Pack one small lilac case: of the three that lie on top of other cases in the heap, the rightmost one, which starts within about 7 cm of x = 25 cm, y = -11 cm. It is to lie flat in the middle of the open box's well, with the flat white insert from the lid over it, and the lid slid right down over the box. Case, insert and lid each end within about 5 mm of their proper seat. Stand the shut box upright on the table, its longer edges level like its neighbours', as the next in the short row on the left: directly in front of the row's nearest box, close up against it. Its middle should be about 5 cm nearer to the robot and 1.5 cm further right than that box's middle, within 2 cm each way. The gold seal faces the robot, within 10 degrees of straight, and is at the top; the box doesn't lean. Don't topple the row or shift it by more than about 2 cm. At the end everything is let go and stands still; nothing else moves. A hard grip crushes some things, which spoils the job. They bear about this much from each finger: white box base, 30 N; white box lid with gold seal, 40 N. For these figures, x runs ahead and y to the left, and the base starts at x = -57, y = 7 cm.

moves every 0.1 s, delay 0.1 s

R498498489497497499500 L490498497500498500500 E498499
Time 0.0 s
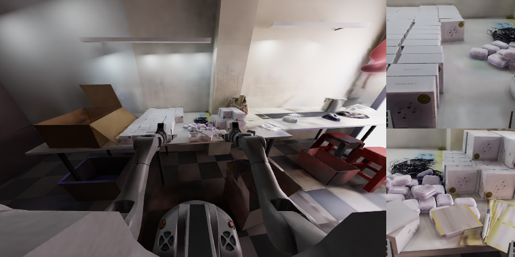C527 R562611442502542591600497499119e550593284 L448614440502544590600498499118e435593283 E500527

R496494477494493497500 L480495494500497500500
R494491463490489495500 L472493491500495500500
R493490455488487494500 L469493490499495501500
R495488453490485493500 L468493490499495501500
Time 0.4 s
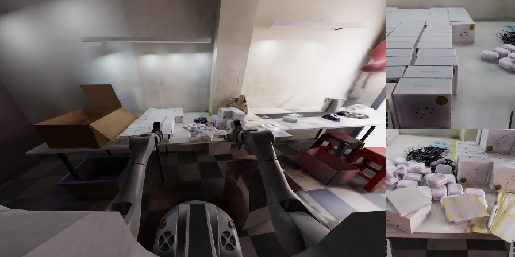C527 R559609431494551586599494511119e557593284 L440611438498544590600498503118e434594282 E500527

R499489472493492495500 L479496494500496500500
R501490471491492495500e594468513 L480496494500496500500
R499491459487489493500e608449517 L474494491500496500500
R503484443483485490500e623427518 L468492490500495501500
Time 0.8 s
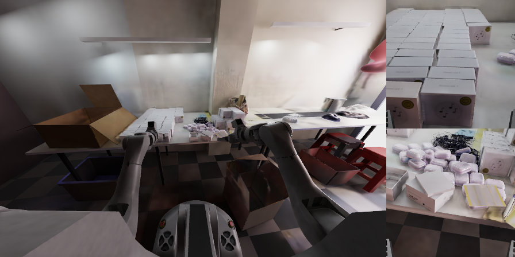C527 R554606421484557580596491525119e574591285 L430608435493544589600498509118e433594281 E500527

R507480428480483488500e623410517 L468492490499494501500
R511478416477481486500e618396514 L468492490499494500500
R516476407476480485500e609384511 L466491490500494500500
R522474403475480485500e597376507 L467490490500495501500
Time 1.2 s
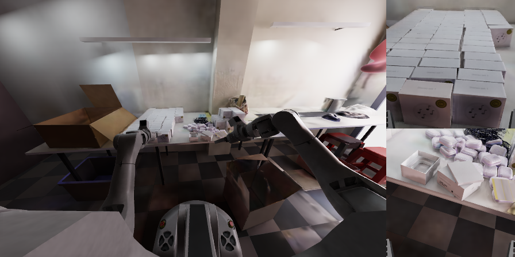C527 R545603407473569567588489546119e599573291 L416604431485544588598498518118e430594280 E500527

R528471405476482485500e580373502 L467491490500495501500
R531465416479484486500e560378498 L466491490499494501500
R527459433484487489500e538392496 L467491490499494501500
R514458440486486491500e522403496 L467489490500494501500
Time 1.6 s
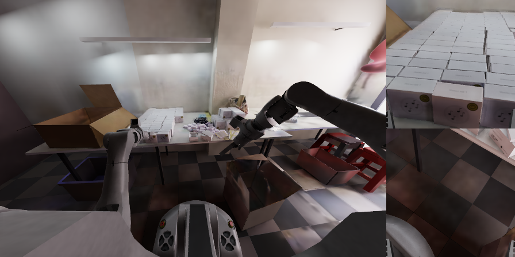C527 R547602381473586543574491566119e617546293 L405602428479545587597499524118e429594279 E500527

R505459441486484492500e512408497 L466490490500494501500
R500458439486483492500e504407497 L466490490500494501500
R501459447488484492500e500416496 L469490491500495501500
R501461453490485493500e496425496 L472491492500496500500
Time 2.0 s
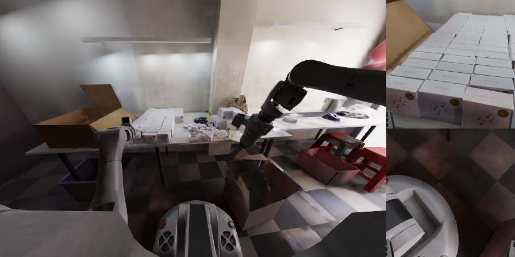C527 R547597362474594523562498578119e621523294 L392598424472545585595500531118e426593279 E500527

R502467472495490495500e497447495 L483495496
R501474493501495497500e498471496 L494497499
R500486504503499499500
R500497502
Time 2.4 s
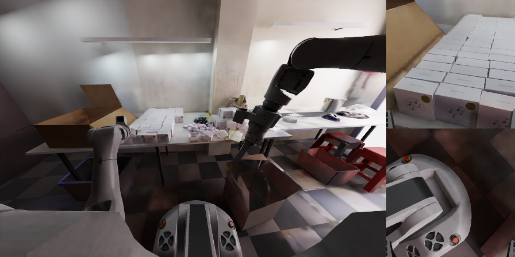C527 R547588352478597514554500584119e620507293 L386596422470545584594500534118e425593280 E500527

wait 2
B505502498
B509504496
B514506495
B518507495
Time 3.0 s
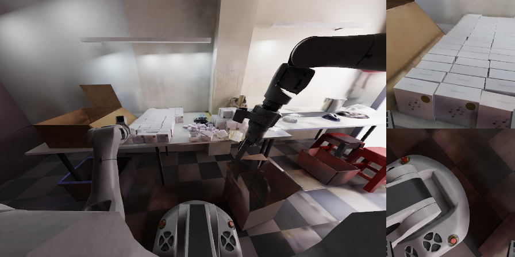C527 R547588353478596514554500584119e620507293 L386596423470545584594500534118e425593280 E500527

B520509494
B520509493
B520509493
B520510493
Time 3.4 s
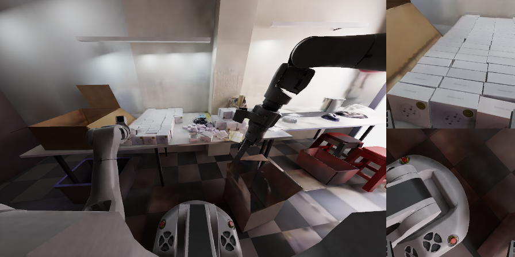C528 R548589354478596514555500584119e620507293 L387597425471545584594500533118e424593282 E500527

B520510493
B520510493
B520510493
B521509493
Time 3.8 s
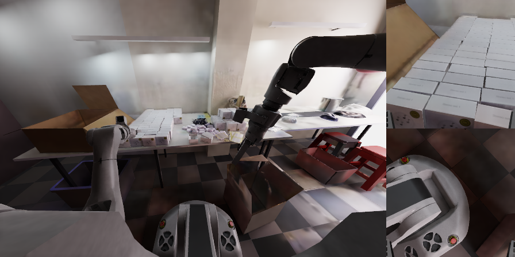C527 R552587353478596514554500584119e625506293 L391596423470545584594500534118e429592280 E500527

B521509493
B521509493
B520510493
B520510493
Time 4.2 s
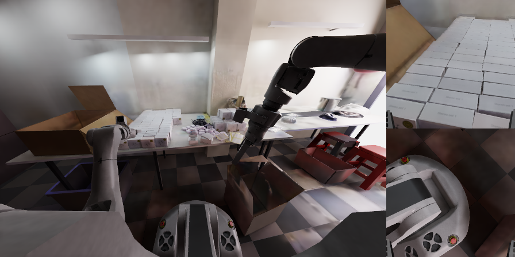C527 R550588354478596514554500584119e623507294 L389596424470545584594500534118e427592282 E500527

B520510493
B520510493
B520510493
B520510492
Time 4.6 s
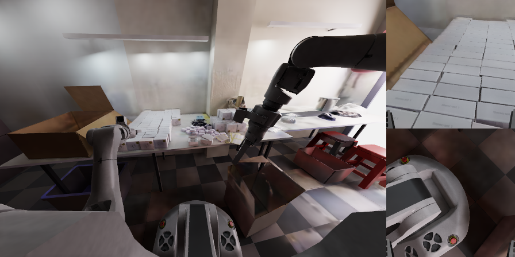C527 R550587356478596514554500584119e622506295 L390596427471545584594500533118e427592284 E500527

B520510493
B520510493
B521509493
B521509493
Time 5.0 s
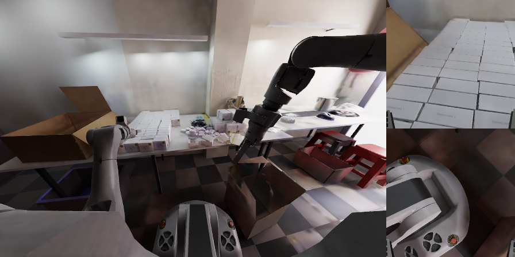C527 R554592351478596514555500584119e626510291 L394600423471545584594500533118e431596280 E500527

B521509493
B520510493
B520510493
B520510493
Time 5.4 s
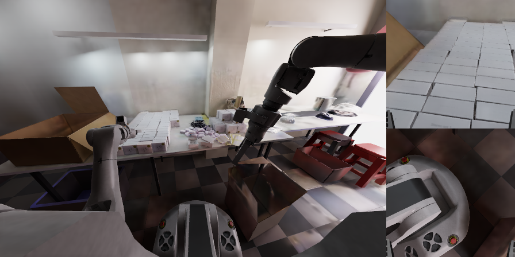C527 R556593353478596514554500584119e629511294 L395601423470545584594500534118e433597281 E500527

B520510493
B520510493
B520510493
B520510493
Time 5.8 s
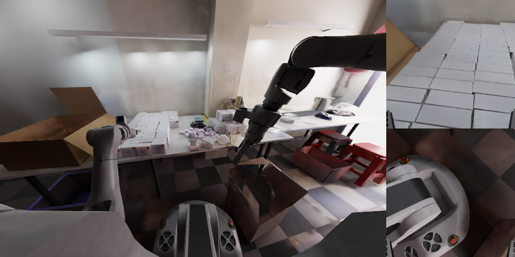C527 R551588353478596514554500584119e624507294 L390596423470545584594500534118e428593281 E500527

B520510493
B520509493
B520509493
B520509493
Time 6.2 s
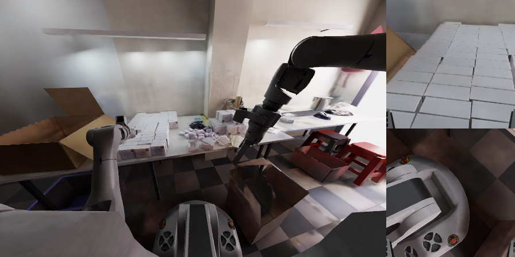C527 R550586348478596514554500584119e623505288 L389594419470545584594500534118e427591276 E500527

B520510493
B520510493
B521510493
B521510493
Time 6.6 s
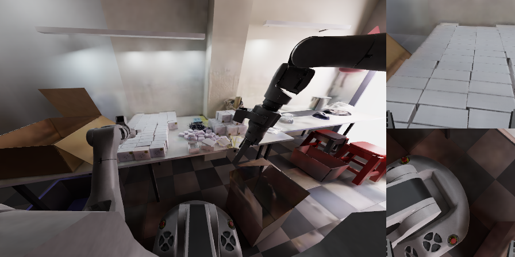C527 R550593352478596514554500584119e623511293 L390601423470545584594500534118e428597280 E500527

B521510493
B520510493
B520510493
B520510492
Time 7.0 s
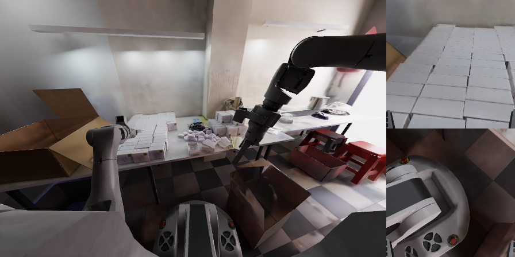C527 R551589348478596514555500584119e623508288 L391597420471545584594500533118e428593277 E500527

B520510493
B520510493
B520510493
B520510493
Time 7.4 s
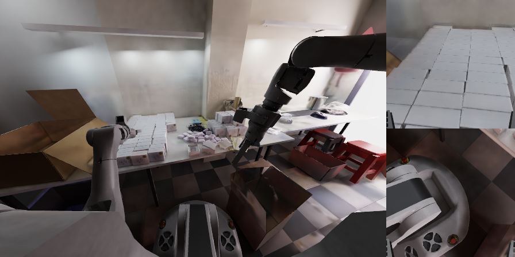C527 R552591356478596514554500584119e624509296 L391599427470545584594500534118e429595284 E500527

B520510493
B520510493
B520510493
B520510493
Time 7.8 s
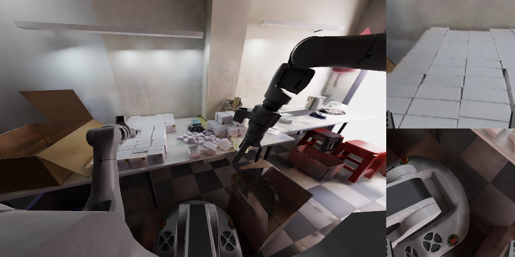C527 R552590354478596514553500585119e625509294 L391598422469545584594500534118e430594280 E500527

B520510493
B520509493
B520509493
B520509493
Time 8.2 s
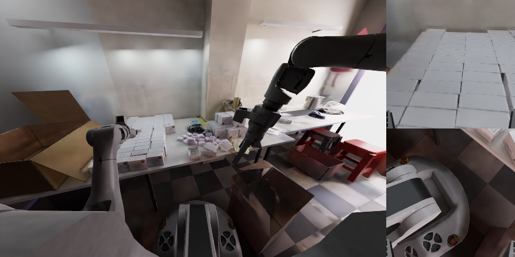C527 R552584358478596514553500585119e625503298 L391592427469545584594500534118e430588285 E500527

B520510493
B520510492
B520510493
B520510493
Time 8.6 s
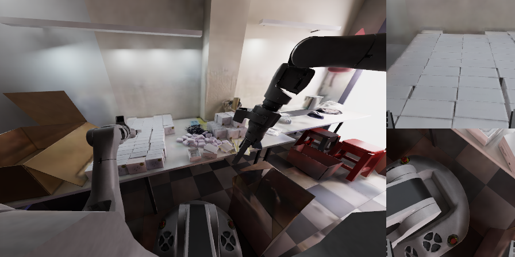C528 R552589353478596514553500585119e626508294 L391597422469545584594500534118e430593280 E500527

B520510493
B520510493
B520510493
B520510493
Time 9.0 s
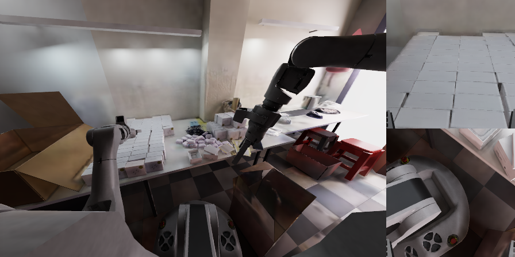C527 R550592352478596514554500584119e623511291 L390600423470545584594500533118e427596280 E500527

B520510493
B520510493
B520510493
B520510493
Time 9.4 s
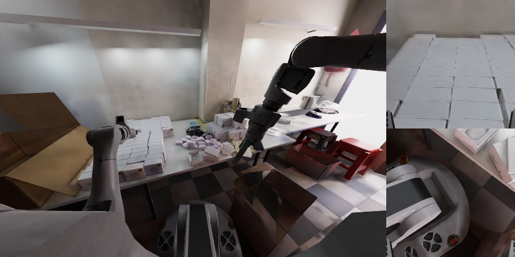C527 R551593357478596514553500585119e624512297 L389602426469545584594500535118e429598283 E500527

B520510493
B520510493
B520510492
B520510493
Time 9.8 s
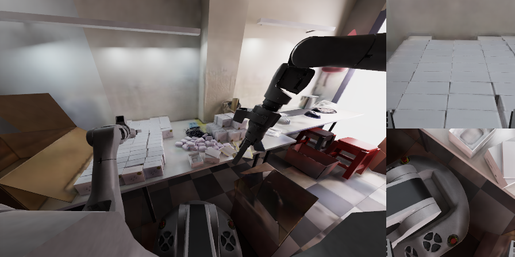C528 R551591354478596514553500585119e624510295 L390599423469545584594500535118e429595280 E500527

B520510493
B520510493
B520510493
B520510493
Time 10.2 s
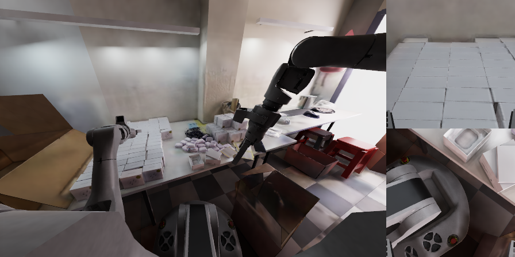C527 R550588352478596514554500584119e623507292 L390596423470545584594500534118e428592280 E500527

B520510493
B520510493
B520510493
B520510493
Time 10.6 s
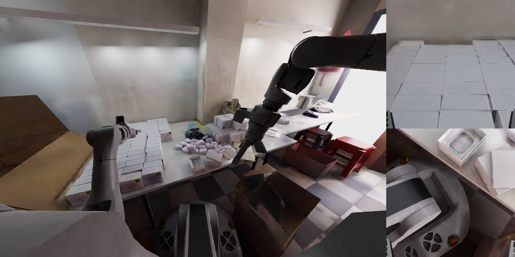C527 R551590353478596514554500584119e624509293 L391598424470545584594500533118e428594281 E500527

B520510493
B520510493
B520510493
B520510493
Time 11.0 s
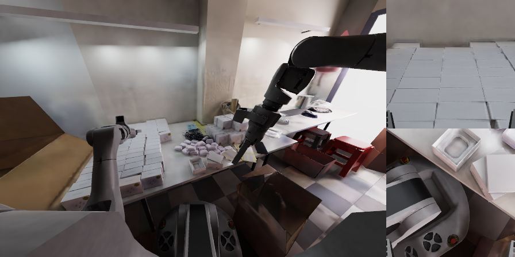C528 R550588349478596514554500584119e623507289 L389596419470545584594500534118e428592277 E500527

B520510493
B520510493
B520510493
B520510493
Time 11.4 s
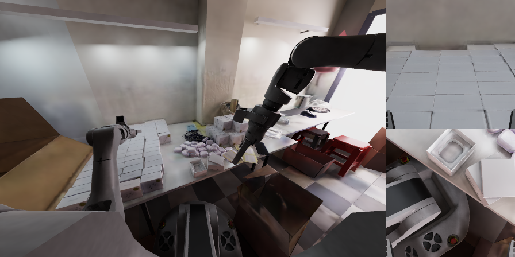C527 R554590353478596514554500584119e627508293 L394598424470545584594500533118e431594281 E500527

B520510493
B520510493
B520510492
B519510493
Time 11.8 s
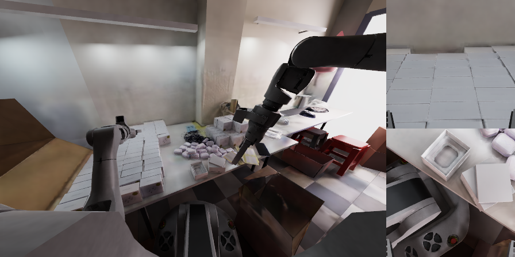C527 R555585351478596514554500584119e628504291 L395593422470545584594500534118e432589279 E500527

B519510493
B519510493
B520510493
B520510493
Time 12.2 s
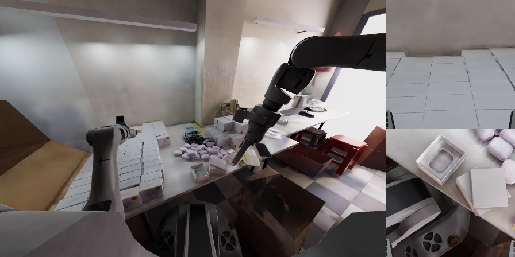C527 R551587354478596514554500584119e624506295 L390595424470545584594500534118e429591282 E500527

B520510493
B520510493
B520510493
B520510493
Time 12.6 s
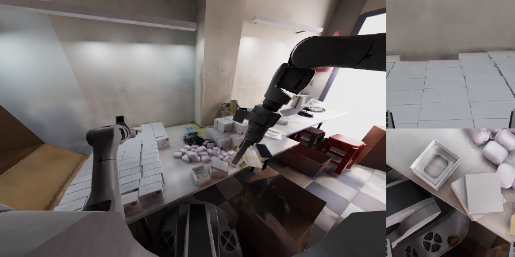C527 R551588354478596514554500584119e623506294 L390596425470545584594500533118e428592283 E500527

B520510493
B520510493
B520510493
B519510493
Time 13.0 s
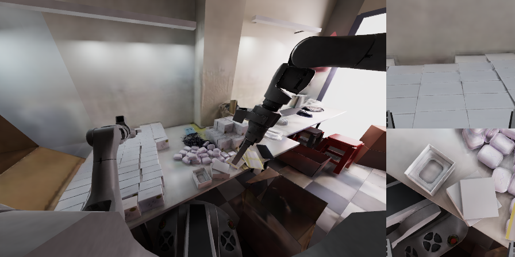C527 R552587352478596514555500583119e624506291 L392596424471545585595500532118e428592281 E500527

B519510493
B519510493
B520510493
B520510493
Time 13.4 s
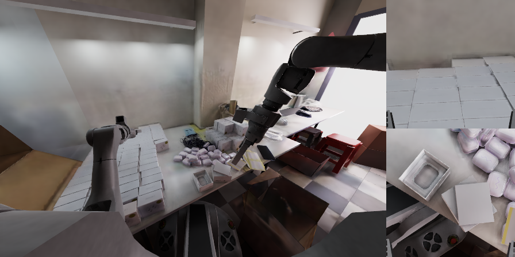C527 R555583352478596514554500584119e627502291 L394591422470545584594500533118e432588280 E500527

B520510492
B520510493
B520510493
B520510493
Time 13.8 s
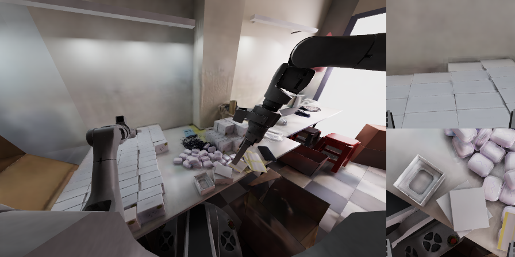C527 R549589353478596514554500584119e622508293 L389597423470545584594500534118e427593281 E500527

B519510493
B519510493
B519510493
B519510493
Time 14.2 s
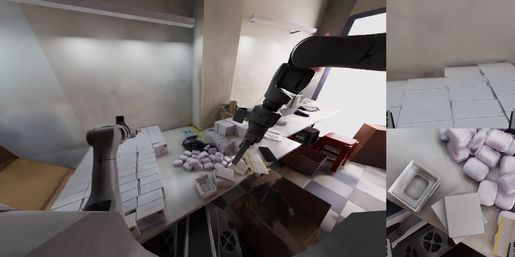C527 R551588351478596514554500584119e624507291 L390596421470545584594500534118e428593279 E500527

B515508495
B511507497
B506505498
hold
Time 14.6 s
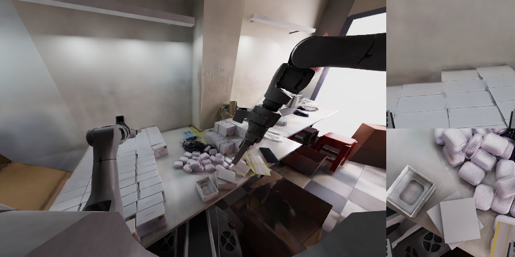C527 R549587353478596514554500584119e622506293 L389595423470545584594500534118e427591281 E500527

hold
hold
hold
R500506510499498500460
R500513519499496499460
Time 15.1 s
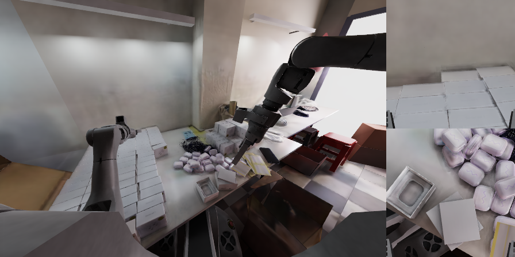C528 R553590353478597514554500584100e624509292 L393598423471545585594500533118e429594280 E500527

R499524529499493499478
R499530535498491498500e486498520
R498535537497490498500e481496524
R497530545500490498500
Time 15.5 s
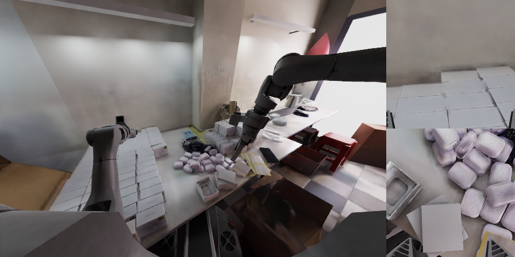C527 R554601369479597510544501590076e620510302 L392598424470545584594500534118e430594282 E500527

R498531546500490498500
R499536542498490498500
R499536541498490498500
R499535540498490497500
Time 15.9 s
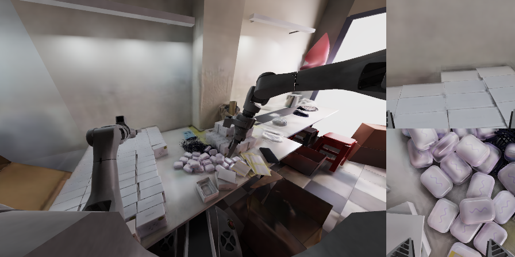C527 R554613387480598507532500595076e610513312 L392598424470545584594500534118e430594282 E500527

R499530531498492498500
R498525523499493498500
R499515511499496499500
R498508502
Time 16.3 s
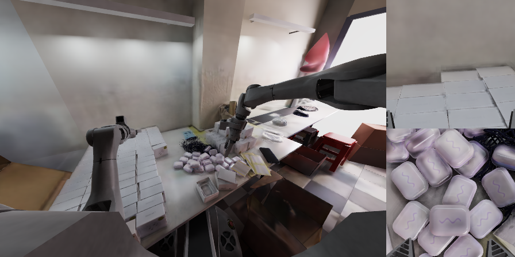C527 R554620397482598504524500597076e602518319 L392598424470545584594500534118e430594281 E500527

R500503499
R500503499
R500502499
R500502499
hold
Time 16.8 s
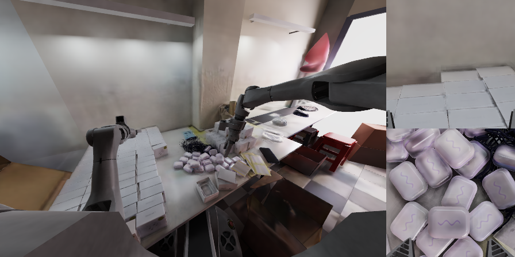C527 R554621398482598504523501597076e600519320 L392598424470545584594500534118e430594281 E500527

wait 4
R497508501
R493516501
R489522502
R487525502500501500500
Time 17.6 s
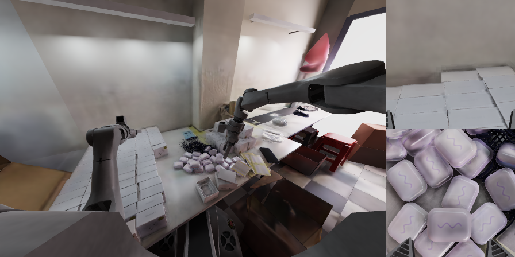C527 R552627398483598504523500597076e599522321 L392598424470545584594500534118e430594281 E500527

R488522501
R491517499
R495513500
R496513500
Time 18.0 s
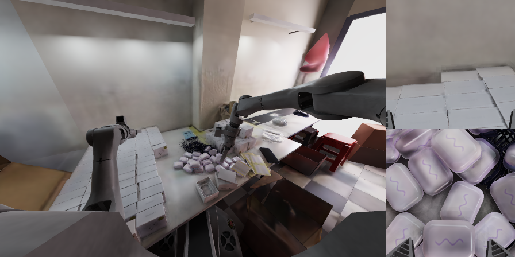C527 R550633398483599504523500597076e596526322 L392598424470545584594500534118e430594281 E500527

R495512500
R495512500
R496507500500501501495
R497503500500501501495
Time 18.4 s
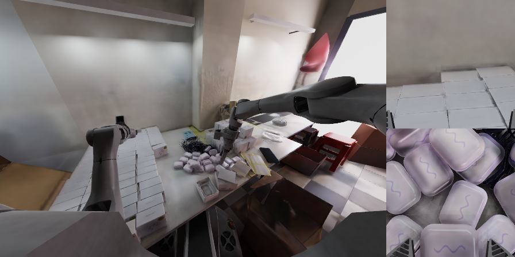C527 R549638398483599503523501597075e595528323 L392598424470545584594500534118e430594281 E500527

R497500500500500501490
R498500500500500500490
R499499500500501500490
R499499500500501500490
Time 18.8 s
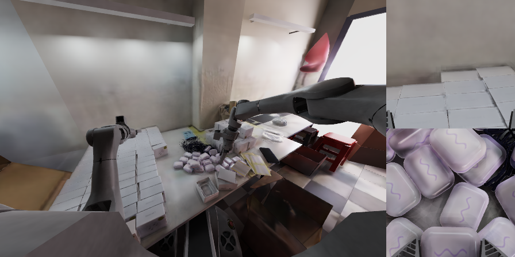C527 R548638398483598504523501597062e595529323 L392598424470545584594500534118e430594281 E500527

R500499500500500500495
R499499500500500500490
R500500500500500500495
R500500500500500500495
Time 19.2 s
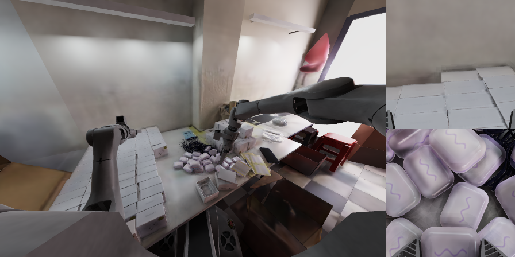C527 R548638398483598504524501597061e595529323 L392598424470545584594500534118e430594281 E500527

R500500500500500500495
R500500500500500500505
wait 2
R500488500
R500477500
R497470493500497501500
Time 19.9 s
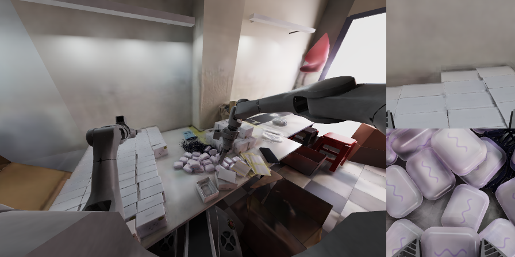C527 R548636398483598503523501597061e595527323 L392598424470545584594500534118e430594281 E500527

R494470485501494501500
R487480469501489501500
R481489458501484501500
R479493452501481501500
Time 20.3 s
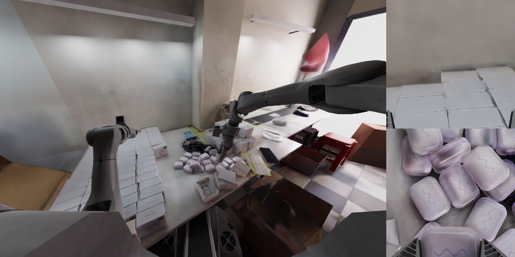C527 R542627385481598500509501600061e602520319 L392598424470545584594500534118e430594282 E500527

R477493453502480501500e520494486
R476493452502480502500e518498487
R477496449501481502500
R478496450501482502500
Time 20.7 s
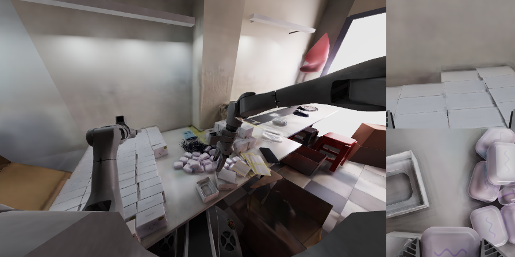C527 R532626365479598496481500598061e608517315 L392598424470545584594500534118e430594282 E500527

R478495454502482502500
R482495464502485501500
R486496472501488501500
R493498488501493500500
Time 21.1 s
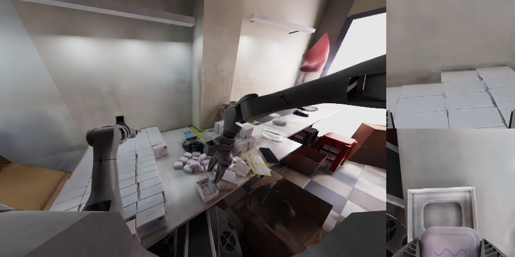C527 R525624350478597493463499593061e610515313 L392598424470545584594500534118e430594282 E500527

R498499498
R500500502e501504500
R501500502e502505499
R502501500
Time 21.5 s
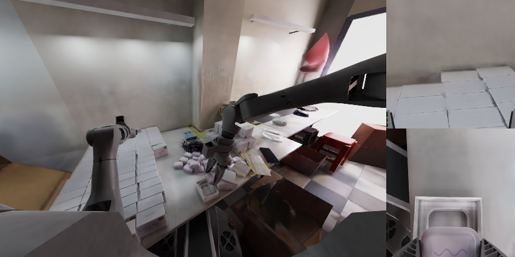C527 R523624348478597493459498591061e610515313 L392598424470545584594500534118e430594282 E500527

hold
hold
hold
hold
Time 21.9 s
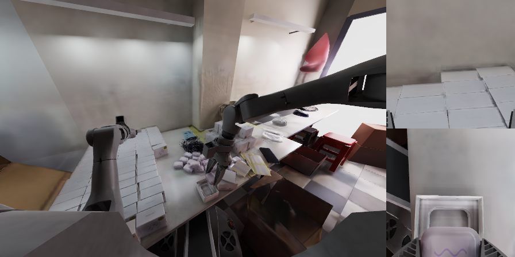C527 R524624348479597493459498591061e610515313 L392598424470545584594500534118e430594282 E500527

hold
hold
R494509497
R488518494
R490514494
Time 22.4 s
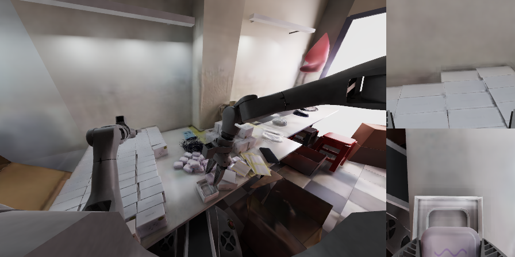C527 R522627348479598494459497591061e610517314 L392598424470545584594500534118e430594282 E500527

R492513494
R491514496
R492514495
R495512497
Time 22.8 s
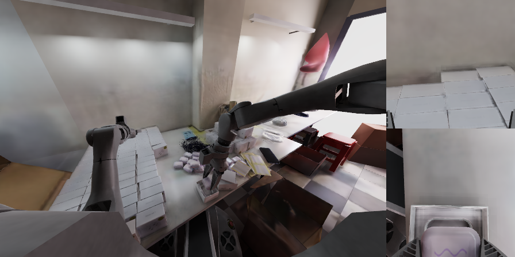C527 R519632346479598493459497591061e607520316 L392598424470545584594500534118e430594282 E500527

R498511499
R499510500e501509499
R499509500
R499506499
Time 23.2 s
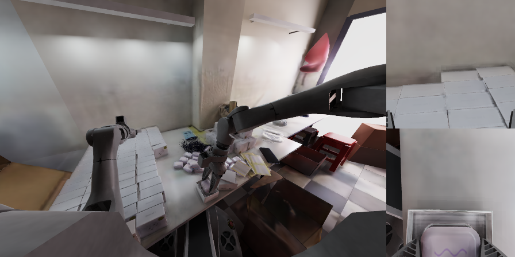C527 R519635346479597493459498591061e607522316 L392598424470545584594500534118e430594282 E500527

R500506500
R500507502
R500507502
R500505501
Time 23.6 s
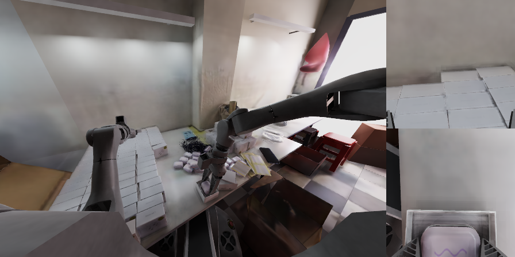C527 R519637345479597493459498591061e607524316 L392598424470545584594500534118e430594282 E500527

R499502501
R499501501500500501514
hold
hold
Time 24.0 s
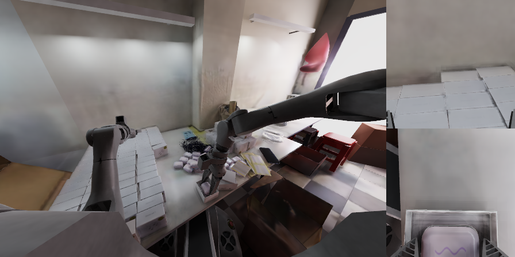C527 R519638345478597493459498591069e607524316 L392598424470545584594500534118e430594282 E500527

R500501501500500501494
R500501501500500500495
hold
hold
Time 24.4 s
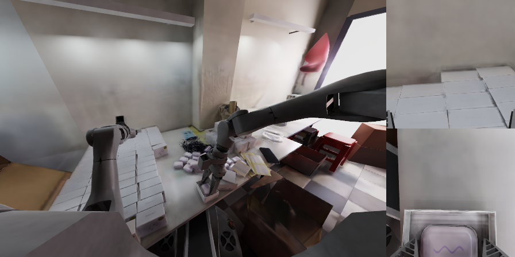C527 R519638346478597492459498591064e607524316 L392598424470545584594500534118e430594282 E500527

hold
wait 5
R500489499
R500477499
R501467501501499500540
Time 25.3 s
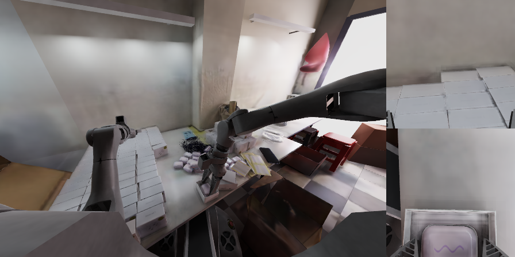C527 R519635345478597492459498591064e607523316 L392598424470545584594500534118e430594282 E500527

R503464504501497500540
R519473514503488498526
R532482525505479495507
R543487532506473493500
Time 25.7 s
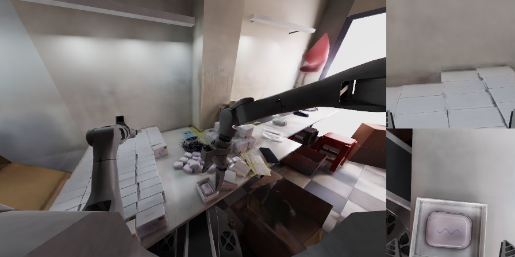C527 R524626348482598493449497586104e609517314 L392598424470545584594500534118e430594282 E500527

R545487534506470493500
R546489533505470493500
R545490532505471493500
R537492525505477494500
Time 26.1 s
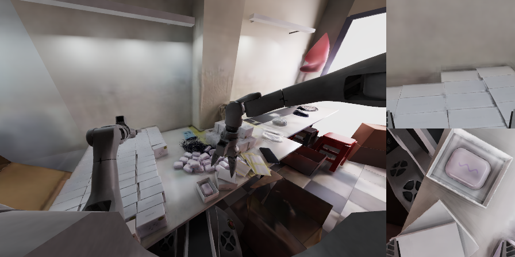C527 R544622363496600496416498554105e611514312 L392598424470545584594500534118e430594281 E500527

R530493519504482496500
R517495510502490498500e498490500
R507497504500497499500e497490501
R499495503
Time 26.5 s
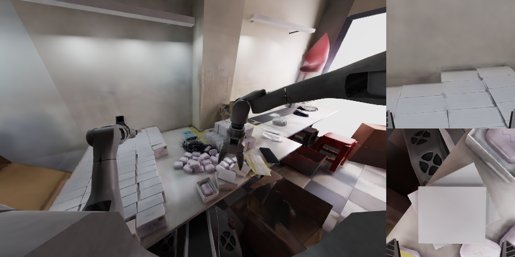C527 R552622367500600499409500541105e611512312 L392598424470545584594500534118e430594281 E500527

R498497501
R499498500
R499498500
R499498499
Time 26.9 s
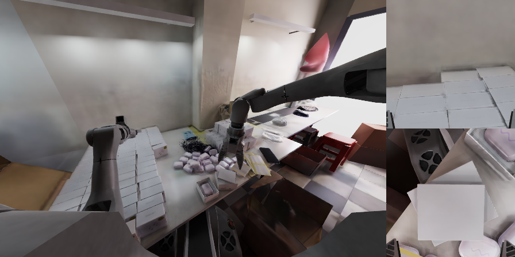C527 R552621368500600499409500541105e610511312 L392598424470545584594500534118e430594281 E500527

hold
hold
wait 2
R497507493
R495514487
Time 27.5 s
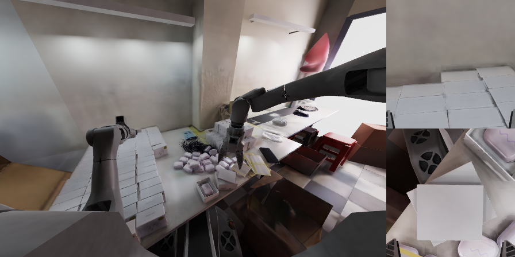C527 R551621367500600499408500540105e610511312 L392598424470545584594500534118e430594281 E500527

R495519486
R495521486e499498501
R497520490e497498502
R498513497
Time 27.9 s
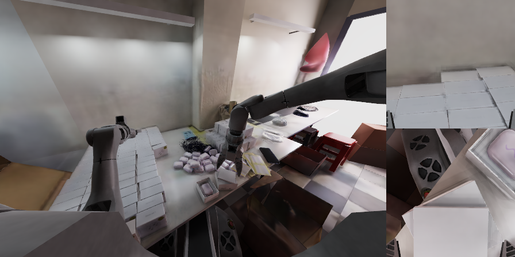C527 R549629361500600498409500540105e611512312 L392598424470545584594500534118e430594281 E500527

R500512501
R501515500
R502511500500500499495
R502506501500500499495
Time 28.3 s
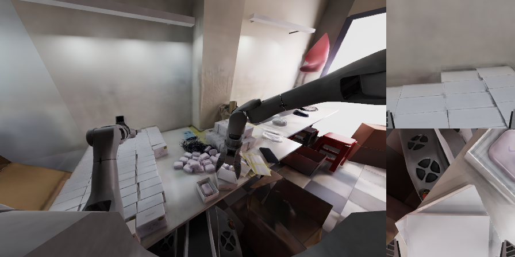C527 R548632361499600499408500540105e610512313 L392598424470545584594500534118e430594281 E500527

R502503502501500499495
R502503501501500500495
R502502501500500500495
R503501502500500500495
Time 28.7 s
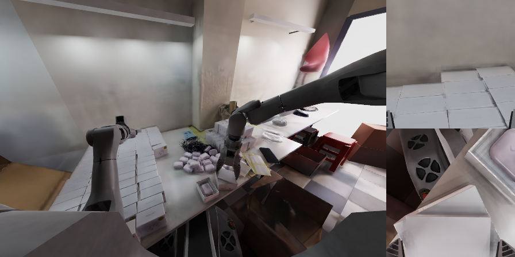C527 R548633361500600499408500540096e610513313 L392598424470545584594500534118e430594281 E500527

R501501500500500500495
R500501499500500500495
R501501500500500500495
R501501501500500500495
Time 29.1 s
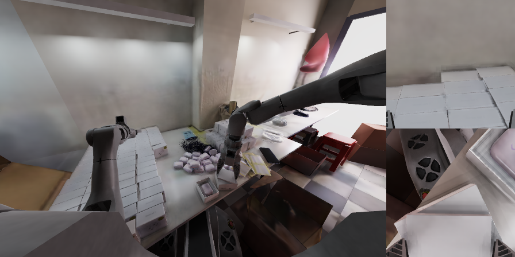C527 R549633361500600499408500540087e610513313 L392598424470545584594500534118e430594281 E500527

R501500501500500500495
R500500500500500500495
R500500500500500500495
R500500500500500500495
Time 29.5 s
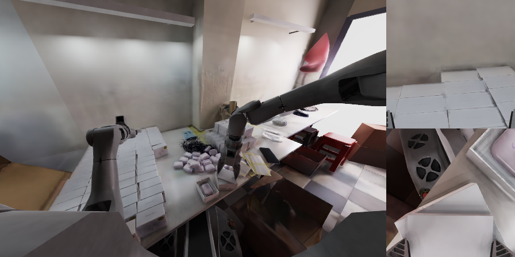C527 R549633361500600499409500540085e610513313 L392598424470545584594500534118e430594281 E500527

R500500500500500500508
hold
hold
hold
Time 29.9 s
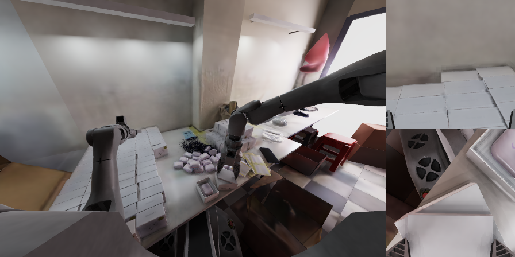C527 R549633361500600499409500540085e610513313 L392598424470545584594500534118e430594281 E500527

R500490500
R499480500
R489477495500509500500
R479480490500517500500
R471488486501526500500
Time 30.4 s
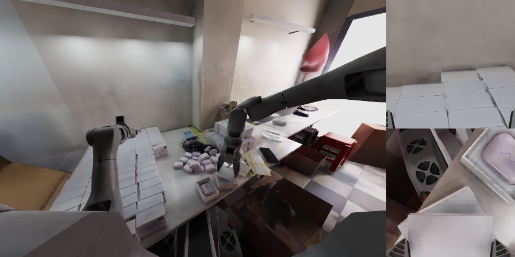C527 R546628359500600498412501548085e609510313 L392598424470545584594500534118e430594281 E500527

R466493482501530499500
R465496481501532499500e476494516
R466499480500531499500
R473501482500526499500
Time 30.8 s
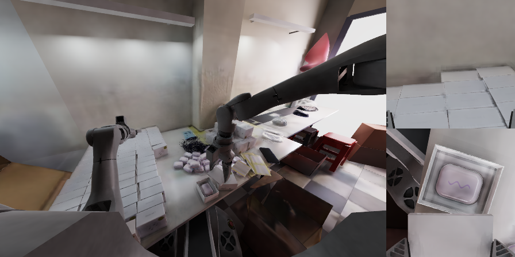C527 R530624352499600500444499583085e602508317 L392598424470545584594500534118e430594281 E500527

R479502484499521499500
R490502489499511499500
R498503495499503499500
R500501497
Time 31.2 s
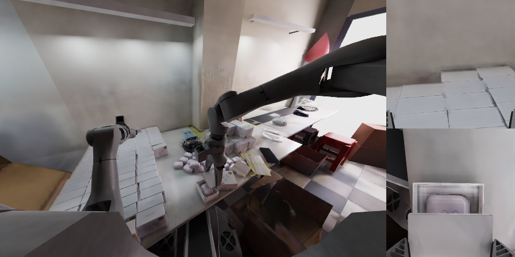C527 R525624349499600500460500592085e596510321 L392598424470545584594500534118e430594282 E500527

R500500498
R500500498
R500500498
R500500498
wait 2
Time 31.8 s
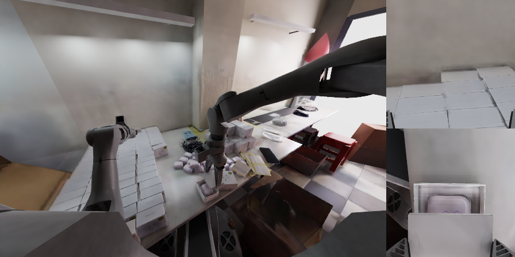C527 R525624349499600499460500592085e596511321 L392598424470545584594500534118e430594282 E500527

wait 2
R495503497497500503500
R489506494493501506500
R487508492491501508500
R486508492492501509500
R488508493493500508500
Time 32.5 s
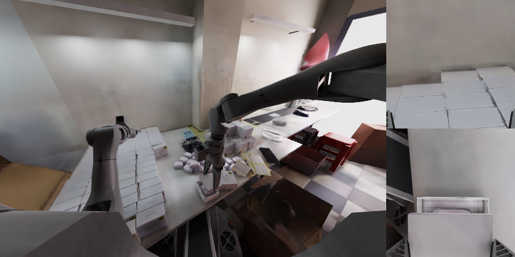C527 R521627346490599489460506592085e598515321 L392598424470545584594500534118e430594281 E500527

R490509494493500507500
R494510497496500504500
R498511499
R499509501
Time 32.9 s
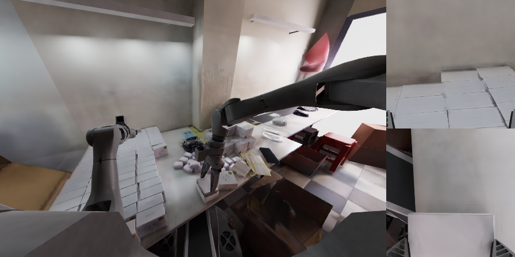C527 R518630344484597483460510591085e600519320 L392598424470545584594500534118e430594281 E500527

R500507504
R500505506
R501504506502500500500
R501505504505500499500
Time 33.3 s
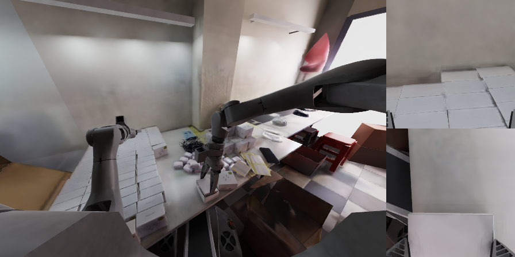C527 R518631345484597483460510591085e600520320 L392598424470545584594500534118e430594281 E500527

R501505502507500498500
R503504501508499497500
R503503503508499498500
R504501504505500498500
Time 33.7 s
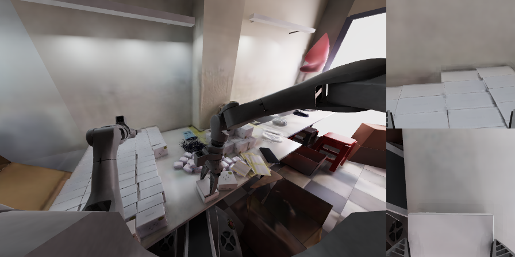C527 R518633345486599491460503592085e600520320 L392598424470545584594500534118e430594281 E500527

R506500505
R505500505502500498500
R505500505502500497500
R503500505503499496500
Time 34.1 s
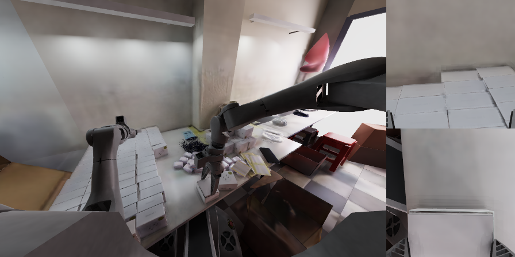C527 R520634345489599493461502592085e599519321 L392598424470545584594500534118e430594281 E500527

R502500504503499496500
R501500504503500495500
R500500504503500495500
R500500503503500495500
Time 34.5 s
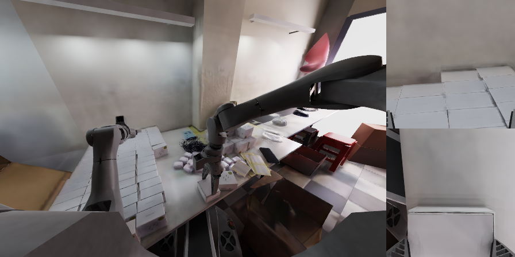C527 R521634346495600496460502592085e596518323 L392598424470545584594500534118e430594281 E500527

R500500503503500495500
R499500503502500497500
R499500502e499504501
R499500502501500501514e503505499
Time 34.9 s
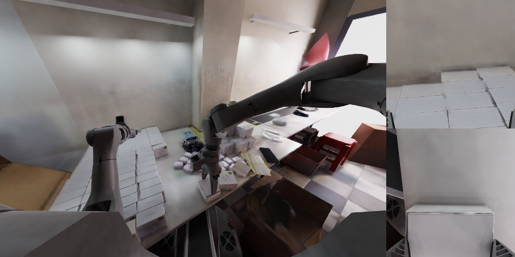C527 R520634346500600499460501592085e591518324 L392598424470545584594500534118e430594281 E500527

R501501501501500500512
R501500502501500500507
hold
hold
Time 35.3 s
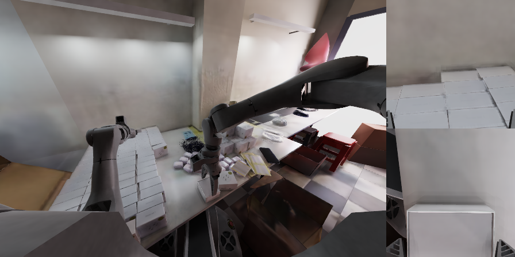C527 R521634346500600499460501592095e592518324 L392598424470545584594500534118e430594281 E500527

hold
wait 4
R500488500
R500477500500501500500
R507478504500514500524
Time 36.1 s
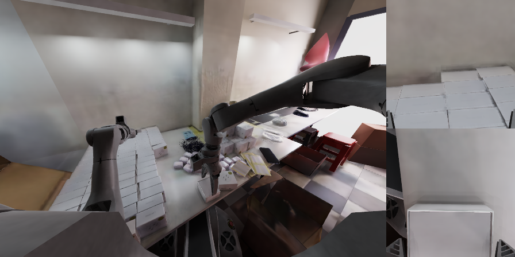C527 R520632346500600499460500592095e592518324 L392598424470545584594500534118e430594281 E500527

R514486507500527501524
R520496509500534501515
R522501507499537501500
R524504505498538500500e506515498
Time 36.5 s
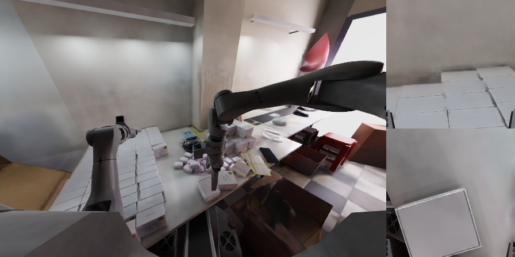C527 R524625351497600502496498600118e595521323 L392598424470545584594500534118e430594281 E500527

R525504506498537500500
R521499513500539501500
R523495518502544502500e520477489
R524495519504547503500e529470482
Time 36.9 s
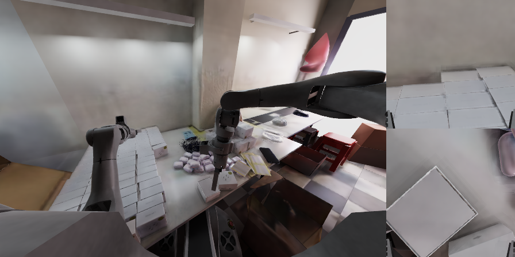C527 R531628351497600500537501593118e598524321 L392598424470545584594500534118e430594281 E500527

R524490526508550504500e535471477
R525488528510549504500e536478473
R522489524509544504500
R517491518507538504500
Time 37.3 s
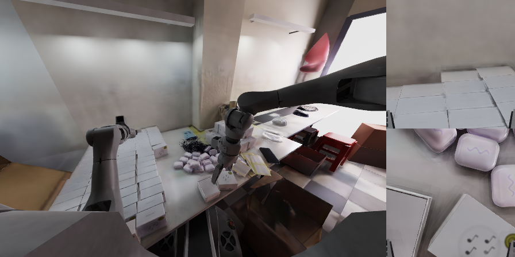C527 R540627357495599510583498555118e609517314 L392598424470545584594500534118e430594282 E500527

R516494514507536504500
R513496511505530503500e514490485
R510497507504524503500e508486490
R503493510504512502500
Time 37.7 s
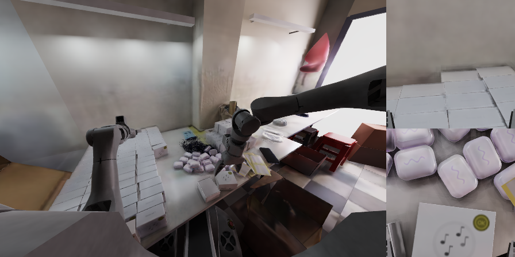C527 R547627360498598519599499513118e617516307 L392598424470545584594500534118e430594282 E500527

R500495505502504501500
R500498501
hold
hold
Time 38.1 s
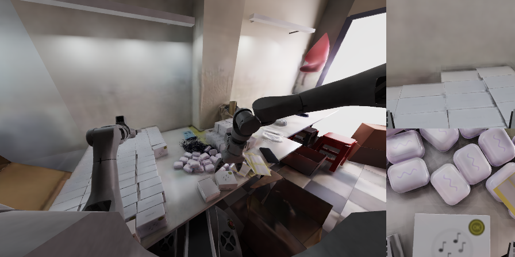C527 R547625362499598522600500506118e618514306 L392598424470545584594500534118e430594282 E500527

hold
hold
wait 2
R500507505494501500500
R500514511488501500500
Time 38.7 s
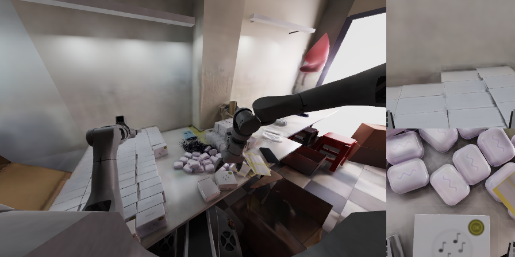C527 R548625363499598520600500505118e616514307 L392598424470545584594500534118e430594282 E500527

R499519514486500499500e466497531
R499522511487499499500e463501530
R499518508492498499500
R499516502495499500500
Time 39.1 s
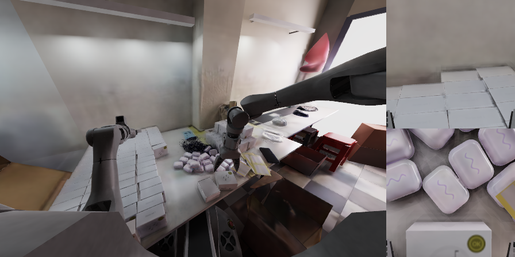C527 R548632369500600503600500504118e606514316 L392598424470545584594500534118e430594282 E500527

R498516497497499500500
R498516497
R498516498
R500515499e495502503
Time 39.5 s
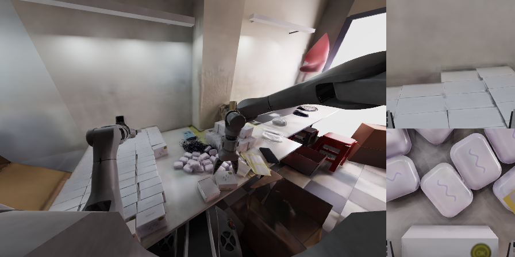C527 R548637368500600501600500504119e603516318 L392598424470545584594500534118e430594281 E500527

R500510500500500500495e496499503
R499503502501500500495
R499499504501500500492
R500500502500499500492
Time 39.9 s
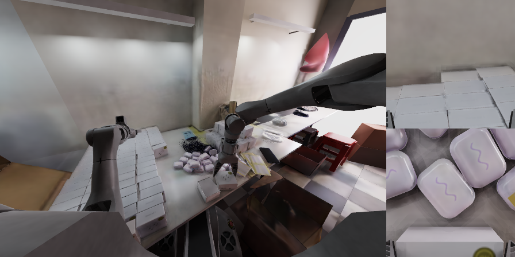C527 R548640367500600500600500504112e602517319 L392598424470545584594500534118e430594281 E500527

R500500501500499500492
R499500500500499500492
R500501500500500500495
R500501500500500500506
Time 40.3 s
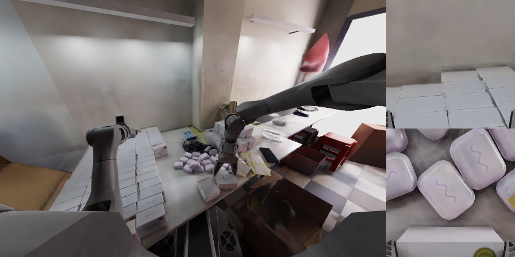C527 R548640368500600500600500504111e602517319 L392598424470545584594500534118e430594281 E500527

R500500500
hold
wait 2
R500489500502500500500
R500478501504500500500
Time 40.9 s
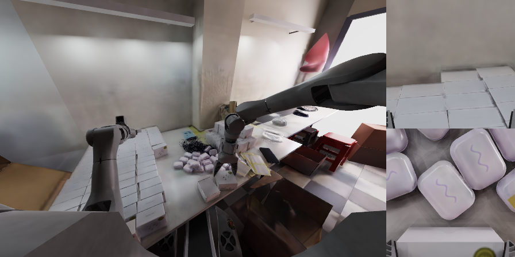C527 R547639367499600501600501505111e603515318 L392598424470545584594500534118e430594281 E500527

R500468502506497500500
R498465501507494501500
R493469496505483501500
R487473492502473500500
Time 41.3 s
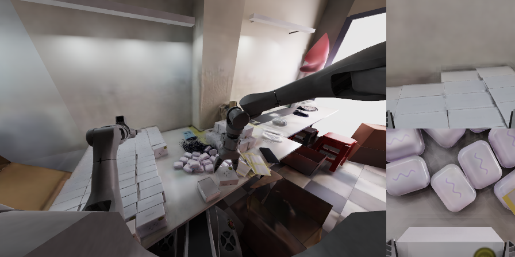C527 R546628367498600509599500516111e606509316 L392598424470545584594500534118e430594282 E500527

R482480486500466499500e490489505
R483486485499465499500
R483493484499465498500
R483499482498465498500
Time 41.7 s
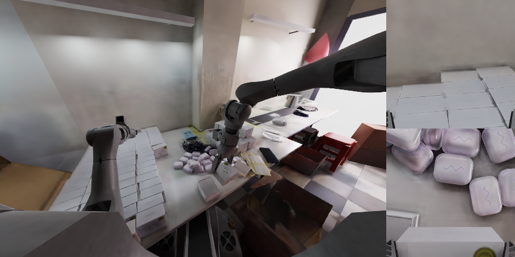C527 R539621363495600508579498561111e602507317 L392598424470545584594500534118e430594281 E500527

R483504479497465498500
R484505478497465497500
R484505477497465497500
R483504476497465497500e486495506
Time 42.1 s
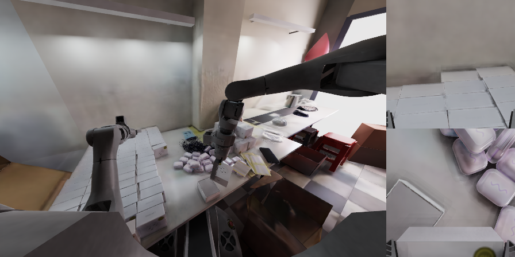C527 R532620359495600506545497589111e598509320 L392598424470545584594500534118e430594281 E500527

R483504476497466497500e486483503
R479498483499464498500
R479497485499465499500
R480498483499465499500
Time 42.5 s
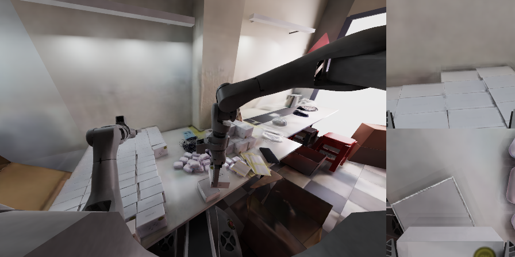C527 R526622351498600501497499600111e593506322 L392598424470545584594500534118e430594281 E500527

R483498487499472499500
R486498489499478499500
R493498495500488499500
R497499497500496500500
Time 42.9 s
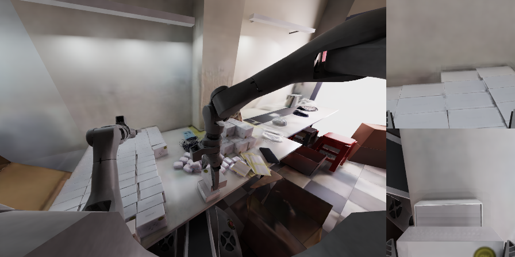C527 R520622346500600499463500593111e589501322 L392598424470545584594500534118e430594281 E500527

hold
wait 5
R497502497502500505500
R495504494503500509500
R496506490503500510500
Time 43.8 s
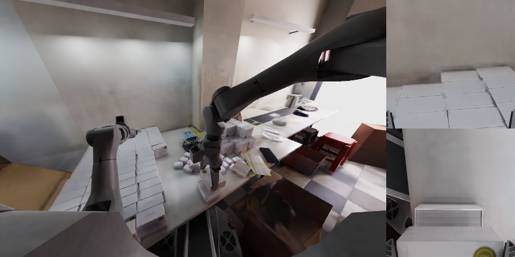C527 R519622345494600502460496592111e592501321 L392598424470545584594500534118e430594281 E500527

R496508490502500509500
R497510493501500505500
R498510496
R498509498
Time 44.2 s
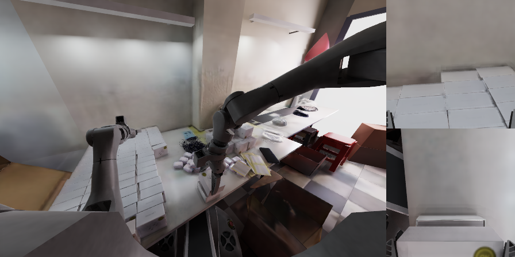C527 R517625343486599505461490591111e599504318 L392598424470545584594500534118e430594281 E500527

R498508499
R497505501
R496503502
R494502502
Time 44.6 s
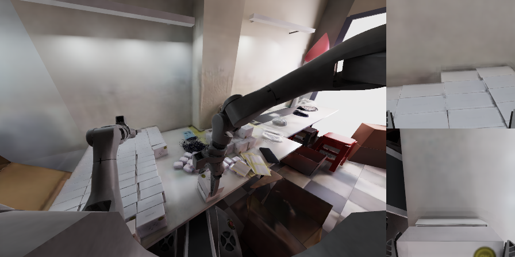C527 R516627343486599505461490591111e598505319 L392598424470545584594500534118e430594281 E500527

R494502502
R496503501e494506504
R497504499499501498500e491505506
R498505499498501496500
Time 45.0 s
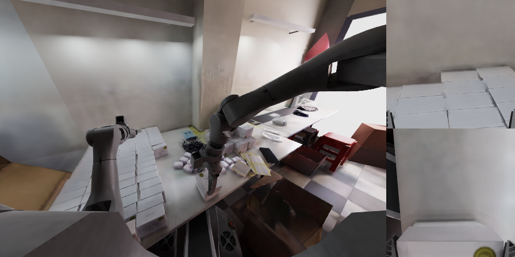C527 R514627344486599505461490591111e596506320 L392598424470545584594500534118e430594281 E500527

R498505498498501496500
R497505498498501496500
R497505498498501496500
R497505498498500496500
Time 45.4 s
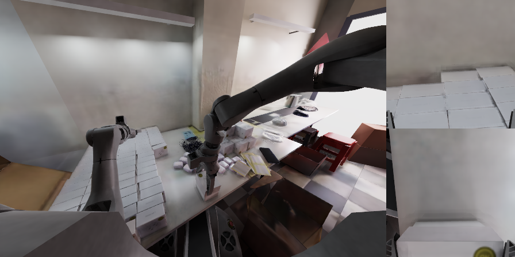C527 R513628345491599504461493592111e591507323 L392598424470545584594500534118e430594281 E500527

R498505497498500496500
R498506497498500496500
R499508497497501496500
R499508497497501496500
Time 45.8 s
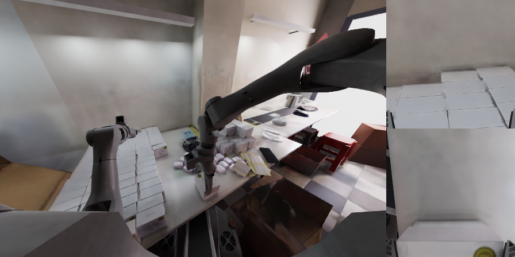C527 R512630346497600502460497592111e584507325 L392598424470545584594500534118e430594281 E500527

R499508497498501495500
R499505496498500497500
R499503496
R500502497
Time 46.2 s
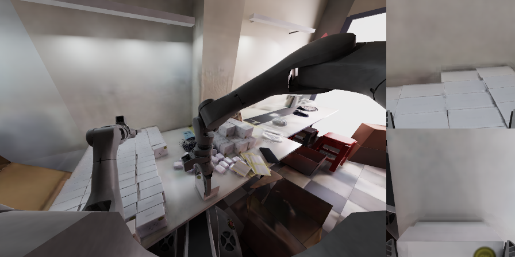C527 R512632345500600500461500592111e580508327 L392598424470545584594500534118e430594281 E500527

R500502498
R500501498
R500501498
R500501498
hold
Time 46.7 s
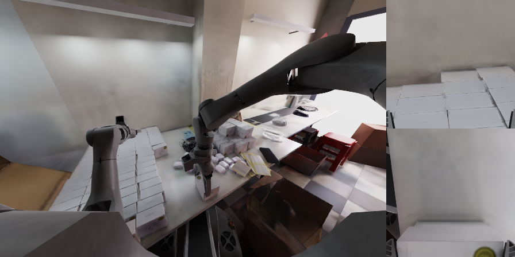C527 R512632345500600500461500592111e580509327 L392598424470545584594500534118e430594281 E500527

hold
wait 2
R494507503500506500500
R489514505500512500500
R487516506500516499500
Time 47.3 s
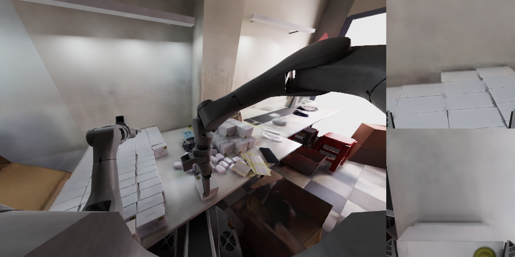C527 R510634346500600500465500594110e578511327 L392598424470545584594500534118e430594281 E500527

R487516505500516499500
R487511506500516499500
R487507505499516499500
R487504506499516500500
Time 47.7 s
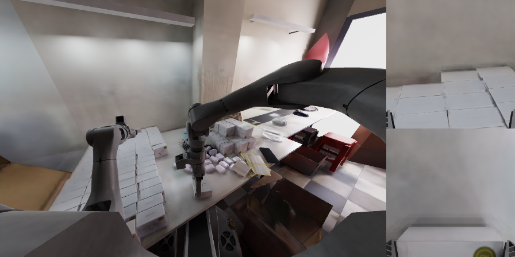C527 R503638349501600500490500600110e570521329 L392598424470545584594500534118e430594281 E500527

R488504506500516500500e481505501
R494504503500510499500e487497500
R497499506
R501494503501500506500
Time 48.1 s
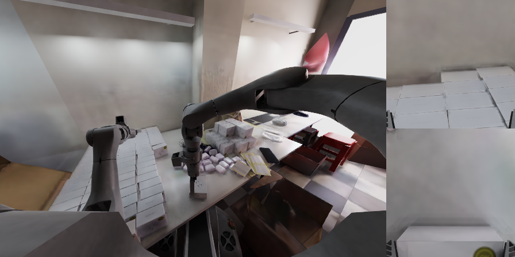C527 R500640350501600499504501600110e569523329 L392598424470545584594500534118e430594281 E500527

R503489501501500513500
R506486503501501516500
R507486505501501517500
R508487505501501517500
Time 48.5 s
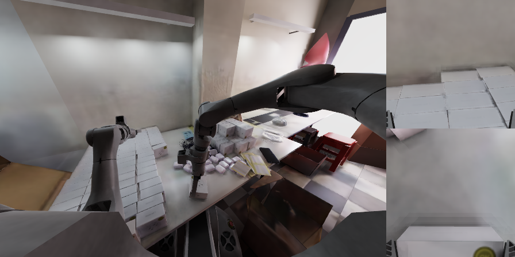C527 R501636350481598500503501600110e585522326 L392598424470545584594500534118e430594281 E500527

R509487503501501517500
R509487502501501517500
R509487502500501517500
R509488502500501517500
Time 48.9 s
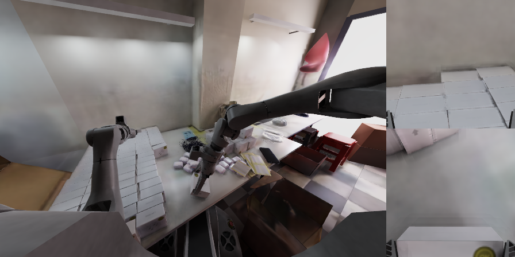C527 R504632350459591500503501600110e607525315 L392598424470545584594500534118e430594281 E500527

R509489502501502517500
R509491500500502518500
R509492500500501518500
R510493500500501517500
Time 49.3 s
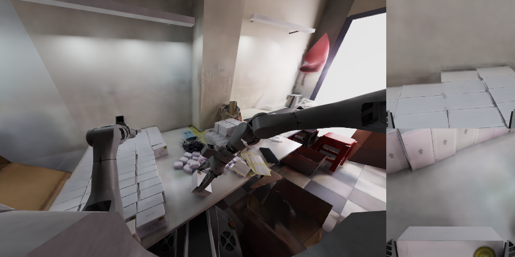C527 R507628350441581501503501600110e620530303 L392598424470545584594500534118e430594281 E500527

R512494501500502517500
R512496501500501517500
R513497501500501517500
R513498500500501516500
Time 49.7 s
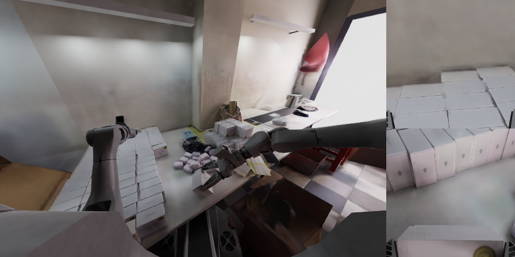C527 R511625351422562501502501600110e628538289 L392598424470545584594500534118e430594281 E500527

R513499499500501516500
R512500499500501516500
R512500499500501517500
R512500500500501517500
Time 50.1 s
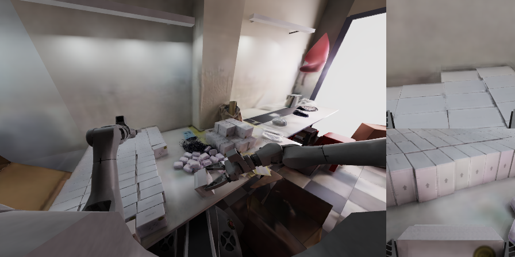C527 R516624350410543502503501600110e628545284 L392598424470545584594500534118e430594281 E500527

R511501499500501517500
R508497500500501516500
R505492501500501515500
R492487508500504512500
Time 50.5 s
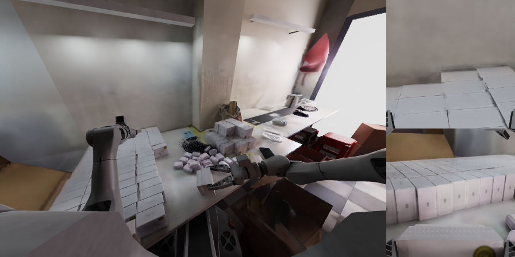C527 R520622351403524503503501600110e626553284 L392598424470545584594500534118e430594281 E500527

R481485514500507508500
R473483519501511505500
R470483522501514504500
R469490520500517502500
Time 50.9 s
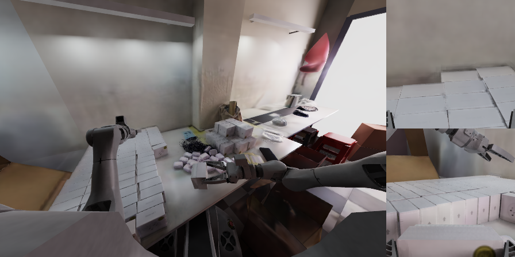C527 R510617357402514517517501599110e625556284 L392598424470545584594500534118e430594281 E500527

R469494520500520501500
R470496518500520500500e502505490
R470498516499520500500e498510494
R471503514498520501500
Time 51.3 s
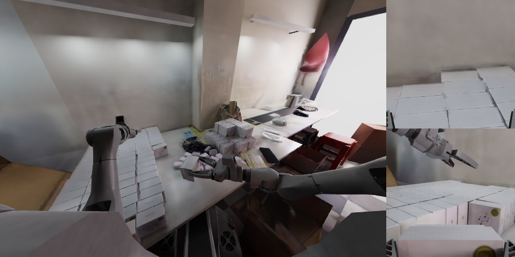C527 R500614365410513541541500591110e625557282 L392598424470545584594500534118e430594281 E500527

R468502513499520501500
R465500514500519500500
R463501513499518500500
R463502513499516501500
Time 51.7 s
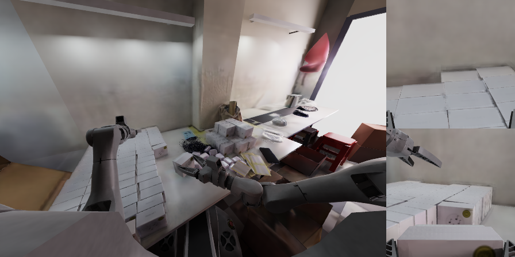C527 R489615373426513565566500575110e619564285 L392598424470545584594500534118e430594281 E500527

R463502512500514501500
R465504512500513500500
R466505513499512500500e456535506
R469505512499511500500e456535498
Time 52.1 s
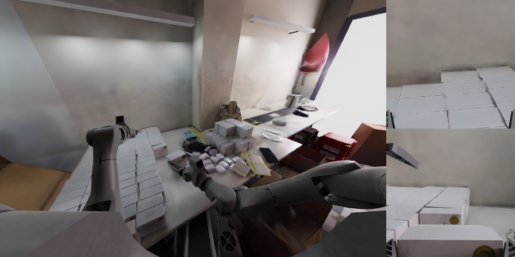C527 R475614382442512581582501558110e603577293 L392598424470545584594500534118e430594281 E500527

R473512509498510500500
R483508503499505500500
R492502500
hold
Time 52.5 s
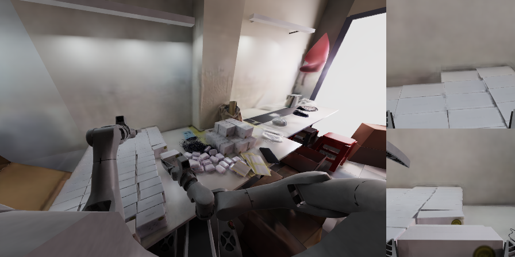C527 R468617383449513585586502551110e592585293 L392598424470545584594500534118e430594281 E500527

R502500501
R502500502
R502500502
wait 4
R494501508502500501500
R489501516503500501505
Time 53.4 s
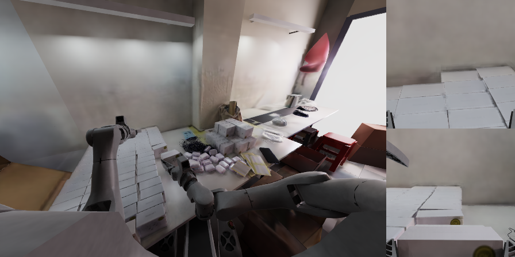C527 R468618385450513586586501550110e590585293 L392598424470545584594500534118e430594281 E500527

R482501519503500502500
R481500520504500503500e473517489
R480501520504500503500e471518486
R481511516502500502500
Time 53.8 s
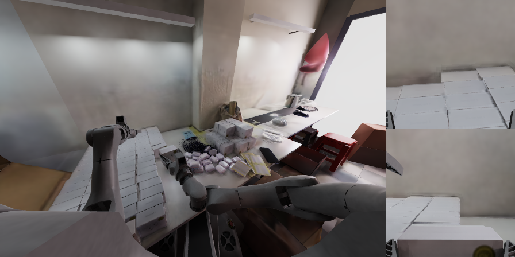C527 R463617394451506587587500549109e582589292 L392598424470545584594500534118e430594281 E500527

R481509516502499502500
R483505517503499503500
R486508515503499502500e470508492
R487511512502499502500
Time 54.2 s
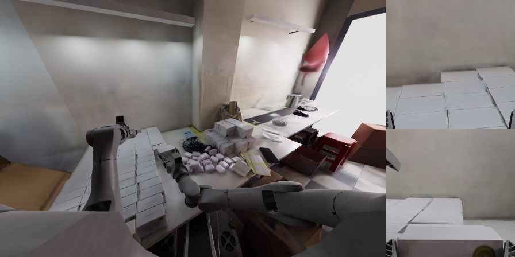C527 R457621402450502587587500550109e571592290 L392598424470545584594500534118e430594281 E500527

R488515509
R488512510501500502500
R491506509
R492504506
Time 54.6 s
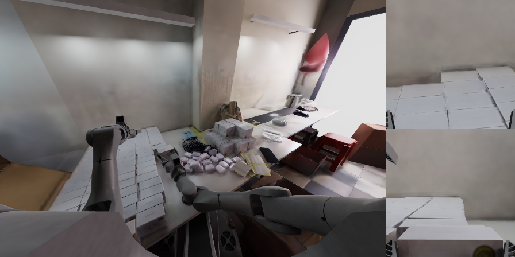C527 R454626407450500587587500550109e560594287 L392598424470545584594500534118e430594281 E500527

R493501506
R494500506
R494498506
R494498507
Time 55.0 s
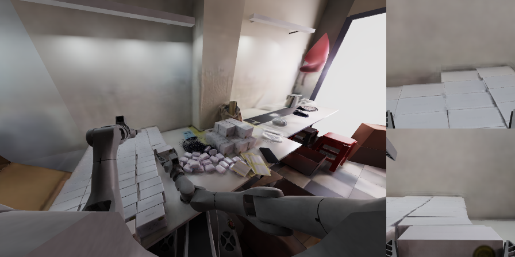C527 R452627409450500587587500550109e554594286 L392598424470545584594500534118e430594281 E500527

R494497507
R494496508
R494496508
R494496509
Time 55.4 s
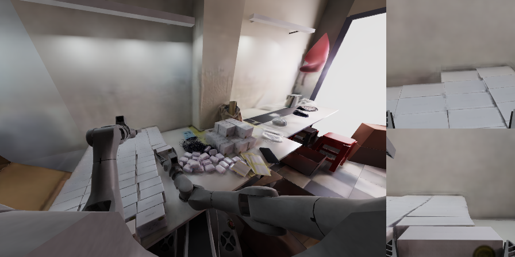C527 R450628412450500587587500550109e549593286 L392598424470545584594500534118e430594281 E500527

R496496506
R498496503
R499497500
R500497500
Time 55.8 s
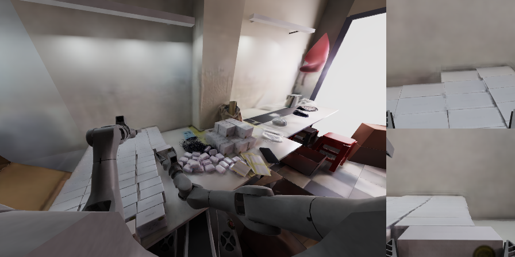C527 R449627413450500587587501550109e546592286 L392598424470545584594500534118e430594281 E500527

R500498499
R500499498
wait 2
R499499499501499501514
R499499499501499501508
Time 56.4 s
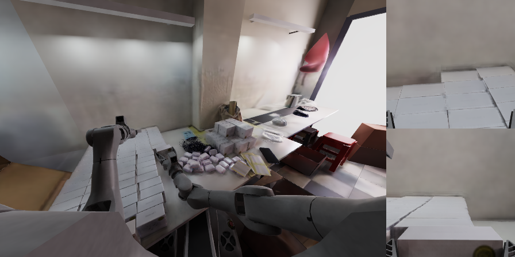C527 R449627413450499587587501550110e546592286 L392598424470545584594500534118e430594281 E500527

R499500499500500500505
hold
hold
hold
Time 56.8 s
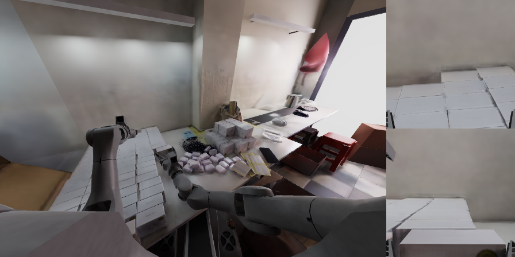C527 R449627413450499587587501550116e546592286 L392598424470545584594500534118e430594281 E500527

hold
hold
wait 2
R503499493
R508498486
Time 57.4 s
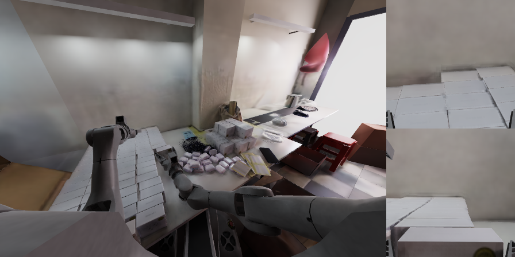C527 R449627412450499587587501550116e547592286 L392598424470545584594500534118e430594281 E500527

R513498483499500499500
R514498483498500498500
R515490483493500495500
R516482484489500492500
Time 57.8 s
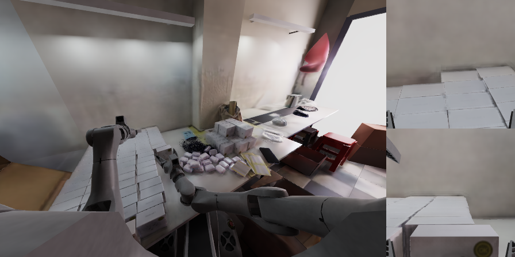C527 R452626405450502586586502550116e561593288 L392598424470545584594500534118e430594281 E500527

R518474485486500490500
R519472486486499490500
R516471489489499491500e525485514
R514474490490500492500e512490510
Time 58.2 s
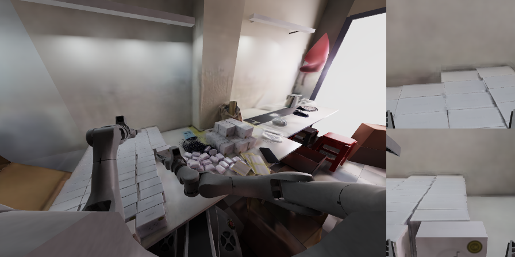C527 R458617399451525583586502550116e578587296 L392598424470545584594500534118e430594281 E500527

R508490491494500495500
R503497496
R503499502
R502499502
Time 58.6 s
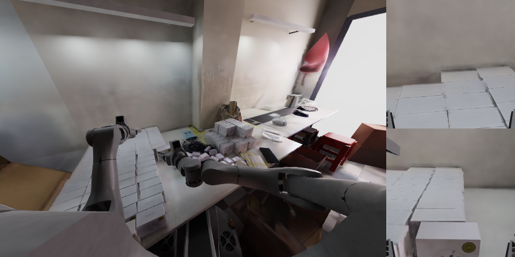C527 R460613396452534581586501551116e581585298 L392598424470545584594500534118e430594281 E500527

R502499502
R502499501
R501499501
hold
hold
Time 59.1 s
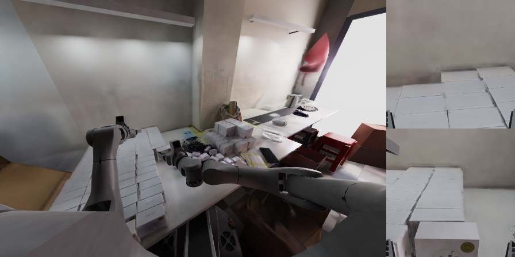C527 R461613396452534581586501550116e581585298 L392598424470545584594500534118e430594281 E500527

hold
hold
hold
hold
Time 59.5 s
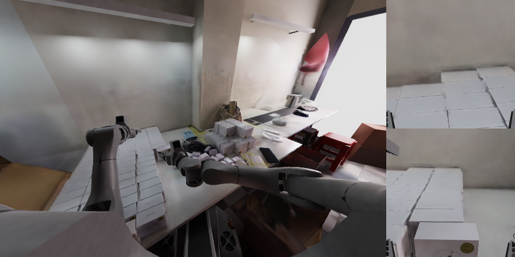C527 R461613396452533581586500550116e581585298 L392598424470545584594500534118e430594281 E500527

hold
hold
hold
hold
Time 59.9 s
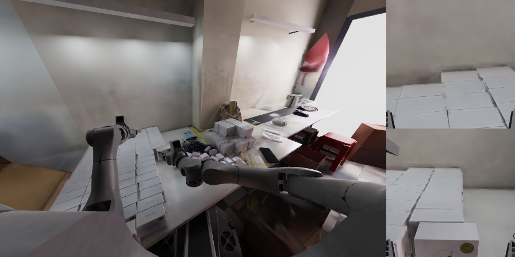C527 R461613396452533581586500550116e581585298 L392598424470545584594500534118e430594281 E500527

hold
hold
hold
hold
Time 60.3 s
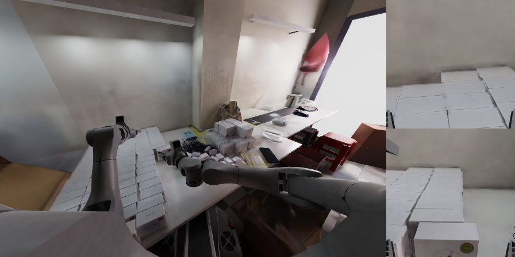C527 R461613396452533581586500550116e581585298 L392598424470545584594500534118e430594281 E500527

done
